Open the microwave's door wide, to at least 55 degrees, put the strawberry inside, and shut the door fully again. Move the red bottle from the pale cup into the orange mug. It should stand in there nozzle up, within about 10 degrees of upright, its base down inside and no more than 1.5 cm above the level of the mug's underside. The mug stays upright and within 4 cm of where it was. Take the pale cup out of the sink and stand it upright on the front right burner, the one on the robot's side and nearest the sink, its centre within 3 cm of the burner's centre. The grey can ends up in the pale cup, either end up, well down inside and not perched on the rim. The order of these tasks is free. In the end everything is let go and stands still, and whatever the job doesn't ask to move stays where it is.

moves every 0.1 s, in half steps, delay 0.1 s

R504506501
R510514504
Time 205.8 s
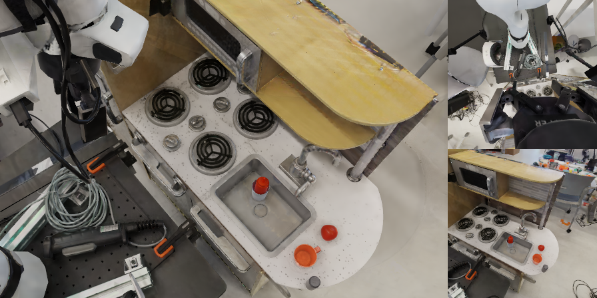C565 R447641326476596486447499585088e369574260

R527540509503498496500
R546564516503498494500
R571600522505496493500
R591626524506494491500
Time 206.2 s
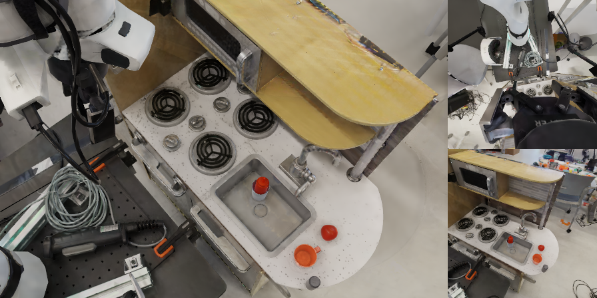C565 R451648328478597488447499585088e372573262

R605644526506494491500
R609652525506494491500
R611654527506494491500
R613654528506494489500
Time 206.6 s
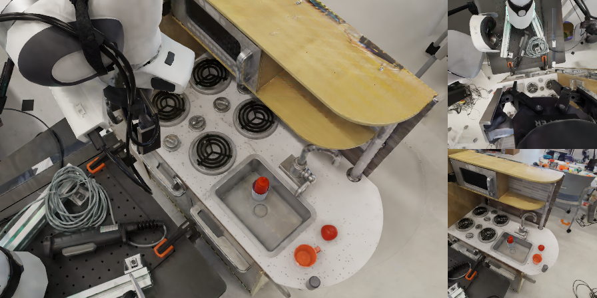C565 R465670333484598491445498584088e383570270

R615652528506492489500
R615652528506492489500
R615652528506492489500
R617654528506492489500
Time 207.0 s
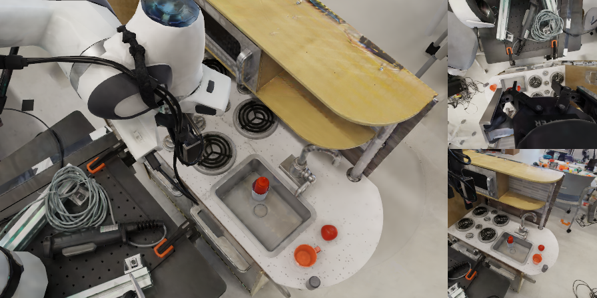C565 R478689337489599495444498583088e397569280

R621652531506492489500
R624652534506492489500
R625654538506494491500
R627656540508494491500
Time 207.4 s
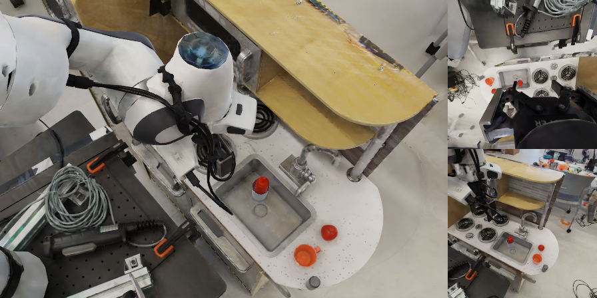C565 R494714342496600498441500580088e418576295

R632658545508494489500
R640660548508494489500
R639658550510494490500
R637656554510494490500
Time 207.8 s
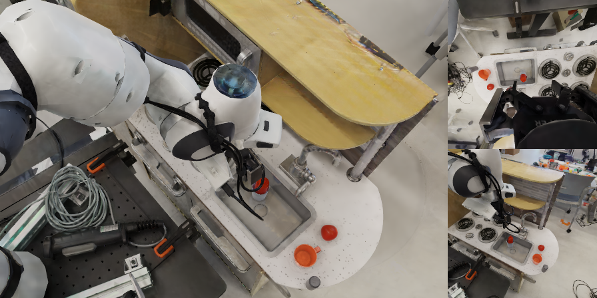C565 R509734346501600500439501579088e435587305

R615636548510496491500
R594614541510496491500
R564580529509496493500
R543554522507496495500
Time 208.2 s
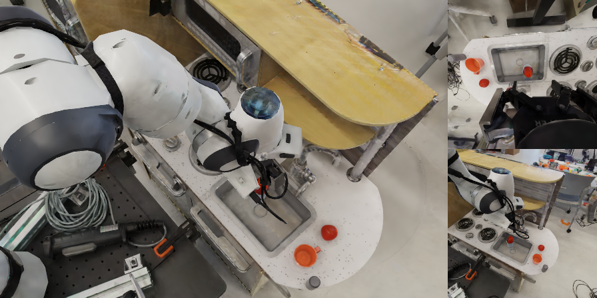C565 R522754350504600502437501578088e450604312

R528526515507498495500
R522508514507498497500
R518500513507498497500
R516496511
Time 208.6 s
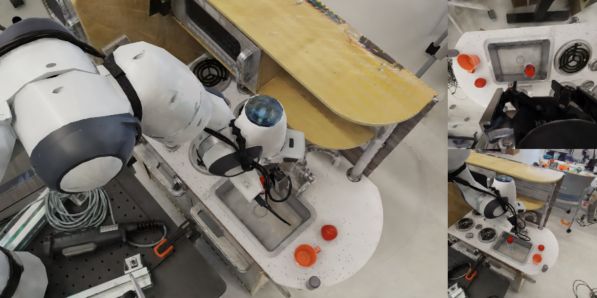C565 R525759351506600503437501577088e453609313

R515498509
R513498508
R511500508
R507502505
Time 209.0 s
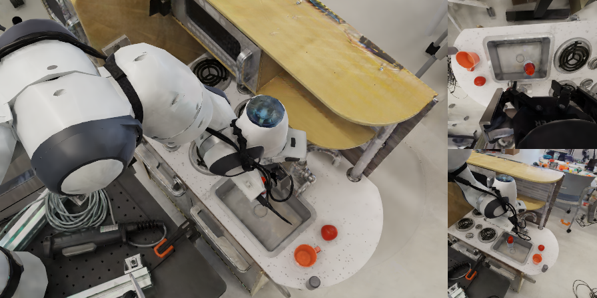C565 R526758352506600505436500577088e454609313

R504502503
hold
hold
hold
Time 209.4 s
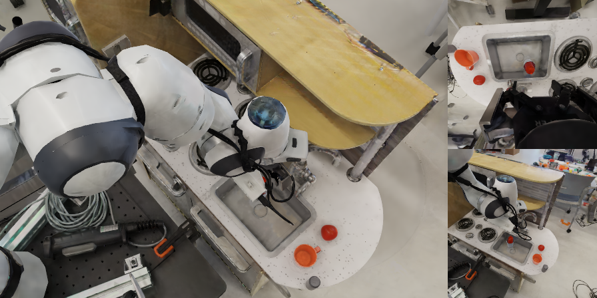C565 R527759352507600506436500577088e454610313

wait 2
R507516505500500500477
R514532511498502500477
R516564511498502500480
R512592510498502500490
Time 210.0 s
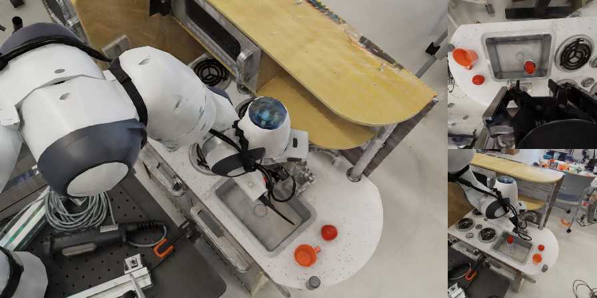C565 R528760353507600506436500577071e455612313

R507600507
R505598507
R505580507
R505562507
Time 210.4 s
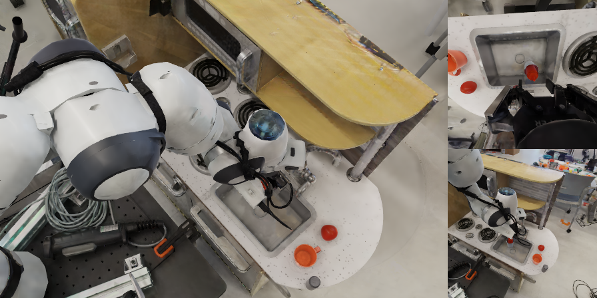C565 R527774353506600505436500577065e459622315

R505542505
R503530505
R500522502
R496518499
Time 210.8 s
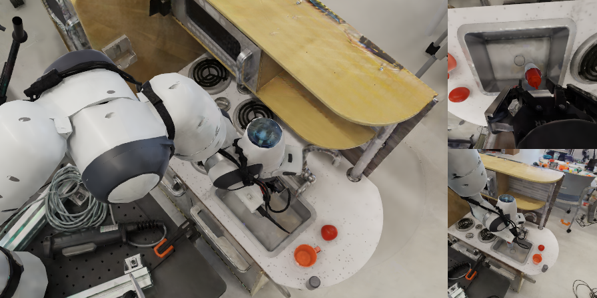C565 R527781353506600505436500577065e461628316

R496510499
R498506502
hold
hold
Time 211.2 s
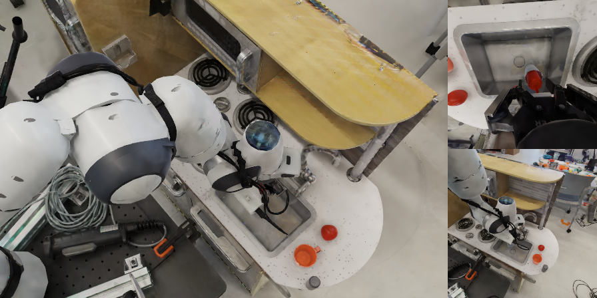C565 R527783352506600505436500577065e461630317

hold
R500500502500502500460
R500500502500502500460
R500500502500502500460
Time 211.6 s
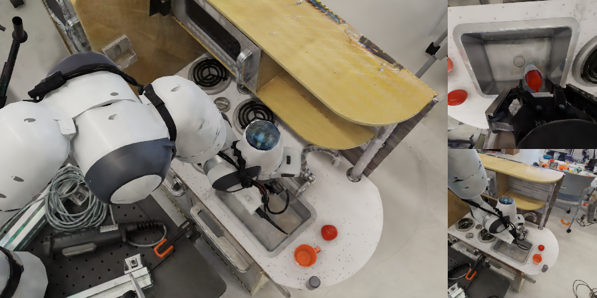C565 R527783353507600505436500577057e461630317

R500500500500502500460
R500500500500502500460
R500500500500500500466
R492484497500500500468
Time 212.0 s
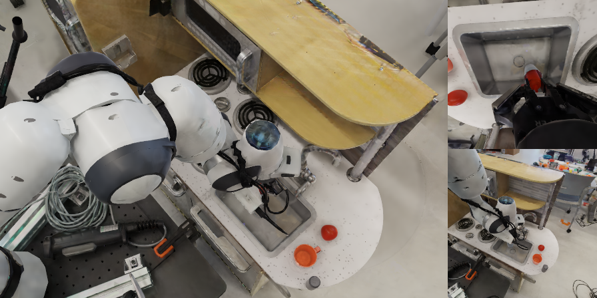C565 R527783353507600505437500577032e461630317

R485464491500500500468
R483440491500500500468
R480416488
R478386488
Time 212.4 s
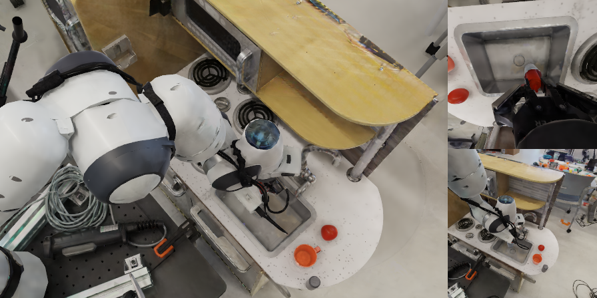C565 R528780353508600506437500578032e460626316

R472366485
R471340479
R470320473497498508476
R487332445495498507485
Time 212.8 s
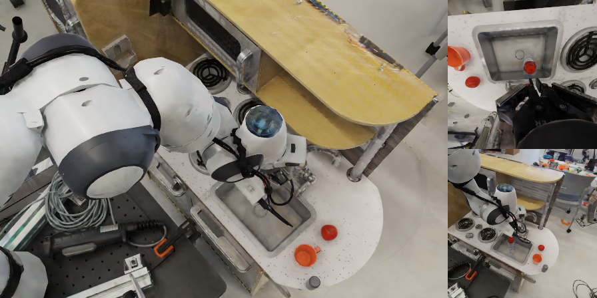C565 R529765354510599507437500578011e457616314

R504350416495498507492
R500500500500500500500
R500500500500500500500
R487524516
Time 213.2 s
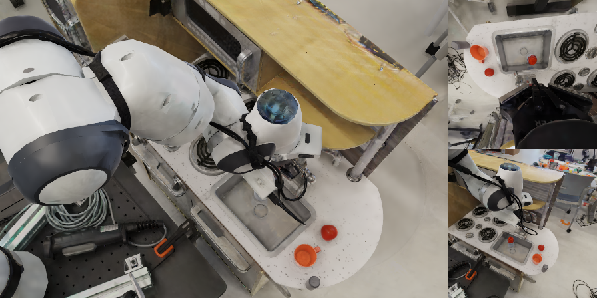C565 R532748351509599508438500579000e452604309

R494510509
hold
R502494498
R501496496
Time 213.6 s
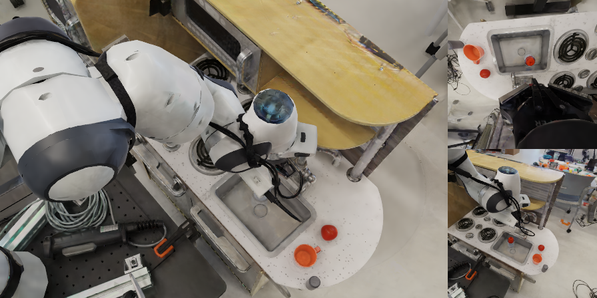C565 R531750353509599508438499579000e452605310

R499496496
R499498496
R502512500498498502540
R506528503498498502540
R497564504495496503540
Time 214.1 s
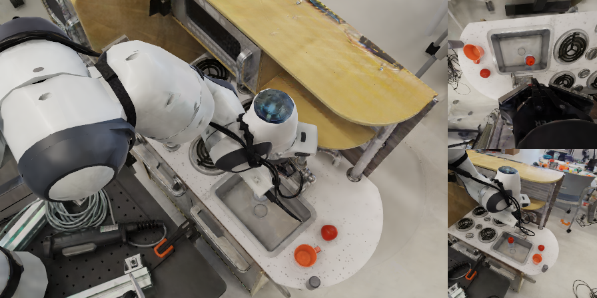C565 R531750353509599508438499579007e453606310

R487598502493496505540
R484616501493496503540
R487620502496496501536
R498608502496496499527
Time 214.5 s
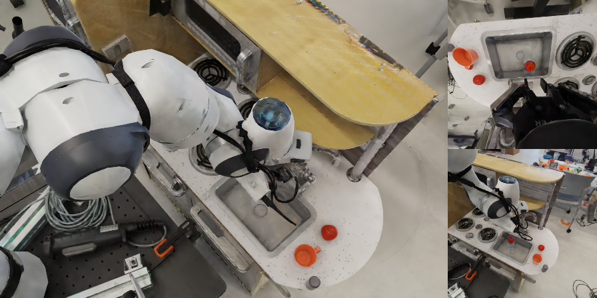C565 R528762353506600506437499578043e456613312

R504596501498496498518
R510576502498498498509
R510562502
R508548501
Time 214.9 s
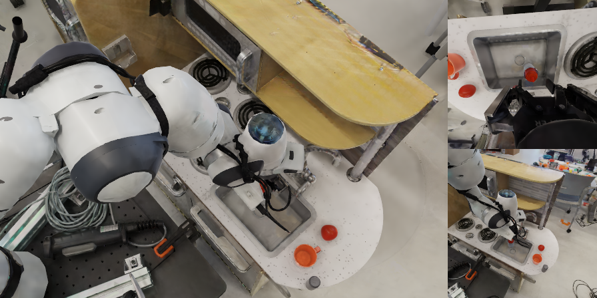C565 R527776352505600505437499578065e460623315

R508538501
R502528498
R499524496
R499516496
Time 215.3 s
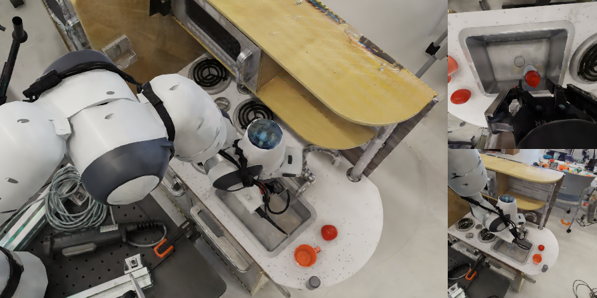C565 R527781352506600505437499578065e461627316

R500510498
R502506498
R504504499
R504504499
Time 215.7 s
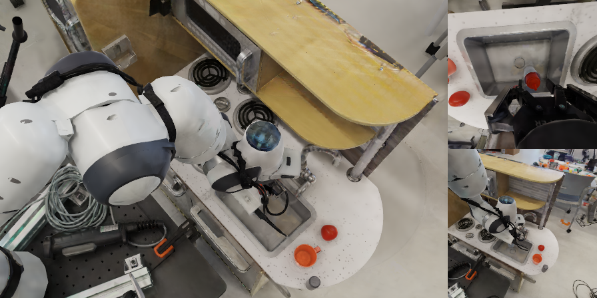C565 R526782352506600505437499578065e461628316

R502504498
R502504498
R502504498
hold
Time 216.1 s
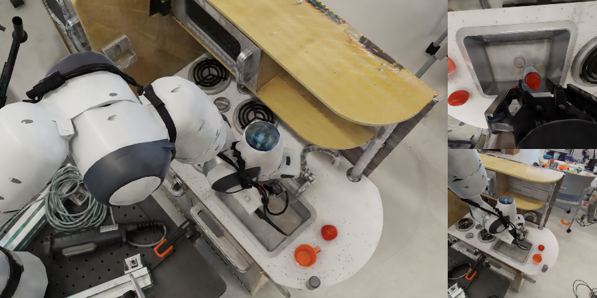C565 R526782352506600505436500577065e461629316

hold
hold
hold
hold
R500500500500500500460
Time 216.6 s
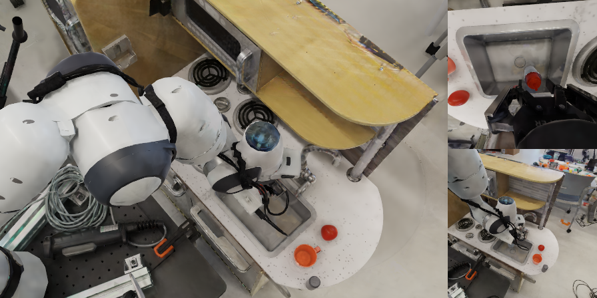C565 R527783352506600505437500577065e461629316

R500500500500500500460
R500500500500500500460
R500498500500500500460
R500500500500500500460
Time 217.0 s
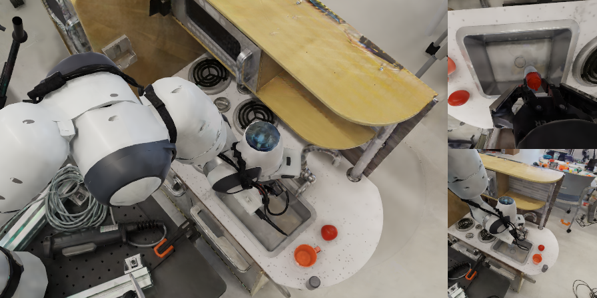C565 R527783352507600505437500577038e461629316

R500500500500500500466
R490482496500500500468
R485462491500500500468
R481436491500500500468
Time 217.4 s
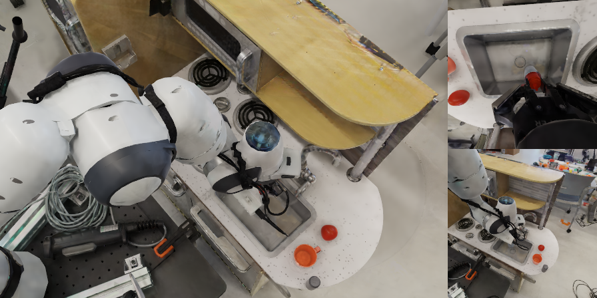C565 R527782352507600505437500577032e461628316

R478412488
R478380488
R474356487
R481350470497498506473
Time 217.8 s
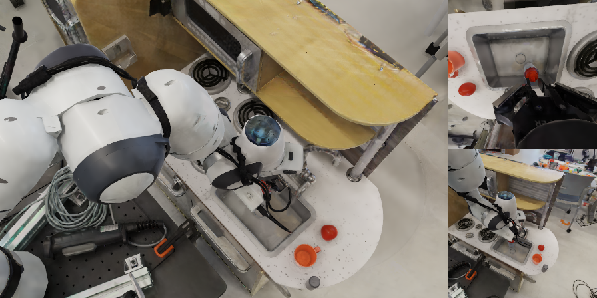C565 R528773352509599506437501577023e459622314

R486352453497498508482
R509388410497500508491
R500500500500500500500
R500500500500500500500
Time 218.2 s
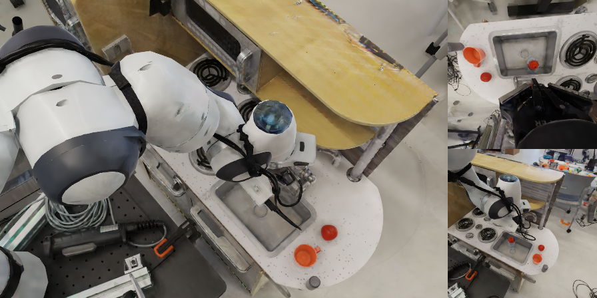C565 R533755348510599506438501578000e455609310

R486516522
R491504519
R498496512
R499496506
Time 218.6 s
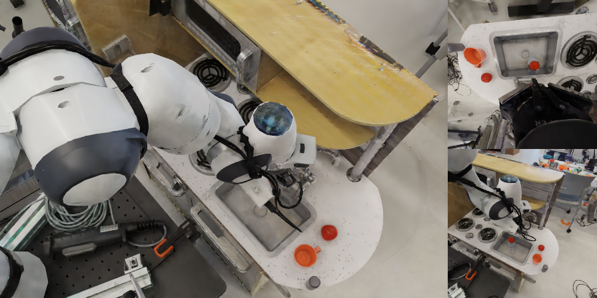C565 R532757348510599506438501578000e455610310

R497496506
R495498503
R495498503
R492510509502500500540
R489524514502498498540
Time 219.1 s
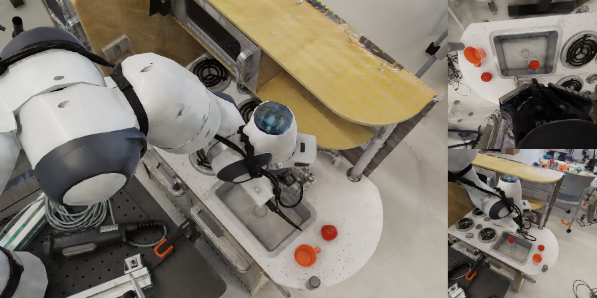C565 R532757349510599506437501578003e455610310

R481542515505498497540
R475556516507498497540
R471566513507498497540
R474570510506498499536
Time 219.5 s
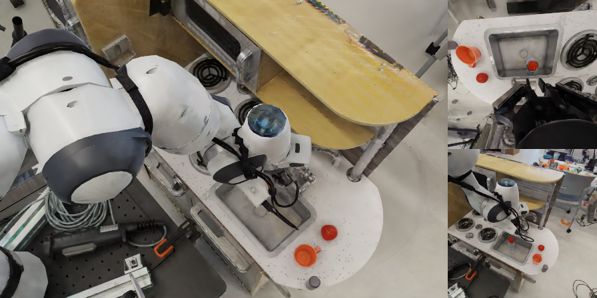C565 R530762351511599507437501577034e456613311

R483572507504500499527
R491574507504500499518
R501570508504500499509
R504566511
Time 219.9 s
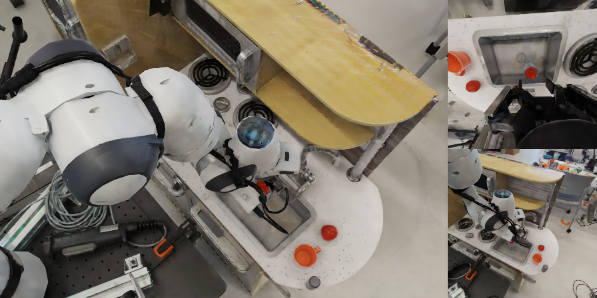C565 R527772351512599508436501577065e459619313

R506556511
R506546511
R501534508
R497526506
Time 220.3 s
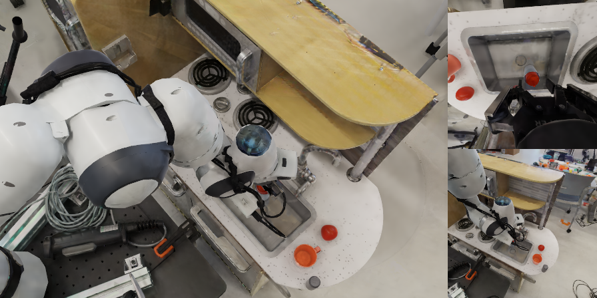C565 R527780351512599508436501577065e461626314

R497516504
R499510506
R501506506
R501504506
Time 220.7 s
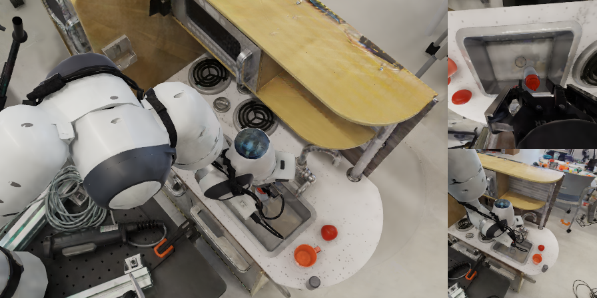C565 R526782351512599509436501577065e462628315

R501502506
R501504506
R501504504
hold
hold
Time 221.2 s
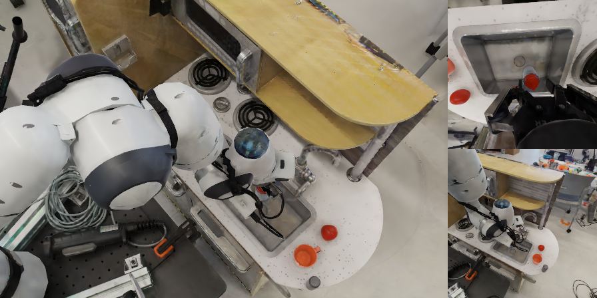C565 R526782352512599509436501577065e462628314

hold
hold
hold
hold
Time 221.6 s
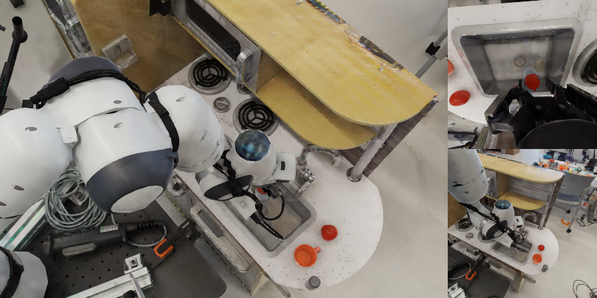C565 R527783352512599510437500577065e462629314

hold
hold
hold
R498498500500500502460
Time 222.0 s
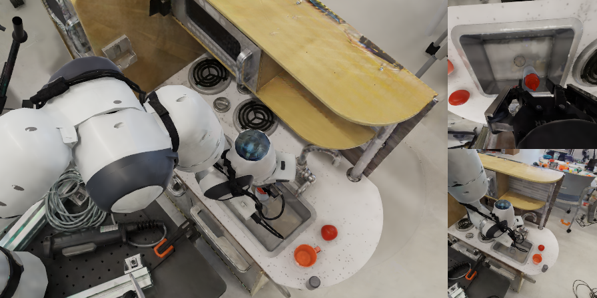C565 R527783352512599510436500577065e462629314

R498498500500500502460
R498498500500500502460
R498498500500500502460
R498498500500500502460
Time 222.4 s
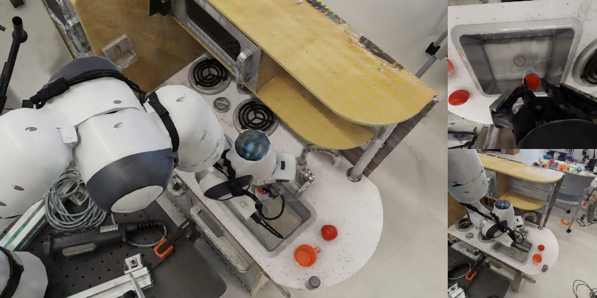C565 R527783352512599510436500577038e462629314

R498498500500500502466
R498500498500500502468
R498500498500500502468
R498500498500500502468
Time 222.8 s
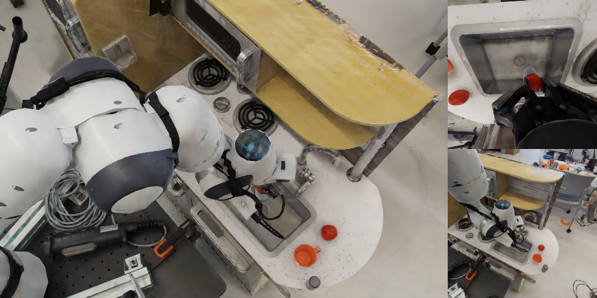C565 R527783352512599511436500577032e462629314

hold
hold
hold
hold
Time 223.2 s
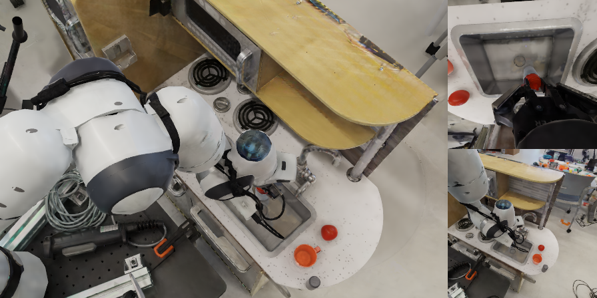C565 R527783352511599510436499577032e463629313

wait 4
R494492497
R491484494499500504490
R493476495499500506490
R495468495501500508490
R498462498501500508490
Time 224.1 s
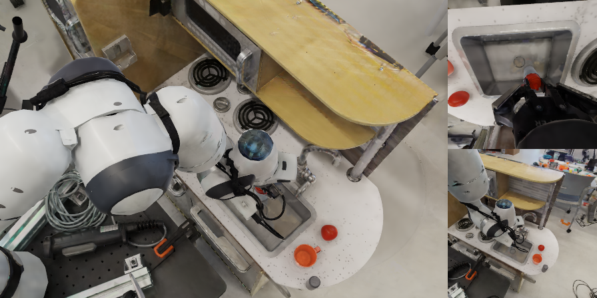C565 R526782351509599510436498577032e463628312

R500460498501500506490
R506462501501500506490
R508464503501500506490
R507474505
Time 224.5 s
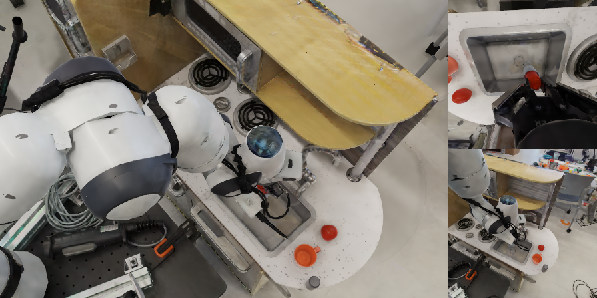C565 R527777351505599510436495577032e463625310

R506482503
R504490503
R502494502
R502494502
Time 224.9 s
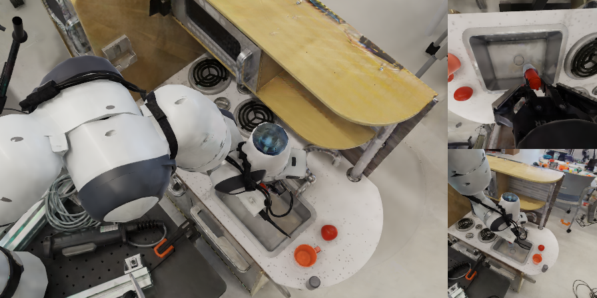C565 R527776352503599511436494577032e463623310

R502494500
R502494500
R502494500
R502496500
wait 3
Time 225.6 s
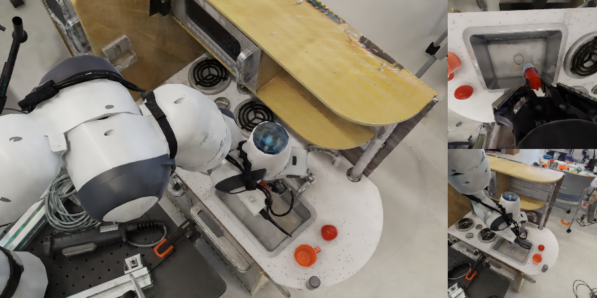C565 R528775352504599511436494577032e462623309

hold
R491484494
R483468491
R482448489
R482432489
R484418489
R481408491
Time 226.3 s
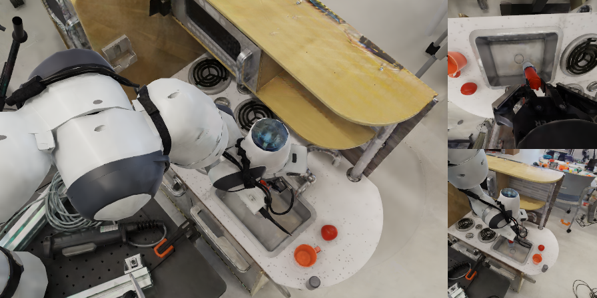C565 R527769351505599511436495577032e460618308

R487404480
R493404470
R515426438497502504490
R534450410495500505490
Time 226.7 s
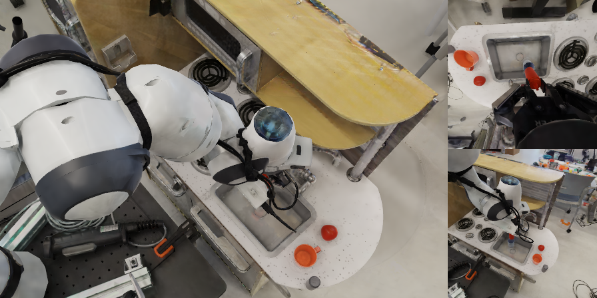C565 R528754348504599511437495577032e457608304

R550476389495500505490
R561496379495500505490
R566506375495498505490
R570510378493498505490
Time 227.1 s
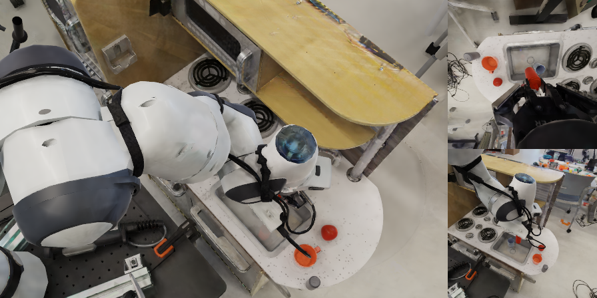C565 R534750333502600509438494578032e457604297

R571514382493498503490
R573520385493496503490
R566524400493496503490
R560526411493496503490
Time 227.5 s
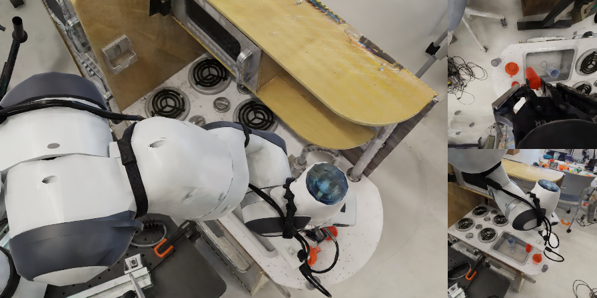C565 R543749314499600507438494578032e459605289

R548526435494496501490
R538524454494496501490
R529522474494496499490
R522518488494496499490
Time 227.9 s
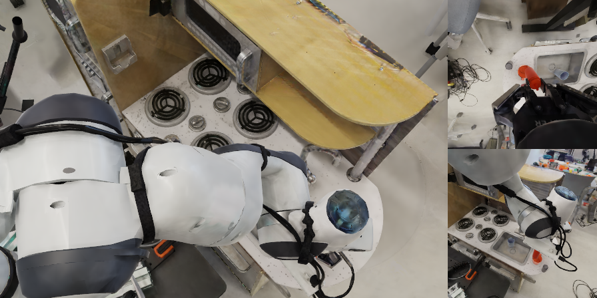C565 R548750304498600506438493578032e462608285

R517516493494496499490
R515516494494496499490
R515516494494498499490
R515516494
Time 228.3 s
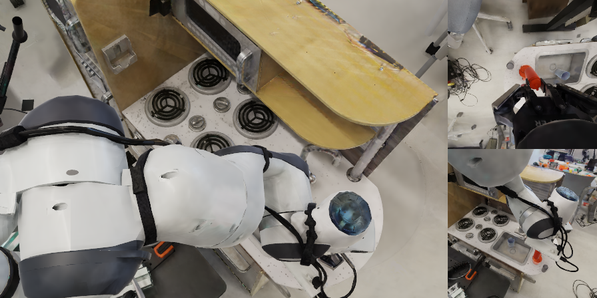C565 R548750304498600506438494578032e462609285

R513516494
R509512495
R506506499
hold
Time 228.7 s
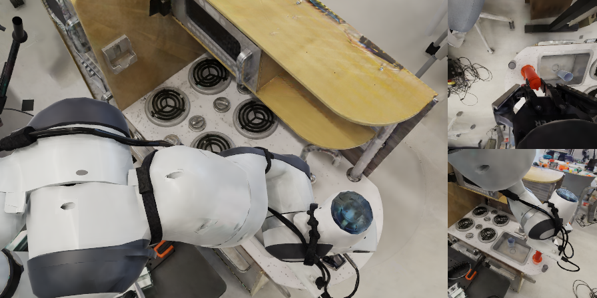C565 R550753303498600504436496577032e463611286

hold
R498496500
R496496497
R496498497
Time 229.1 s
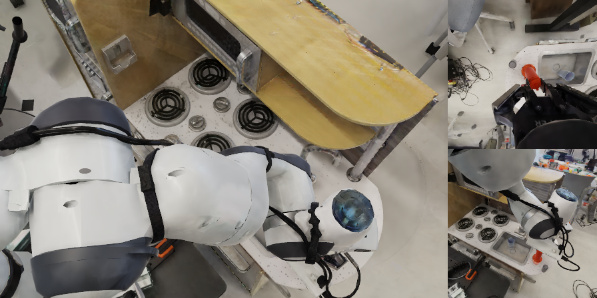C565 R550753303498600504437496578032e463611286

R496498499
R496498499
R496498499
R496498499
R496498499
R496498499
R496498499
R496498499
R496498499
R496498499
R496498499
R498496500
R498496500
R500496500
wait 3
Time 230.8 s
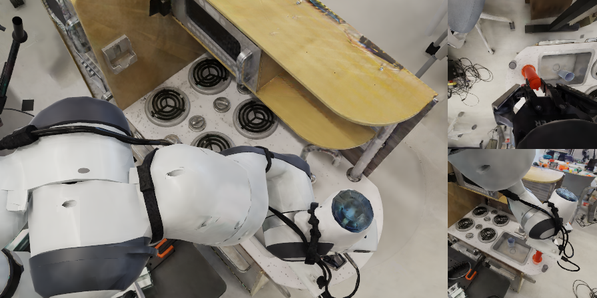C565 R550753303498600503437496578032e463611286

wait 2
R513512508498500502490
R526522515495500505490
R528538517495500505490
R531556518
R526570513
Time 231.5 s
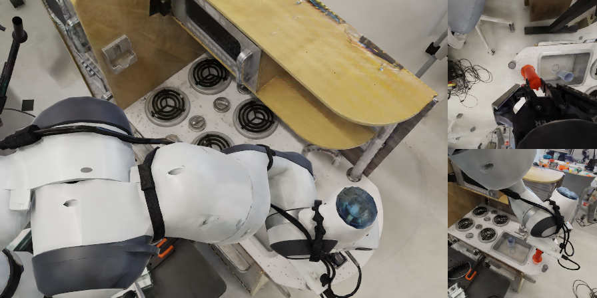C565 R550753304496600502437495578032e464612287

R523576506
R522568504
R524558502
R520546503
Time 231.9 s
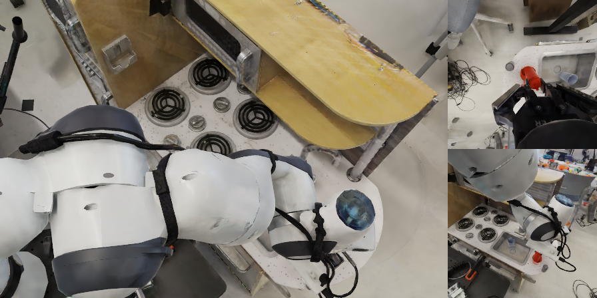C565 R550761304493600502437494578032e466618287

R518540503
R518532503
R520526503499500494490
R520522503499500494490
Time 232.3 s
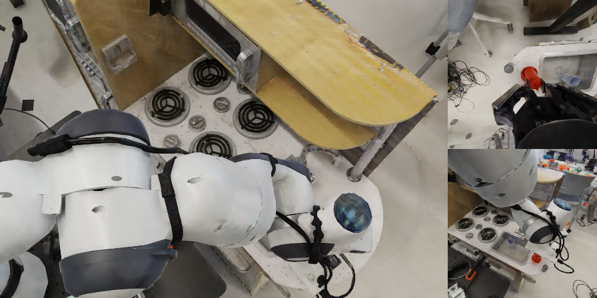C565 R549764304493600502437494578032e467620287

R522520504
R520518503
R520520503
R518518503
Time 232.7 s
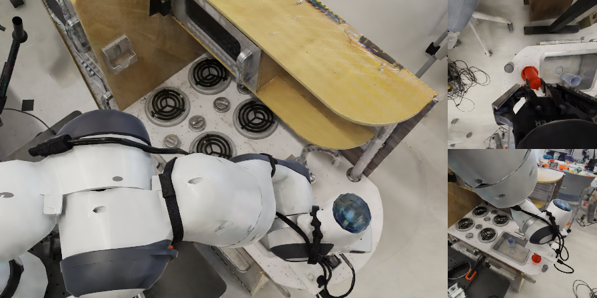C565 R550764304494600502437495578032e467621288

R514514502
R510508502
R506502501
hold
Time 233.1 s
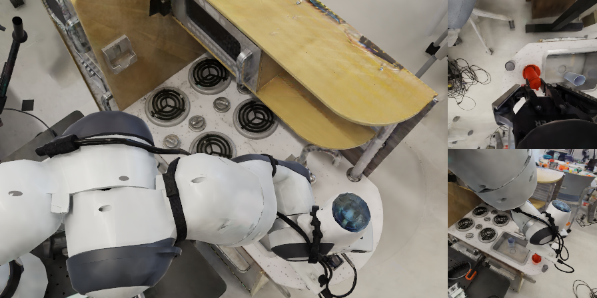C565 R552766305496600502437496577032e468622288

hold
hold
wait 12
R498500500500500502528
R498500500500500502528
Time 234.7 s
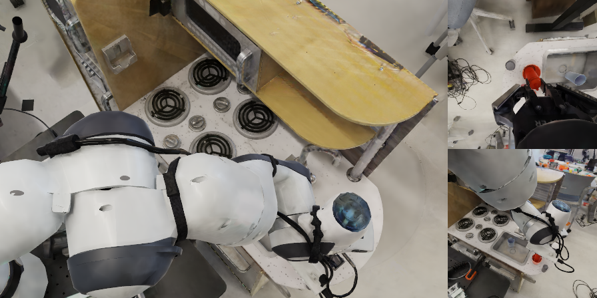C565 R552766305496600501437496577032e468623288

R498500500500500502528
R500498502500500500521
R490484496500494498512
R477474490503488496500
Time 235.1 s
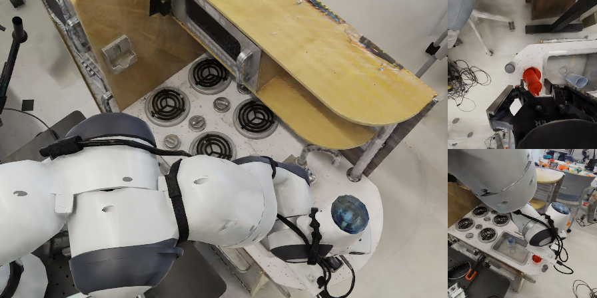C565 R551768304495600501437496578059e468623288

R464462472505474493500
R451450453506460489500
R477450435508452489500
R504454428510446488500
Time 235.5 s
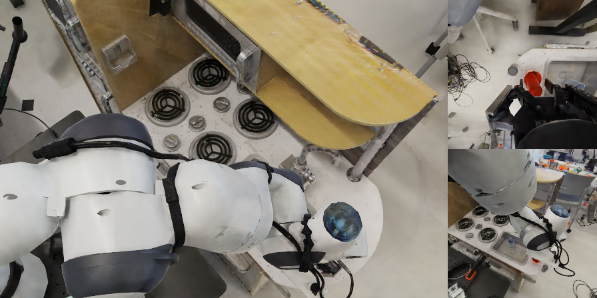C565 R548766298498600502427497568060e468621284

R524462433510450488500
R534472445510456490500
R528480464508464491500
R527482484506472491500
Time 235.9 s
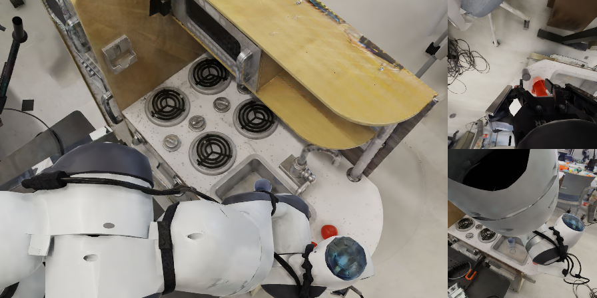C565 R551764287501600506416498554060e467618275

R520488501503480494500
R515492509503486496500
R512494512503490496500
R510494510503490496500
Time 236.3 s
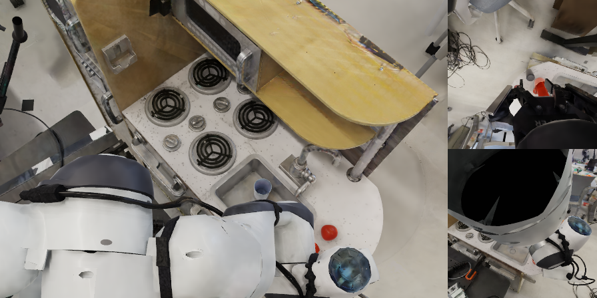C565 R553763285502600507413499549060e467618272

R509494506501492496500
R509492506501492496500
R510494504503494496500
R506496503
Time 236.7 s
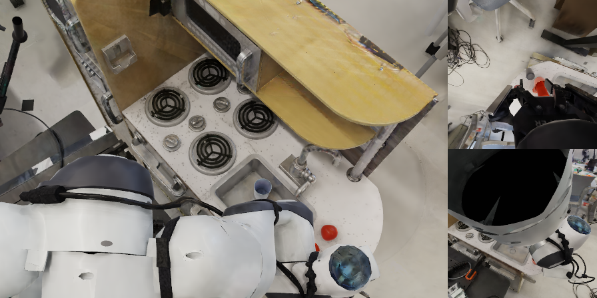C565 R553762286503600507411499546060e467619272

R504498499
hold
hold
hold
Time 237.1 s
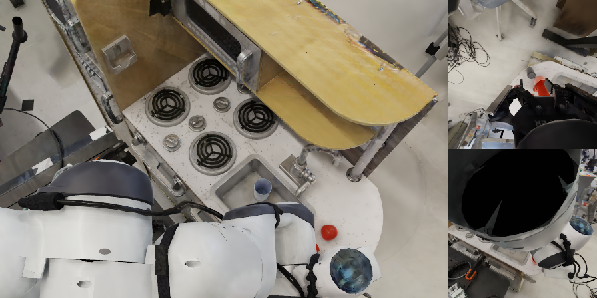C565 R554762286504600508411500545060e467619271

hold
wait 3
R506516501
R514532502
R514546502
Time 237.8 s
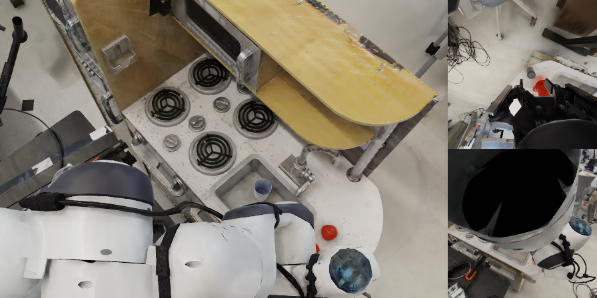C565 R554763286504600508411499545060e467620270

R512556502
R508552501
R506544501
R502532498
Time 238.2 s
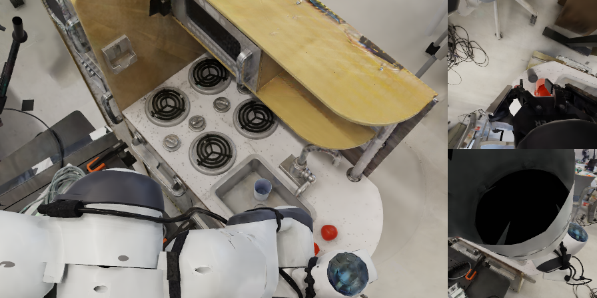C565 R554770287503600509411499545060e469625270

R498522498
R499512496
R501506496
R501502496
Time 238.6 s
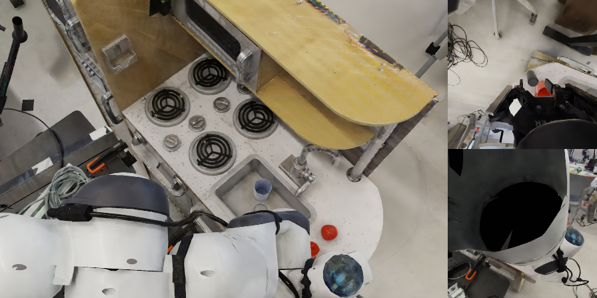C565 R554773287504599509411499546060e470627270

R503500494
R503500494
R501500494
R501500494
R501500496
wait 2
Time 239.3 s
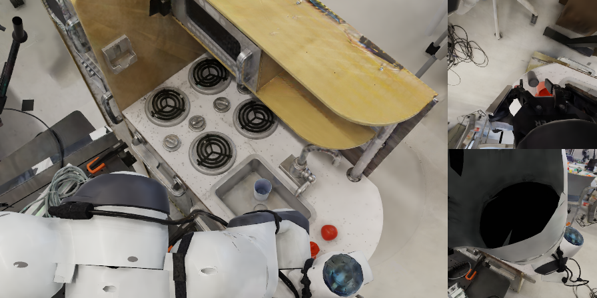C565 R554774287504600508411500545060e470628271

hold
hold
hold
R500500500500500502460
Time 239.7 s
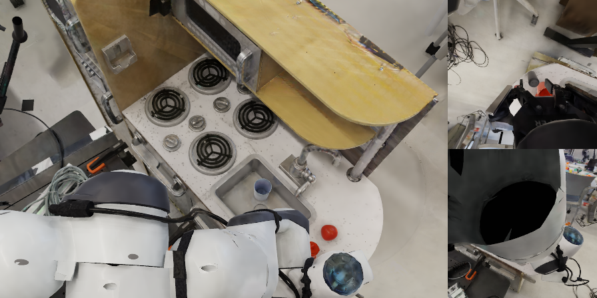C565 R554774286504600508411500545060e470628271

R500500500500500502460
R500500500500500502460
R498500502500500502460
R498500502500500502462
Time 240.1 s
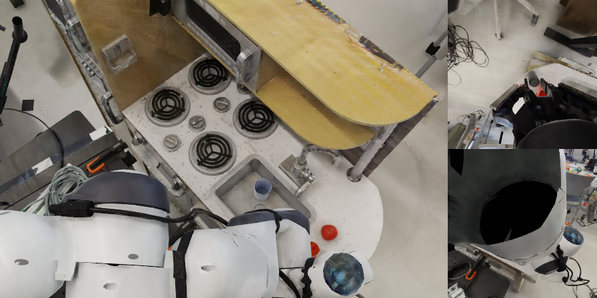C565 R554773286504600508411500545034e470628271

R496502501500500502471
R496500499500500502473
R496500499500502502473
R496500499500502502473
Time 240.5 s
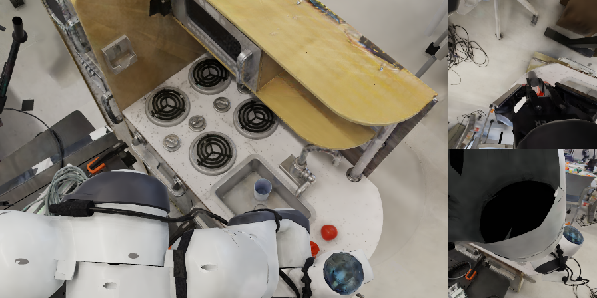C565 R554773287504600508411500545027e470628271

R498502500
R488486500
R480470499500504500490
R478430498500510500490
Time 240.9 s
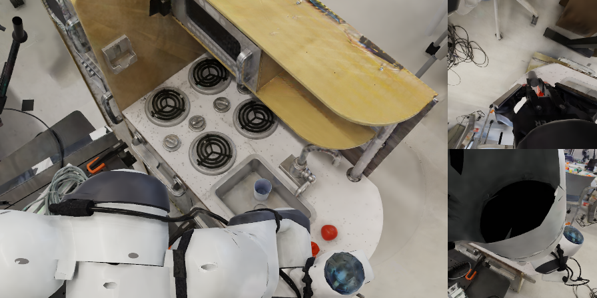C565 R554773287503600508411500545027e470627271

R476392500500514500490
R480348501500518500490
R482320501500520502490
R477328514502520502490
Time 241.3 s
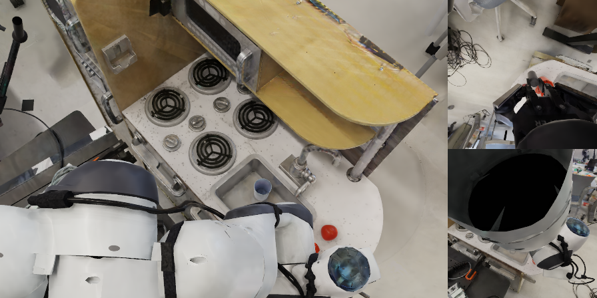C565 R555762286505600507413501550027e467619272

R473348528502520502490
R452398565502520502490
R437440597502520502490
R421474630502520502490
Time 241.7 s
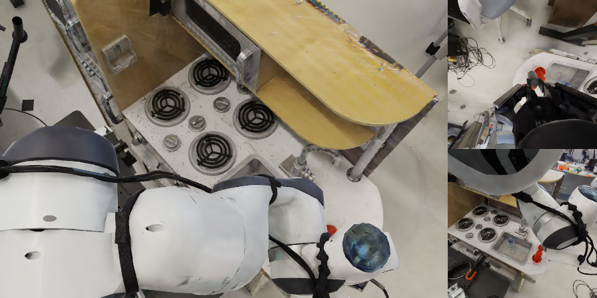C565 R555741291505600506418500558027e460605276

R414488646502522500490
R415492650500522498490
R420490649501524496490
R425502643501524494490
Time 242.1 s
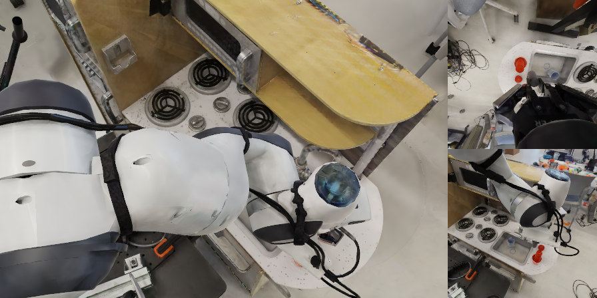C565 R545740315503600506424498565027e456601286

R432516638501526494490
R442554622501526494490
R457586608503526496490
R467618588503524496490
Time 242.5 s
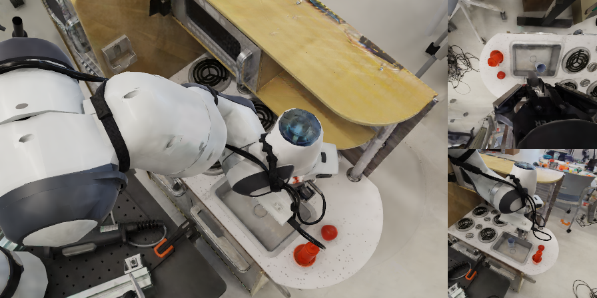C565 R533745340504600504433500574027e454603300

R475636573503524496490
R487624555503520494490
R493604543503516494490
R495572530503512494490
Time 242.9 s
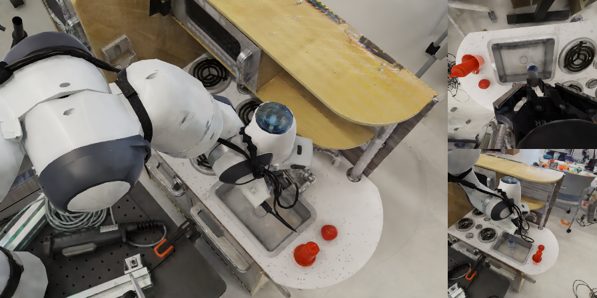C565 R527762348504600503439500579027e457611309

R495548517505510495490
R500524510505508495490
R505510505505506495490
R508502503505506497490
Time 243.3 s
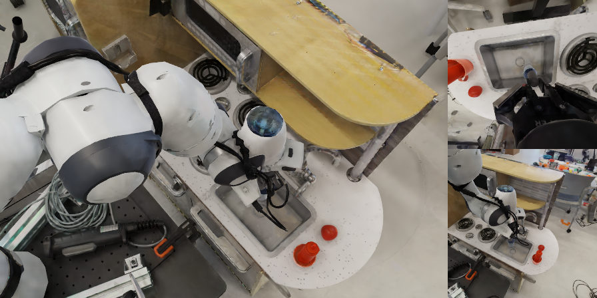C565 R525770351505600503442500581027e458617313

R507500505503504496490
R505500505503504496490
R503502505
R503502505
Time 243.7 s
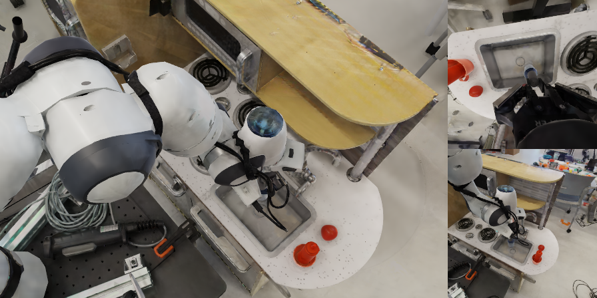C565 R526769351506600503443501582027e458618313

hold
hold
hold
hold
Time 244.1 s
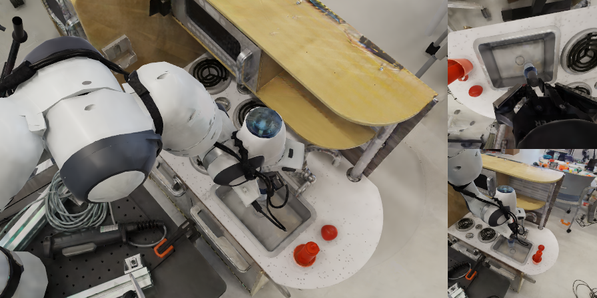C565 R527770351507600504444500583027e458618314

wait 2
R504512503
R511526506
R511542506
R513554504
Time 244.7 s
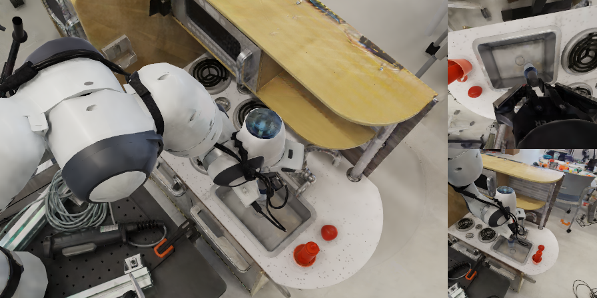C565 R527771351507600504444500583027e459619314

R511556504
R510552502
R508542503
R508534503
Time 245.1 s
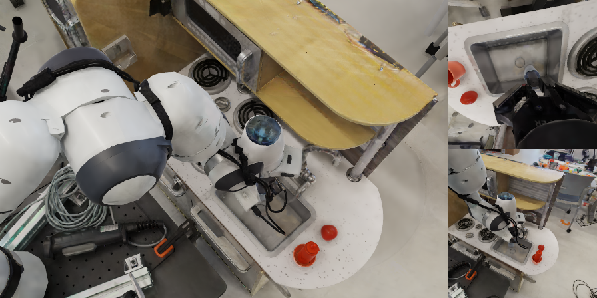C565 R527779351506600504444501583027e461625315

R506524501
R502520500
R502512500
R504506501
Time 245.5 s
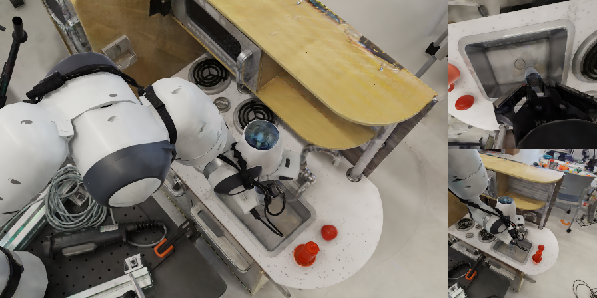C565 R526782351507600504444501583027e461628315

R506502501
R506500503
R506500503
R504502503
hold
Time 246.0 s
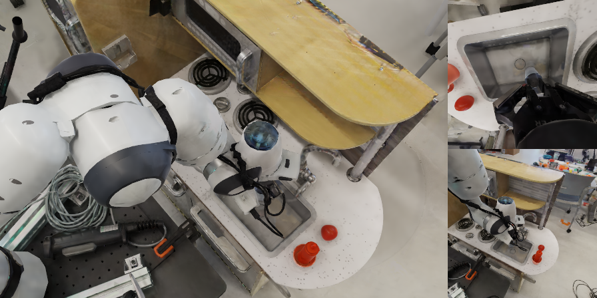C565 R527783351507600504444501583027e461629315

hold
R500502500502500500539
R500500500502500500539
R500498500502500500539
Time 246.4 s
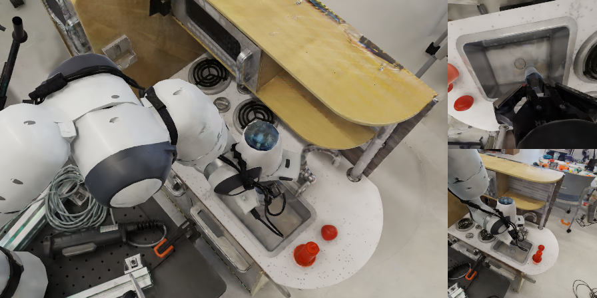C565 R527783351507600504444501583031e462629315

R500498500502500500531
R500498500502500500522
R500498500502500500513
R498498502502500500505
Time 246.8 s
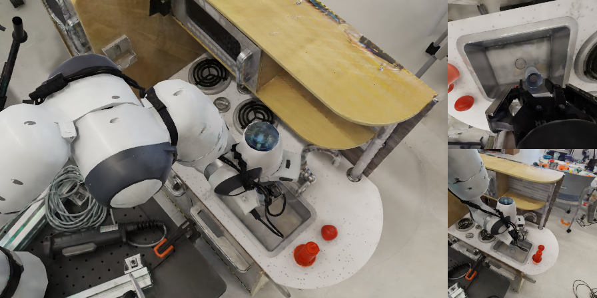C565 R527783351507600504444501583064e462629315

R497500504
R501512506
R505524507
R505532505
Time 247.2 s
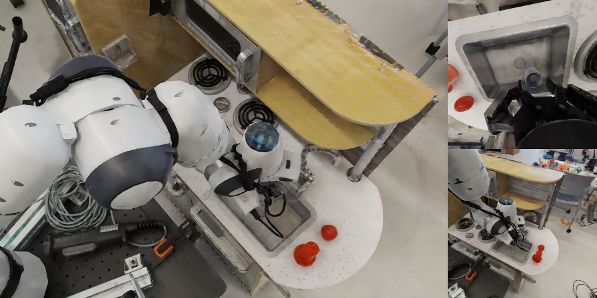C565 R527783351507600505444500583067e462630315

R504536501
R498534498
R494528497
R496518497
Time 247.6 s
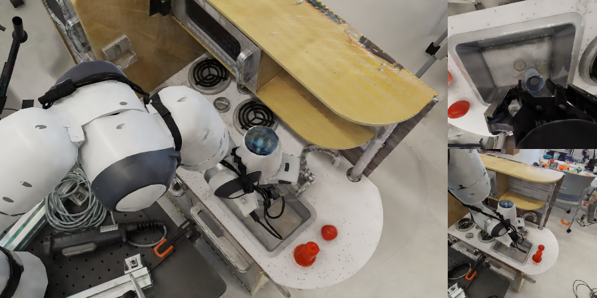C565 R527788351507600505444500583067e463633315

R500510500
R504504501
R504500503
hold
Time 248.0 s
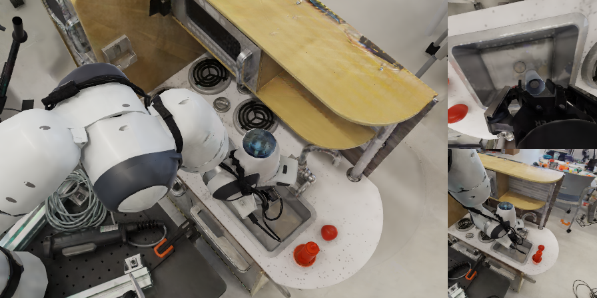C565 R526789350507600505444500583067e463634315

hold
hold
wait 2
R500502500500498500460
R500502500500498502460
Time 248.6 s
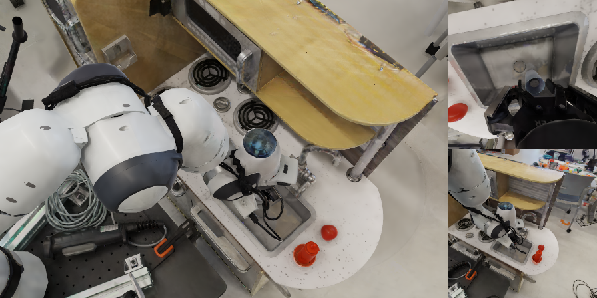C565 R526789351507600505444500583065e463634315

R500502500500498502460
R500500498500500502460
R498502498500500502460
R498502498498500502460
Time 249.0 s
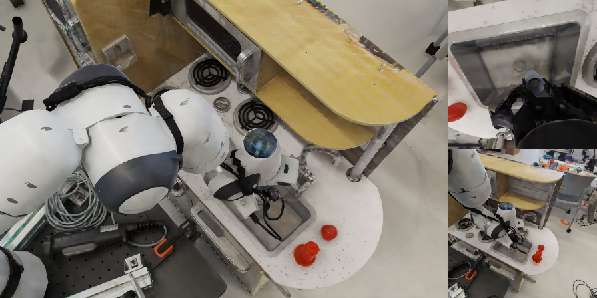C565 R527789351507600505443500582047e463635315

R498500498498500502460
hold
R498502498
hold
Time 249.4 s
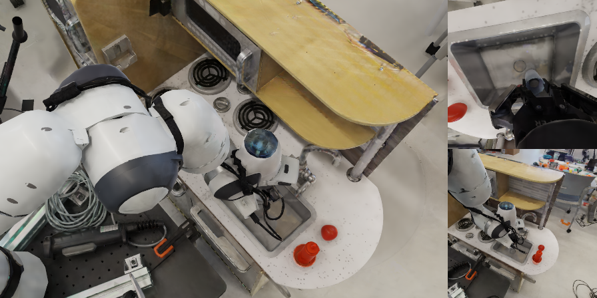C565 R527789351507600505443500583047e463635315

R489486494
R481470491
R480430488
R478390488500498500490
R477354494
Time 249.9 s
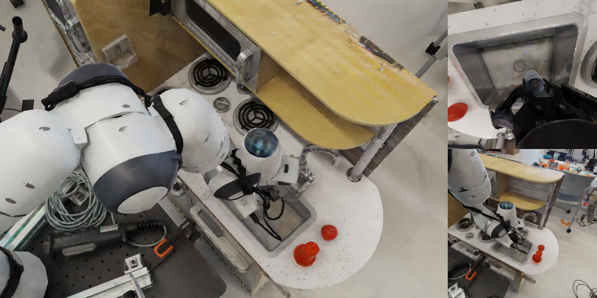C565 R527786351507600505443500582047e462630315

R470332499498496500490
R442354520
R414384538
R382426563498496502490
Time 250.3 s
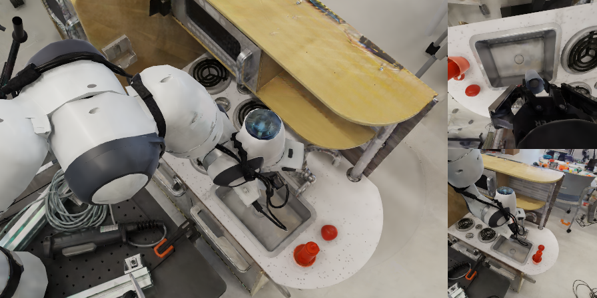C565 R526769354507600506442500581047e458618314

R361458580
R360474581
R371480575498502498490
R401482556
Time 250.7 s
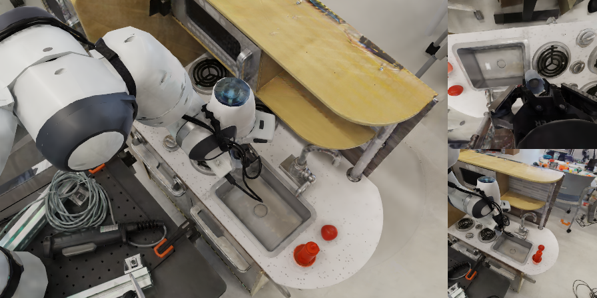C565 R505765370504600505438499579047e449611322

R424484540501504494490
R452492522501506494490
R468498509501506494490
R484504499501508494490
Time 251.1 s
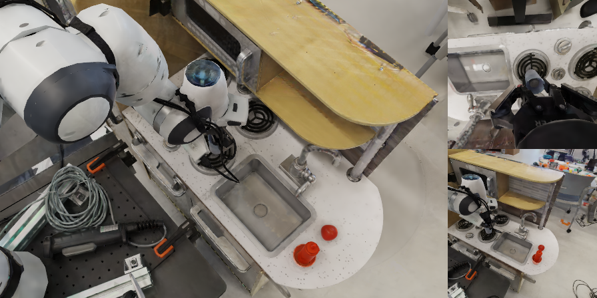C565 R494766377504600504437499578047e443611328

R491510494501508494490
R494512489503506494490
R494512487503506494490
R496506489503506494490
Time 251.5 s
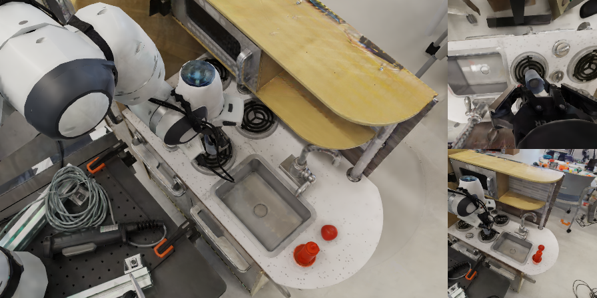C565 R492768377504600504438499578047e443611329

R498502489503506494490
R498502489501506494490
R498502489501506494490
R498502489501506496490
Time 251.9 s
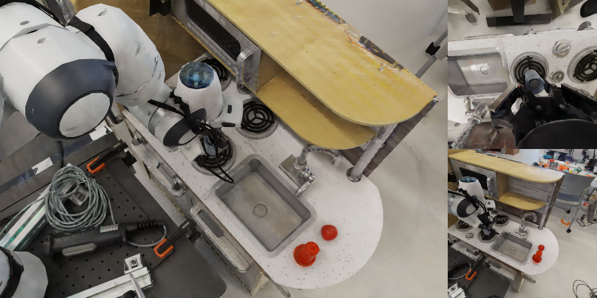C565 R492768377504600505438499578047e443612329

R498502489501506496490
R496502489501504496490
R495502491
R495500491
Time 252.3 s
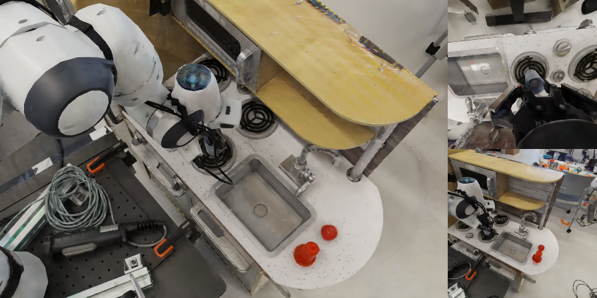C565 R492768377506600505439500579047e442612330

R497500491498502500518
R497500491498502502518
R497500491500502502518
R497500493500502502517
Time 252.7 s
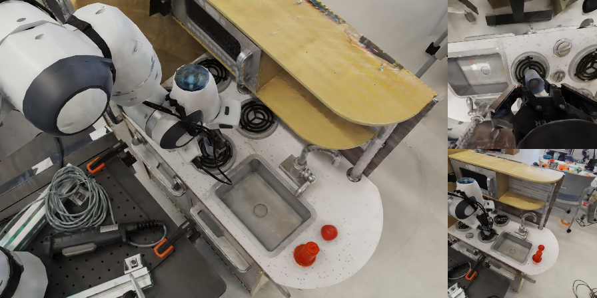C565 R492768376507600505440500580052e442612330

R491482490500500500509
R488462490
R486418489
R485380491
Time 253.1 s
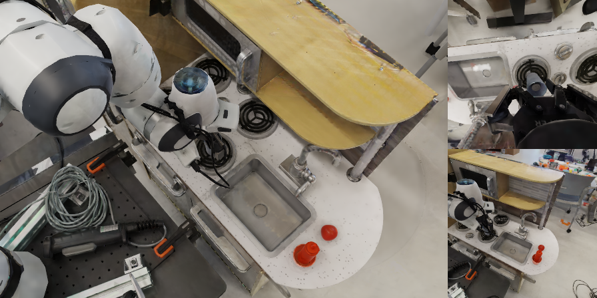C565 R491768374506600504440500580065e441610329

R498338502505496495500
R505312507508494491500
R514300513510492488500
R518298515511488484500
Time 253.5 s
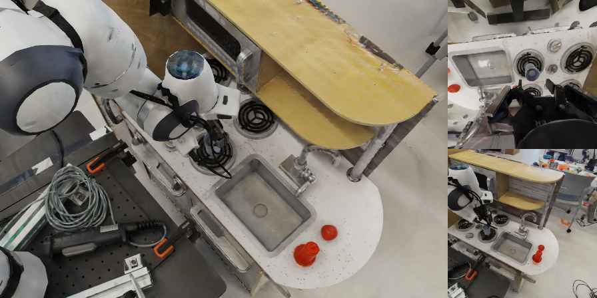C565 R494750377511599509440499580065e435598323

R516304511511484482500
R515308507511484482500
R519328509511484484500
R526344515509484483500
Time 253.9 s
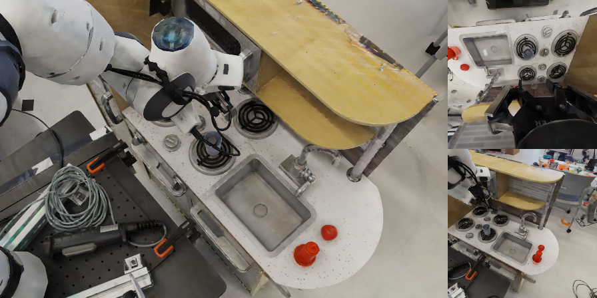C565 R499722382520596518438498578065e426585313

R533380518506486487500
R537410521504488490500
R537438521499490494500
R538456525499492496500
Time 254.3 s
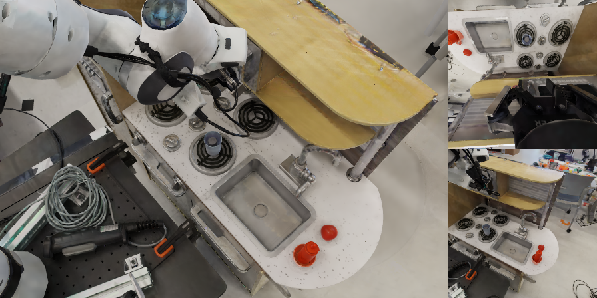C565 R503705385526593524435498576065e420579306

R534466524499492496500
R533474522498492498500
R530482517496492497500
R526486517496494499500
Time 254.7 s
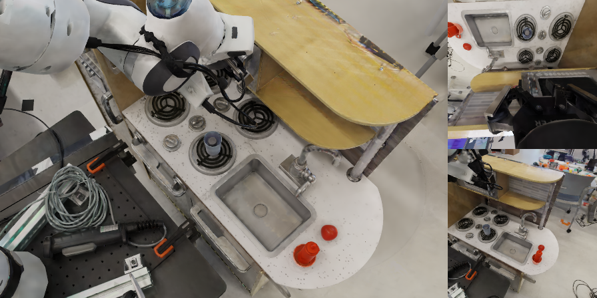C565 R507701388528593526435499576065e420579306

R520490516496494499500
R516492511496494499500
R515494509496494499500
R513494508496494499500
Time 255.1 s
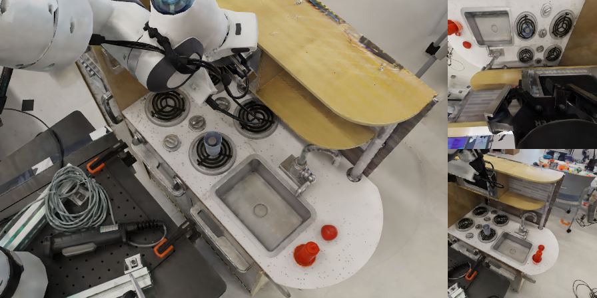C565 R508700389528593526435499576065e420579307

R511494508496494499500
R511492508496494499500
R511492506496494499500
R508496503
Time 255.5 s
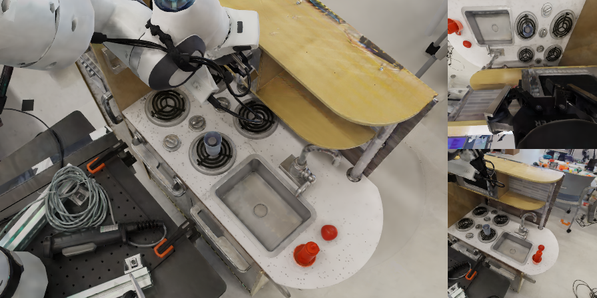C565 R509700390527593525434499575065e421580307

R504498503
hold
hold
hold
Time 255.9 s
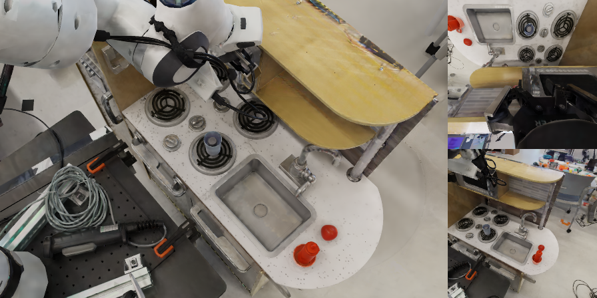C565 R510700390527593525432500574065e421580307

R498500500502500500460
R500500498502500500460
R500500498502500500460
R500500498502500500460
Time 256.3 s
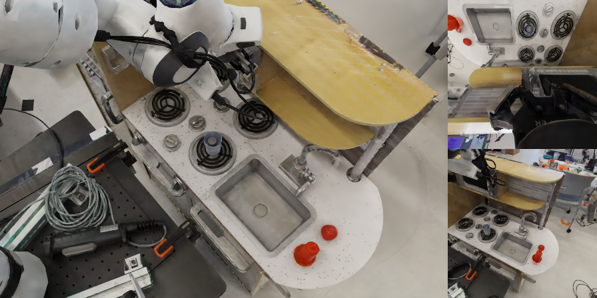C565 R510700390527593525432500574048e422580307

R498500500502500500460
R498500502502500500466
R500500498500502500475
R501500496500502500476
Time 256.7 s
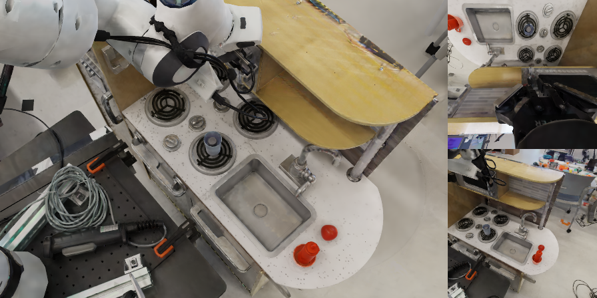C565 R510700390527593525432500573024e421580307

R500500498500502500476
R500500498500502500476
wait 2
R484500487
R466500476
R440500461
R415500449
R398500444
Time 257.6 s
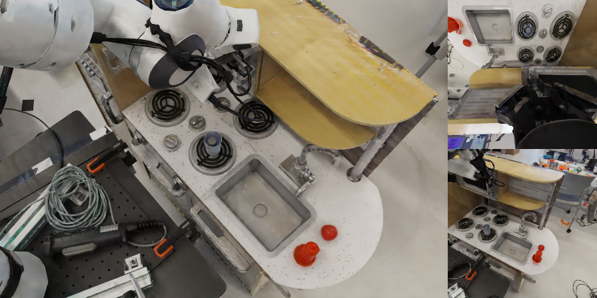C565 R507700388527593525433499574024e419578305

R388500442
R401498452
R415498463
R440498473
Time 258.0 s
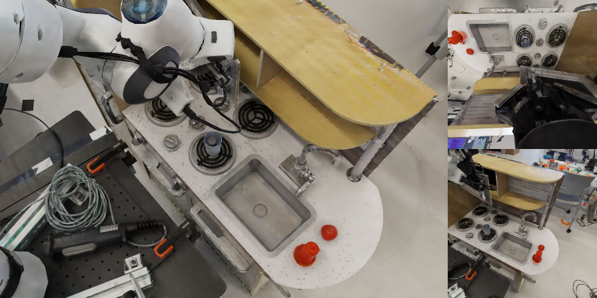C565 R496700383527593525433499574023e414575301

R460498483
R473498489
R477498490
R479498490
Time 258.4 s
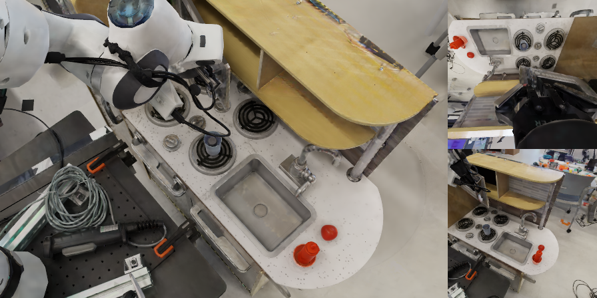C565 R493700381526593525434499575023e412574299

R479498490
R481498491
R487498494
R492498497
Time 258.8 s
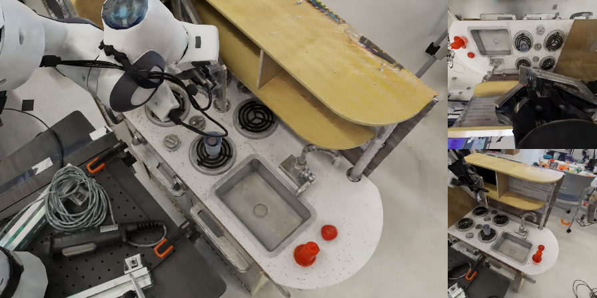C565 R491700380527593525433500574023e411573298

hold
R504498501
R506498501
R506498501
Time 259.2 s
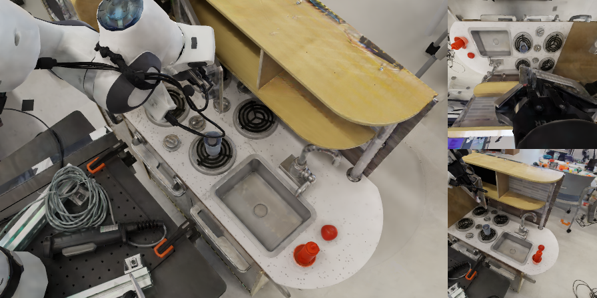C565 R489700380527593525432500573023e410573297

R506496501502500498522
R506496501502500498522
R506496501502500498522
R506498503500500500514
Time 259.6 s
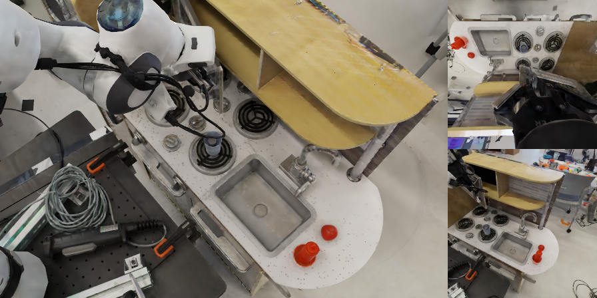C565 R490700380527593525432500574035e410573297

R501484504500500500506
R497468504
R494430501497500504500
R489400496495500505500
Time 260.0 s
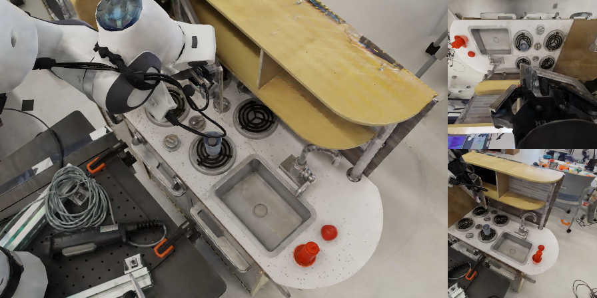C565 R490697380528593526433500574045e409572295

R494384499495498507500
R497380504495498507500
R524412516495498507500
R548448529494496509500
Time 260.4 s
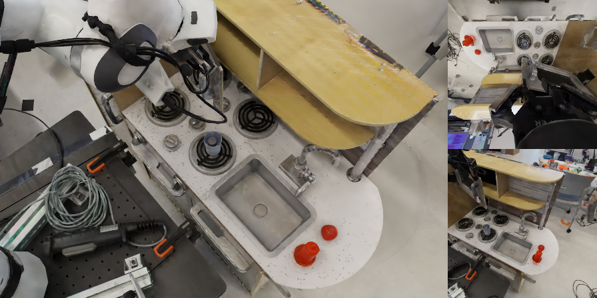C565 R491681379527593524433501574046e403570288

R573482537494496509500
R592504542494496509500
R596532545494496509500
R590554546494496509500
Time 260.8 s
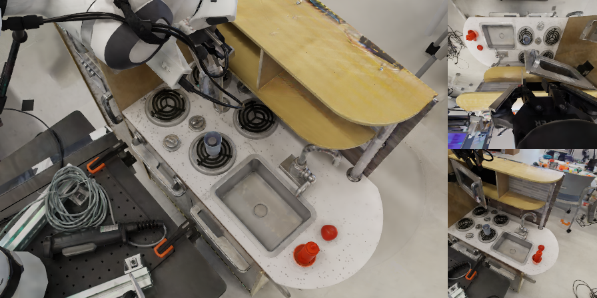C565 R499674381526594523432500573046e404571289

R560578539494498509500
R535594530495498507500
R499576516497496506500
R475552506499496504500
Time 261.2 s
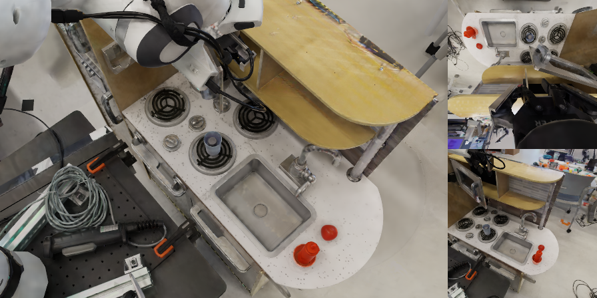C565 R507684383523595520432501573046e412574297

R452528496499494504500
R433512488501494504500
R412502483499490506500
R393498475499488506500
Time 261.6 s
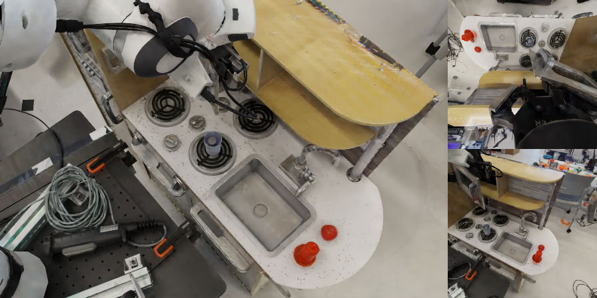C565 R502689381522596519431501572046e412574297

R371496474497484508500
R357496471495480507500
R348496478492476509500
R343496483490472509500
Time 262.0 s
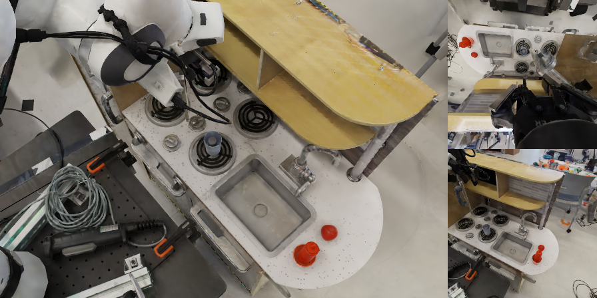C565 R486689378518596520426500567046e405571291

R347496492488472508500
R354496499488472508500
R373498505491476507500
R391498506491480505500
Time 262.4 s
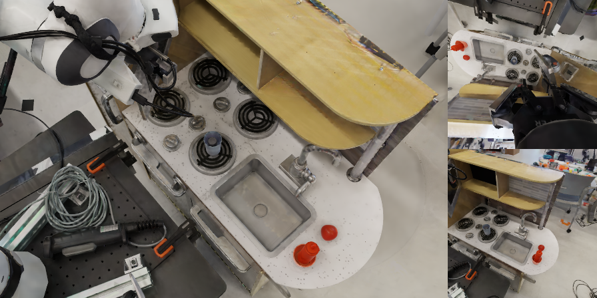C565 R465689378512598518418500557046e397569283

R420498505493486505500
R438498504495490505500
R461498503495494503500
R475500502
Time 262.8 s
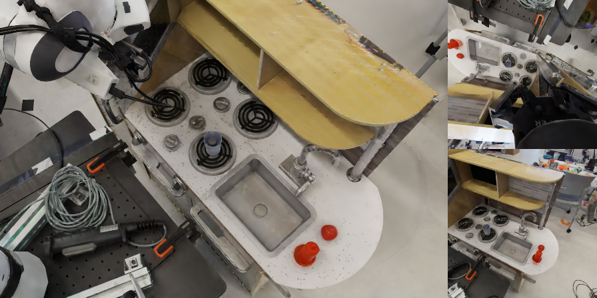C565 R453689379510598516413501549046e393569280

R482500501
R486500502
R486500502
R486498502
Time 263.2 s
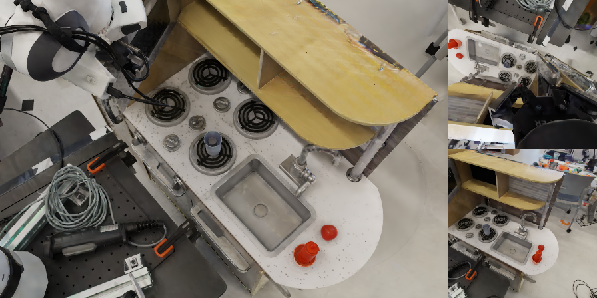C565 R453689379510598516413501549046e393569280

R489498502
R493498503
R497498504
R501498504
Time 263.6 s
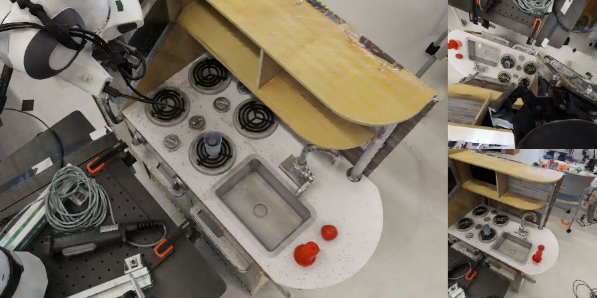C565 R451689379509598515412501548046e392569279

R504498503
R506498503
R506498503
R504500501
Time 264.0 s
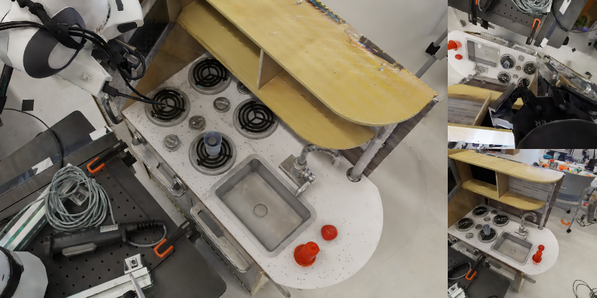C565 R451688379509598515413500549046e392569279

hold
hold
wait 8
R511508496500504502524
R520514491500508502525
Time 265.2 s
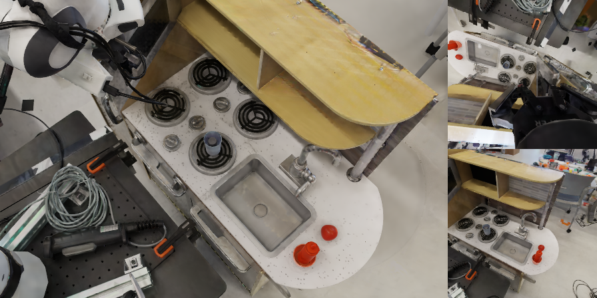C565 R451688379509599515413500549047e392569280

R546532478500518500522
R569546467500526500513
R599566454502536500500
R621582444502544498500
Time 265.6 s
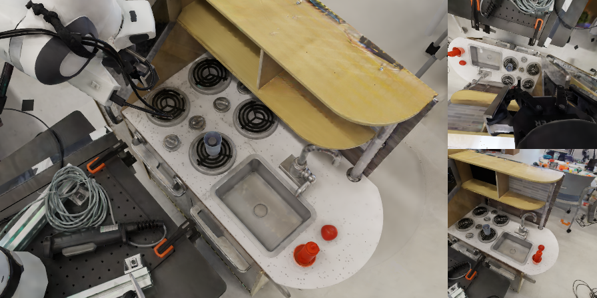C565 R458693374508599513419499559070e396569283

R635592436501548496500
R639596435501550496500
R640596439501550496500
R642594441498548498500
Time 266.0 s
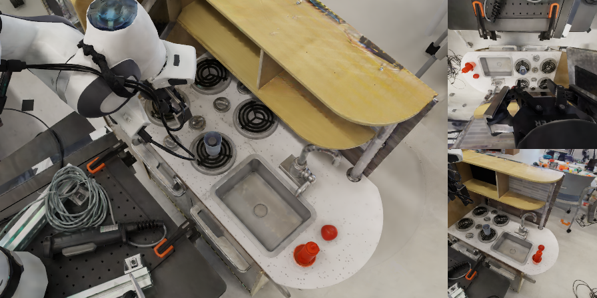C565 R475705364510599511434499575070e404571290

R644594442498544498500
R646596442499540496500
R648596442499536496500
R648598444500534498500
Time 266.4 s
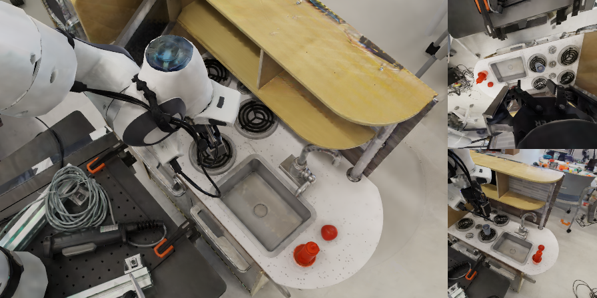C565 R497720352512599507455499589070e421577299

R650596445500530498500
R654596445500524498500
R657598446498518498500
R659598446498514498500
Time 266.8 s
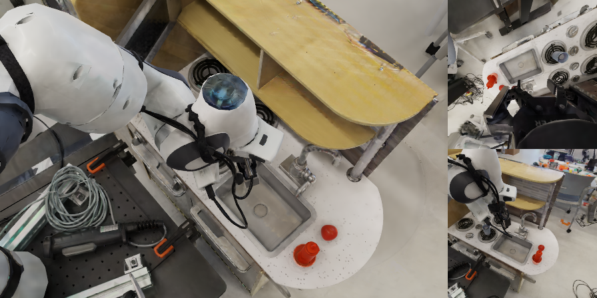C565 R515732342511599504469499595070e435586304

R659598448500508498500
R659598448500504500500
R655598446500502502500
R655598446
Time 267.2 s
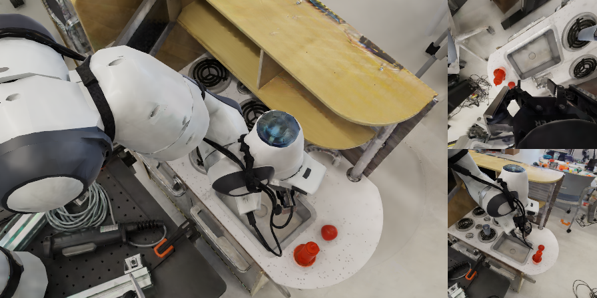C565 R536745332511599503476500597070e451601305

R649594448500500502500
R643592449500500502500
R620576462
R602564471
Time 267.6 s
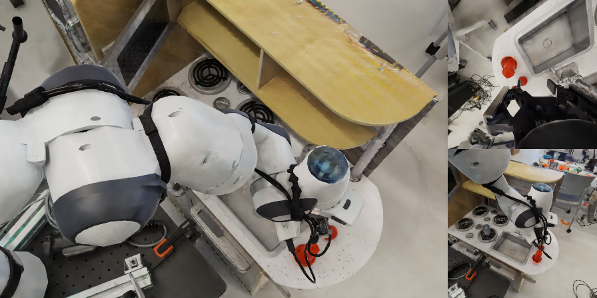C565 R557760320508600502479500598070e464619300

R571544486500496500500
R548530492
R532514501
R521502506500494498500
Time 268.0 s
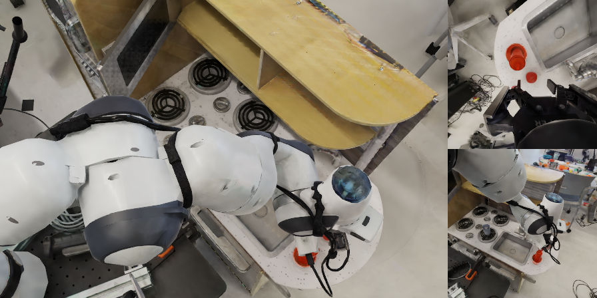C565 R564766317507600502480499598070e468629298

R515496507500494498500
R511494506498494498500
R510494504
R510494504
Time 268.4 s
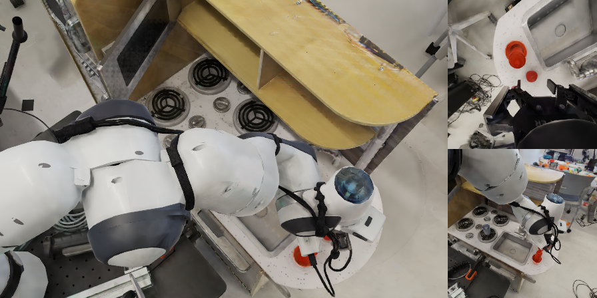C565 R565767317508600502479499598070e469631298

R508496503
R504498503
hold
hold
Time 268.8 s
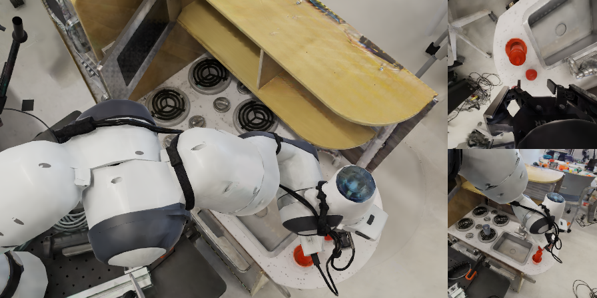C565 R566766318508600503478499597070e469631298

hold
R501500496
R503500494
R503498494
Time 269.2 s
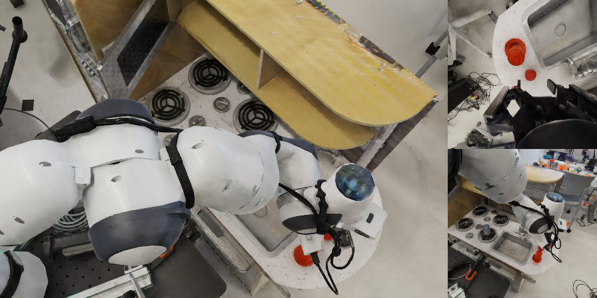C565 R566766318508600502477500597070e469631299

hold
hold
hold
hold
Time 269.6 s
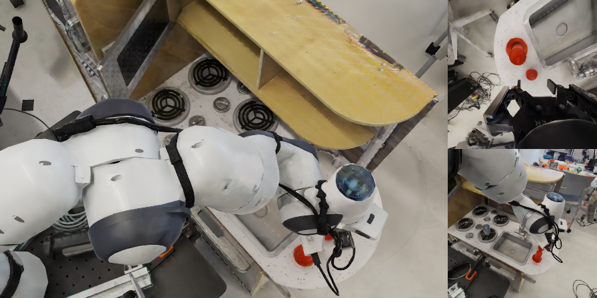C565 R566766317508600502477500597070e469632299

hold
R508516503
R515530505
R517550505
R515564505
R511564504
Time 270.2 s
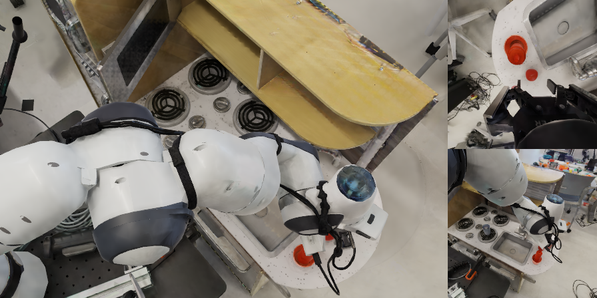C565 R567771318508600502477500597070e470636299

R510558504
R510544502
R510532502
R508522501
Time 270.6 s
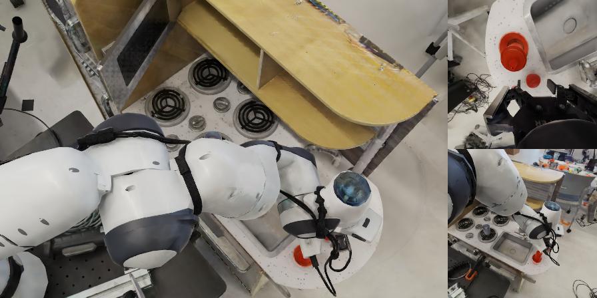C565 R567779318507600501476501597070e471643299

R504518499
R502510498
R504506499
R506502499
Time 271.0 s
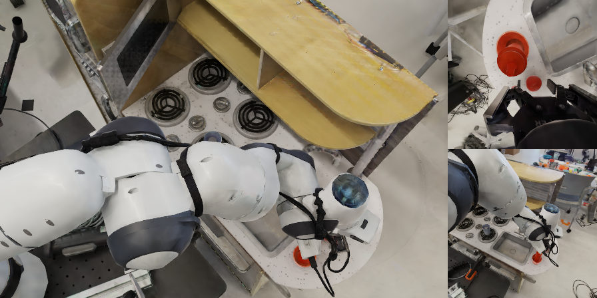C565 R567781318507600501476501597070e471645300

R508500499
R508500499
R506500499
R506502499
R504502499
hold
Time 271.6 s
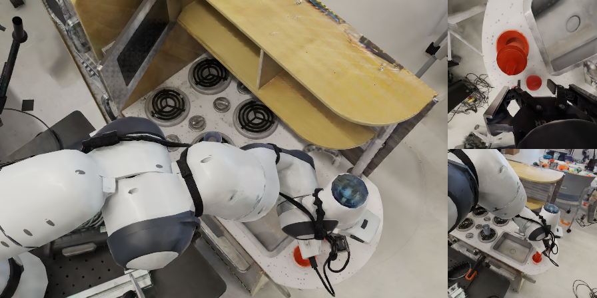C565 R567781318508600501477501597070e471645299

hold
hold
hold
hold
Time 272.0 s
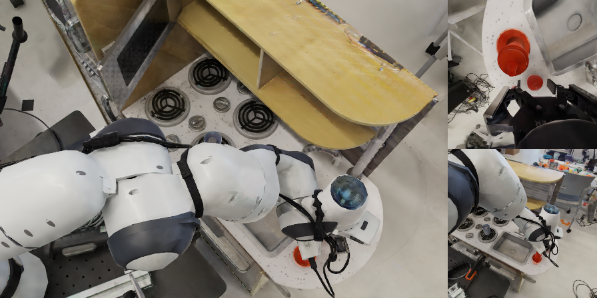C565 R568781318508600501477501597070e471645299

hold
R497500504502500500460
R497500504502500500460
R497500504502500502460
R498500502502500502460
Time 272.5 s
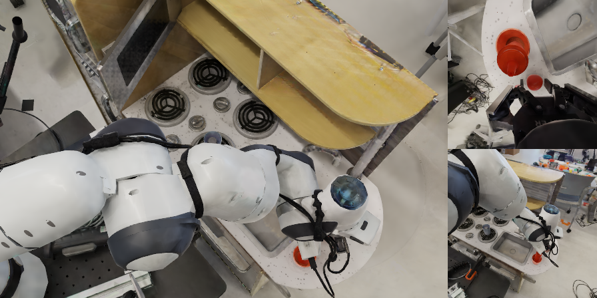C565 R568781318508600502478500597048e471645299

R498500500500500502460
R498500500500500502460
R498500500500500502460
R498500500500500502460
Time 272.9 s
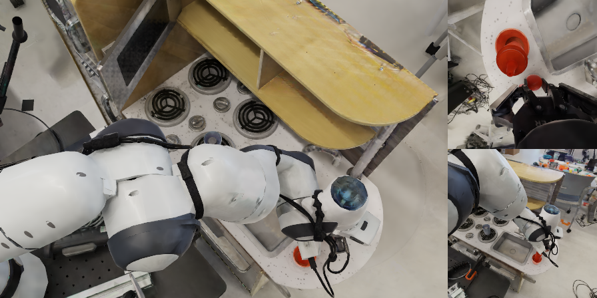C565 R568781318508600502478500598041e471645299

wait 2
R489482496500498500490
R477464492500498498490
R469418491501494492490
R461376489504492489490
R437340501504488487490
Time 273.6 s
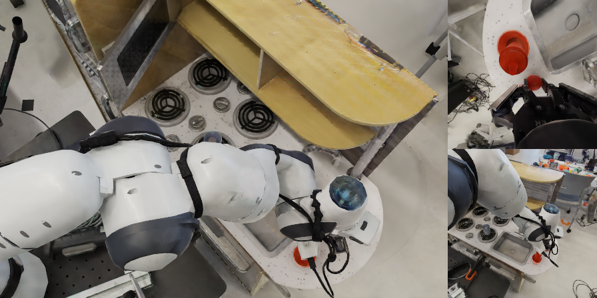C565 R568778318511599503478500598041e470641299

R413318511504486487490
R383322529505484485490
R361332541505484485490
R346346549503484484490
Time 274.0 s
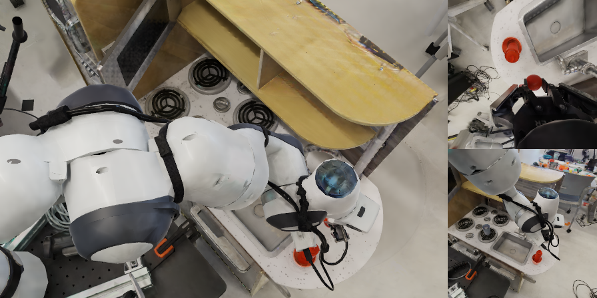C565 R563756322519598507474498597041e464619298

R339356551501484484490
R339360551501484484490
R339360549503486482490
R343364552503486482490
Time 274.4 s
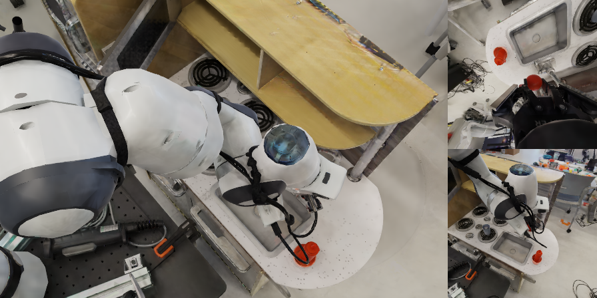C565 R546736334525596512466498594041e451598300

R345368554503484480490
R352378570506476479490
R360388583506470477490
R373408602508462475490
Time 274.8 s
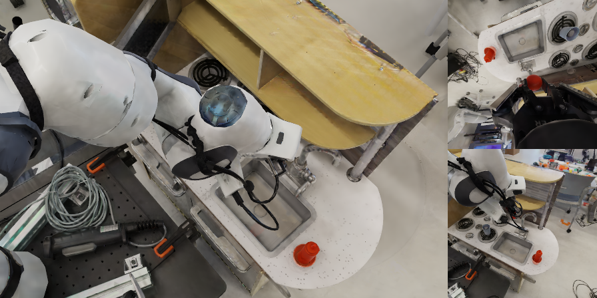C565 R527719348532593518455499589041e434584301

R387424616509456473490
R405446626510450475490
R420462634508446475490
R438474635509442473490
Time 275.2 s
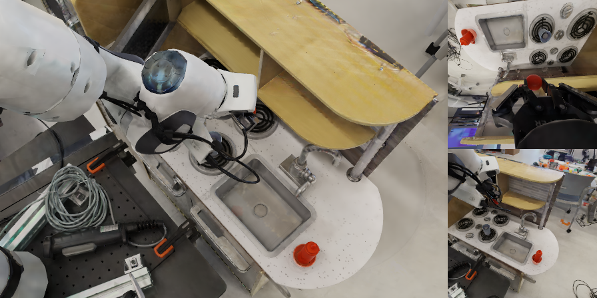C565 R509708373537587532433501575041e425579302

R450482636509440473490
R466496638509442473490
R482508639509444473490
R502524628510450475490
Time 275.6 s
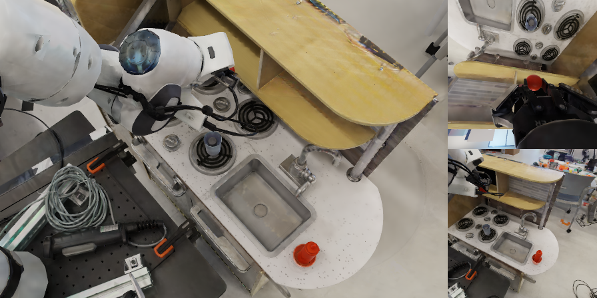C565 R501705394535581546415507552041e428582305

R517538616510458477490
R532550597510466479490
R540556584512472480490
R539552570511476482490
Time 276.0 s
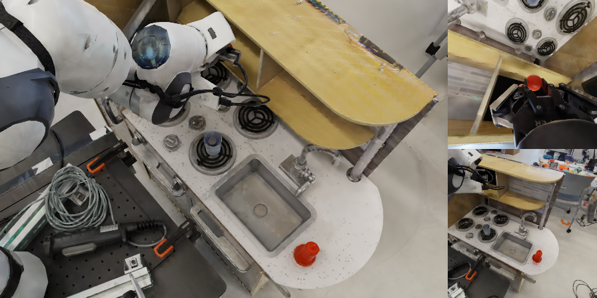C565 R502709408533577554408512538041e436590310

R534546561509480485490
R528534547508484487490
R524522539506486487490
R517514529506488489490
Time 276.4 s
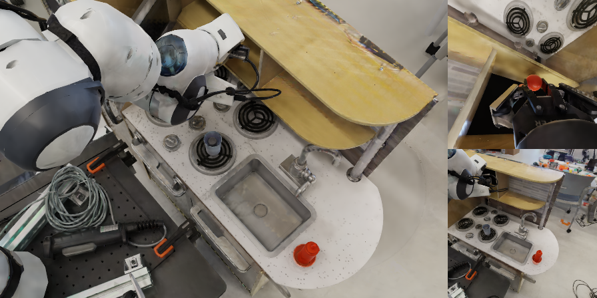C565 R507717416532574560406516531041e444599315

R512510522506490491490
R507504515505492493490
R503500509505494493490
R501498506503494492490
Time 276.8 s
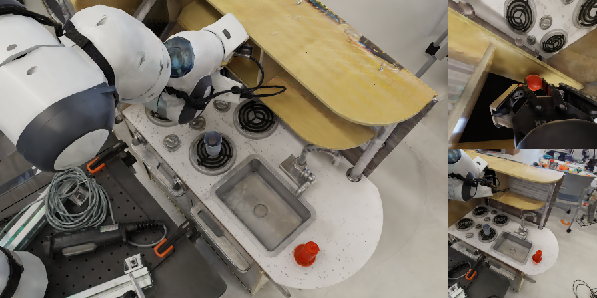C565 R508718418532573561406517529041e446603316

R497498504503494494490
R497498504503494494490
R497498504503494494490
R498498502503496494490
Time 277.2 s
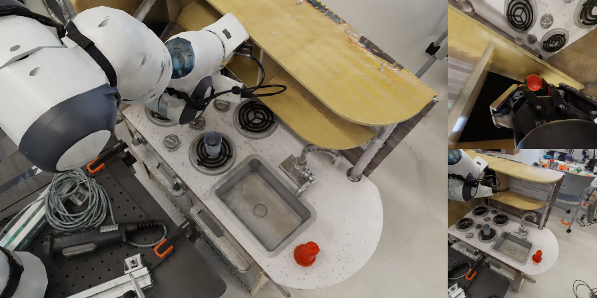C565 R508718419532572562406518528041e447603316

hold
hold
hold
hold
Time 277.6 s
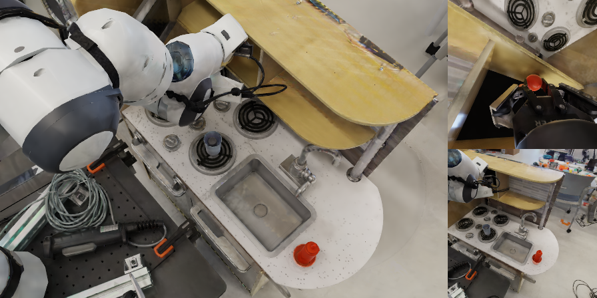C565 R508718419532570563406519527041e447604317

hold
hold
R499500496498500500518
R499498496498500500518
R499500496498500500518
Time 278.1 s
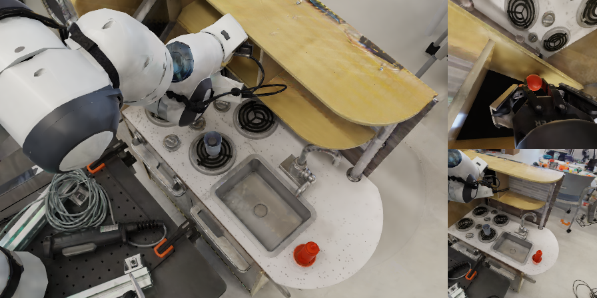C565 R508718419532570563406519527043e447604317

R499500496498500502512
R493490485497504504500
R486480475495508505500
R471456446492516511500
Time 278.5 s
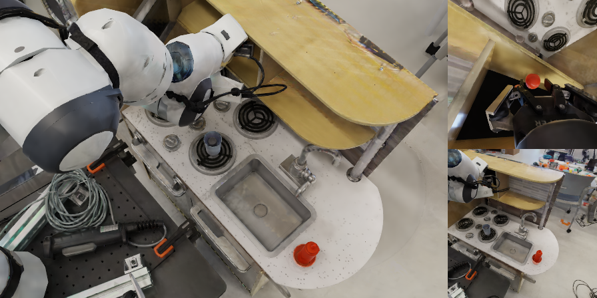C565 R508718419532570563406519527058e447603316

R459432422489524516500
R450398400486536524500
R447374385483546528500
R451354384485552530500
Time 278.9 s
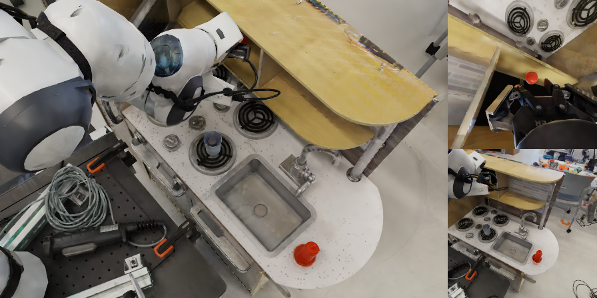C565 R505710412534574558408514536058e439594312

R454346389487556530500
R461350396489558531500
R466360401489556529500
R470386418492548525500
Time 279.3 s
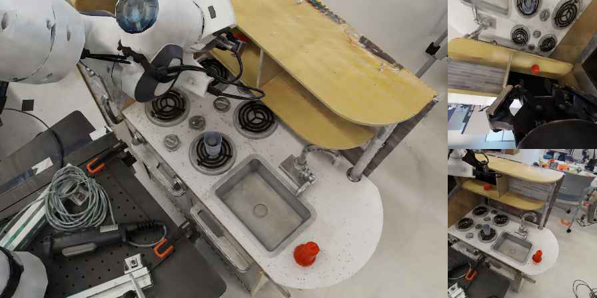C565 R502685397537583542420505560058e417576300

R473410432494540521500
R476442451497530516500
R479464466498524514500
R481486479498516510500
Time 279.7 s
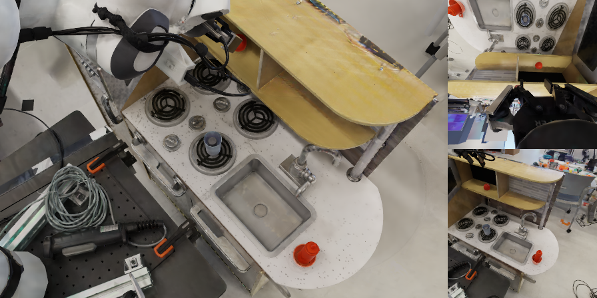C565 R501673390538586535429502571058e406571292

R486496487499512508500
R487500492499508506500
R489502492499506506500
R489500492499506506500
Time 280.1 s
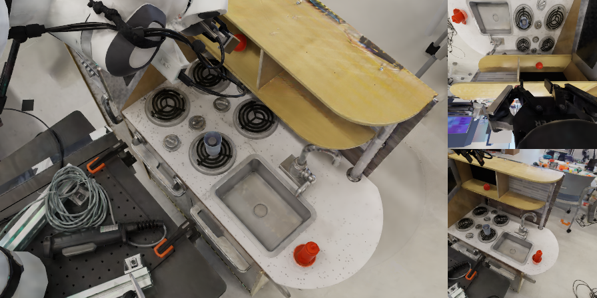C565 R500672389537587533432501573058e404571291

R489500492499506506500
R491498494
R492496497
R494498499
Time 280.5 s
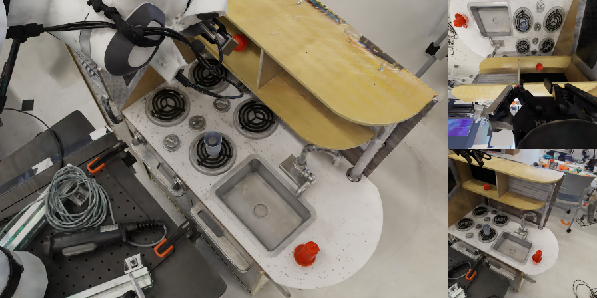C565 R499672388536588532434500575058e404571290

hold
hold
hold
hold
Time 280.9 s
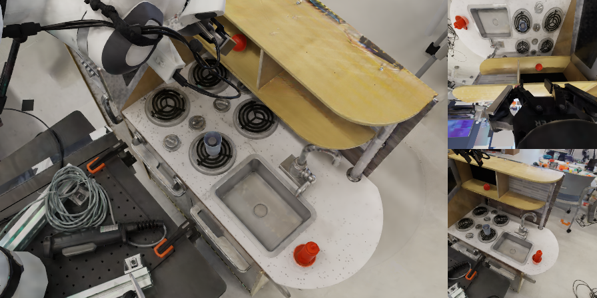C565 R499672388536588532434499575058e403570290

hold
hold
R488500498500494498460
R472500497500488500460
R435502491498472500460
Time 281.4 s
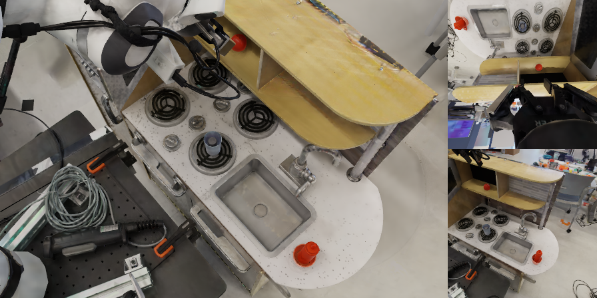C565 R497673388535588532434499575046e402570289

R403500483498460498460
R369500473498448498463
R346498465499440496473
R334496459499436496482
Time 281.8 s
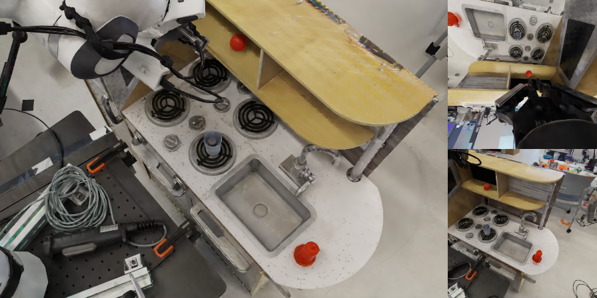C565 R481674387525589538419498558009e395569283

R329496454497434495491
R342494463499440496500
R356494473499448496500
R376494491501460496500
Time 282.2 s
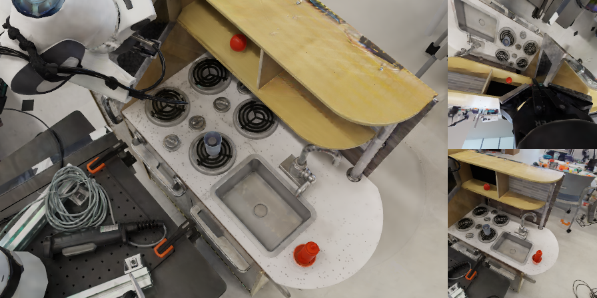C565 R455675383513589543405498532000e387570270

R391494506501470496500
R402496518501476496500
R406498525501480496500
R427524524501486496500
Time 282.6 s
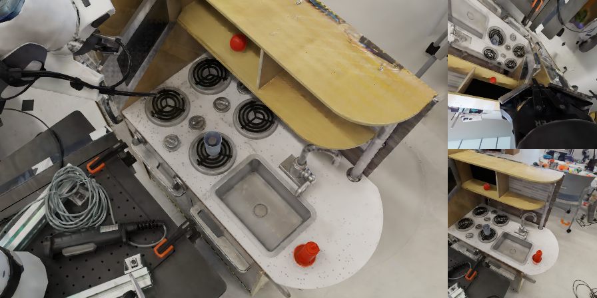C565 R440674384507589545402498520000e384571263

R448548519501492496500
R484568511
R511580506
R543564497499504494500
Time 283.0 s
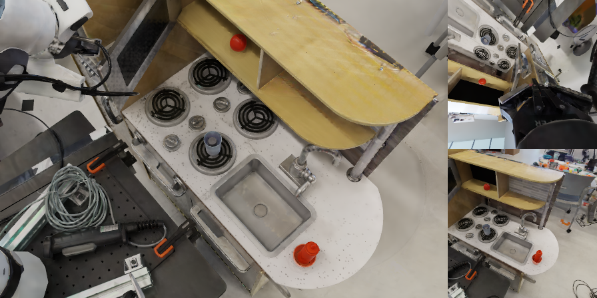C565 R430682385504589545401497516000e386570264

R569542489497506493500
R586520486497510493500
R592506485497512493500
R606500484495518493500
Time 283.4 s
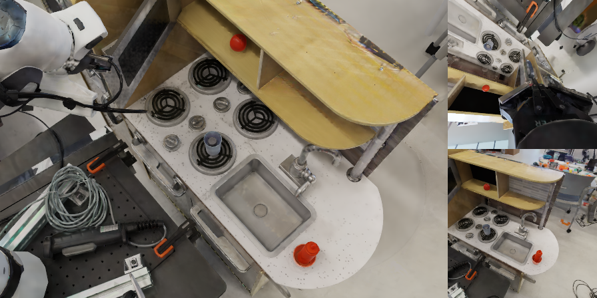C565 R436687382506590543402496521000e388570268

R618498484493524495500
R637500485489538496500
R646502487486548500500
R659504497488550500500
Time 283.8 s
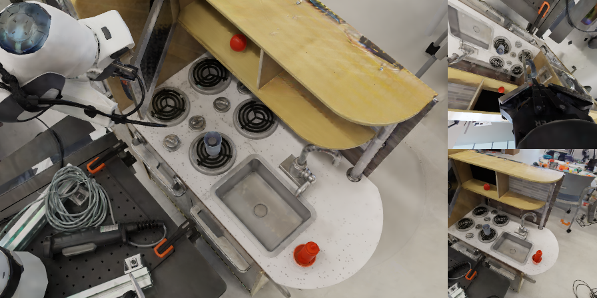C565 R452686377513591540406498535000e388569271

R667508508490550500500
R673510522494546499500
R675514534498540500500
R670514550503534496500
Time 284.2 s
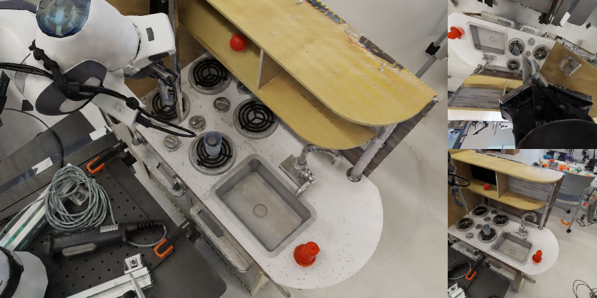C565 R477685375523592532420499560000e394569282

R668514561505528495500
R654514571508522491500
R643514575508516491500
R620514571507512493500
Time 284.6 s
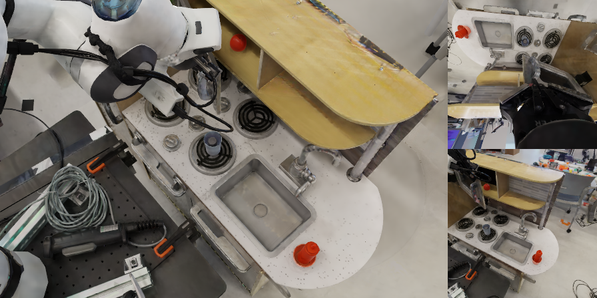C565 R494685379528591530428499569000e404571290

R603512564505508493500
R587510558503506494500
R578508552503504494500
R566508544503502494500
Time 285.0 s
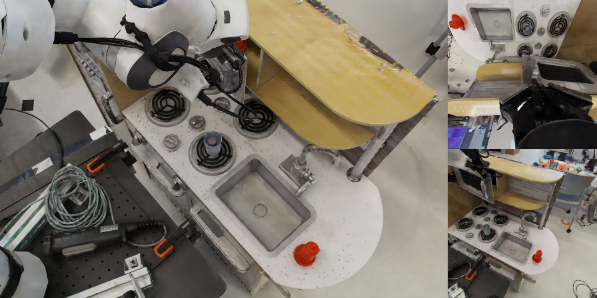C565 R507686387531590531432499573000e414574297

R558508538
R549510533501502496500
R542508528
R535508522
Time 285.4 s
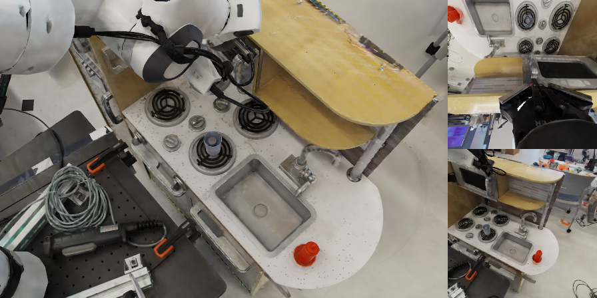C565 R511686390532589531432498574000e417576300

R528508517
R524508514
R520508512
R520508512
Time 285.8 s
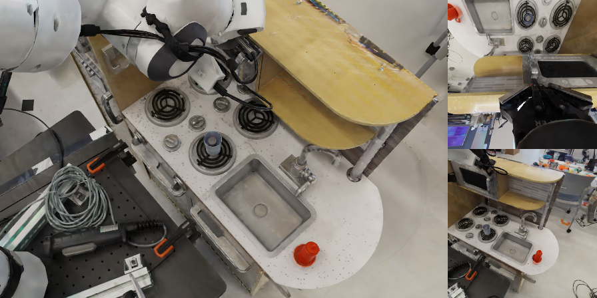C565 R513686391532589532433498574000e418577301

R520508512
R518508511
R515506509
R515500509
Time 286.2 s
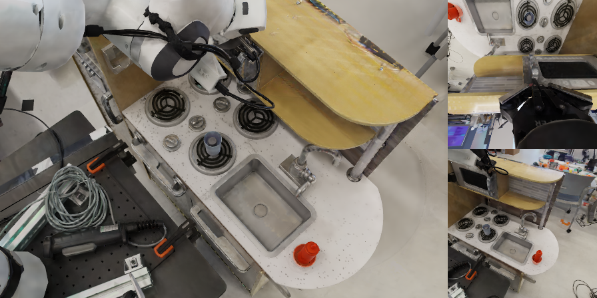C565 R514687392533590530433499574000e419577302

R514496511
R514496511
R514496511
R504490501502500498540
R493486493502500498540
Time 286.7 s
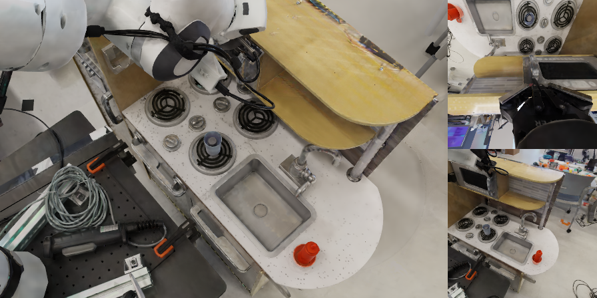C565 R514688391532590530433500574001e419577302

R470474473502500498540
R449464453503500496540
R435458440502500498540
R424460432502500498540
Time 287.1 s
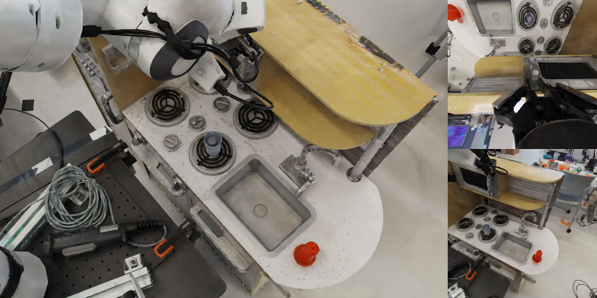C565 R512686390533590530433500574034e418576300

R430466437502500498540
R438474445502500498540
R453484457502500500532
R463490469502500500523
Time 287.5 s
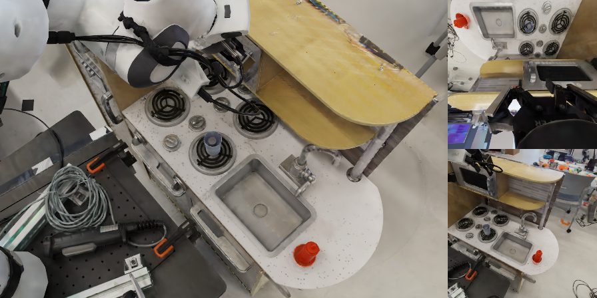C565 R506682385533589530432500574069e411573295

R472494477502500500514
R475496479502500500505
R477496482
R477496482
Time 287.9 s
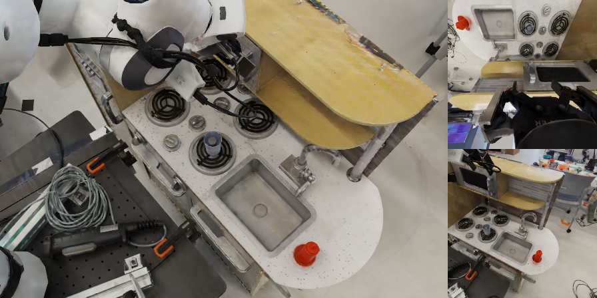C565 R505681383533589530433501574088e409572294

R478496484
R484494489
R491496494
hold
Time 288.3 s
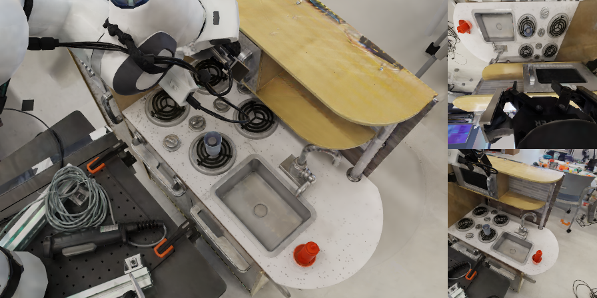C565 R502681381533589530433500574088e407571292

hold
R504504503
R506504503
R503504505
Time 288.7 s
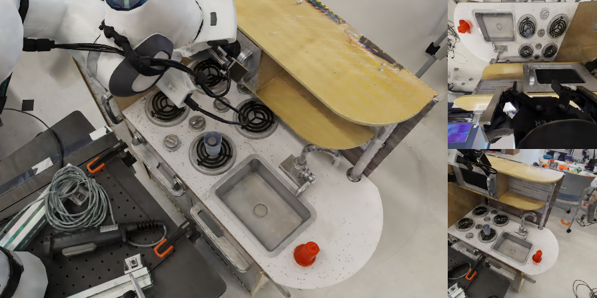C565 R502680381533589531433500574088e406571291

R503504505
R503504505
R503504505
R504504503
R504502503
R504502503
R504500503
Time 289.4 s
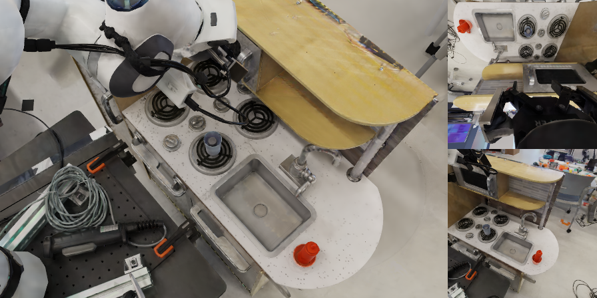C565 R502681381533589531432500574088e407571291

R504498503
R504498503
R504498503
hold
hold
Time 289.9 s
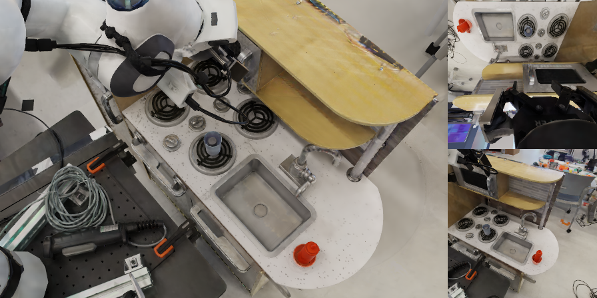C565 R502681381533589531432500574088e407571291

hold
hold
hold
hold
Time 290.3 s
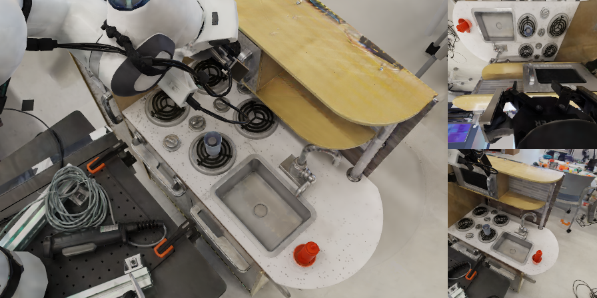C565 R502681381533589531432500574088e407571292

hold
hold
hold
hold
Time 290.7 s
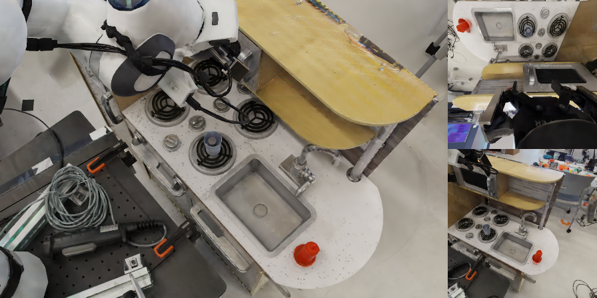C565 R502681381533589531432500574088e407571292

hold
hold
hold
hold
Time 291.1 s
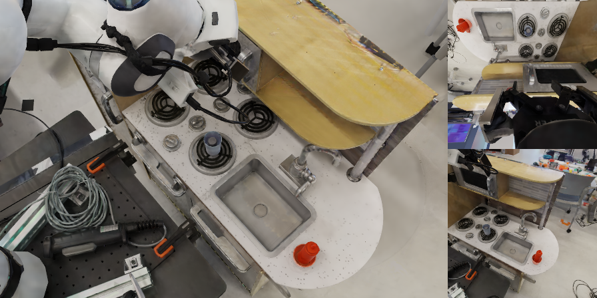C565 R502681381533589531432500574088e407571292

done
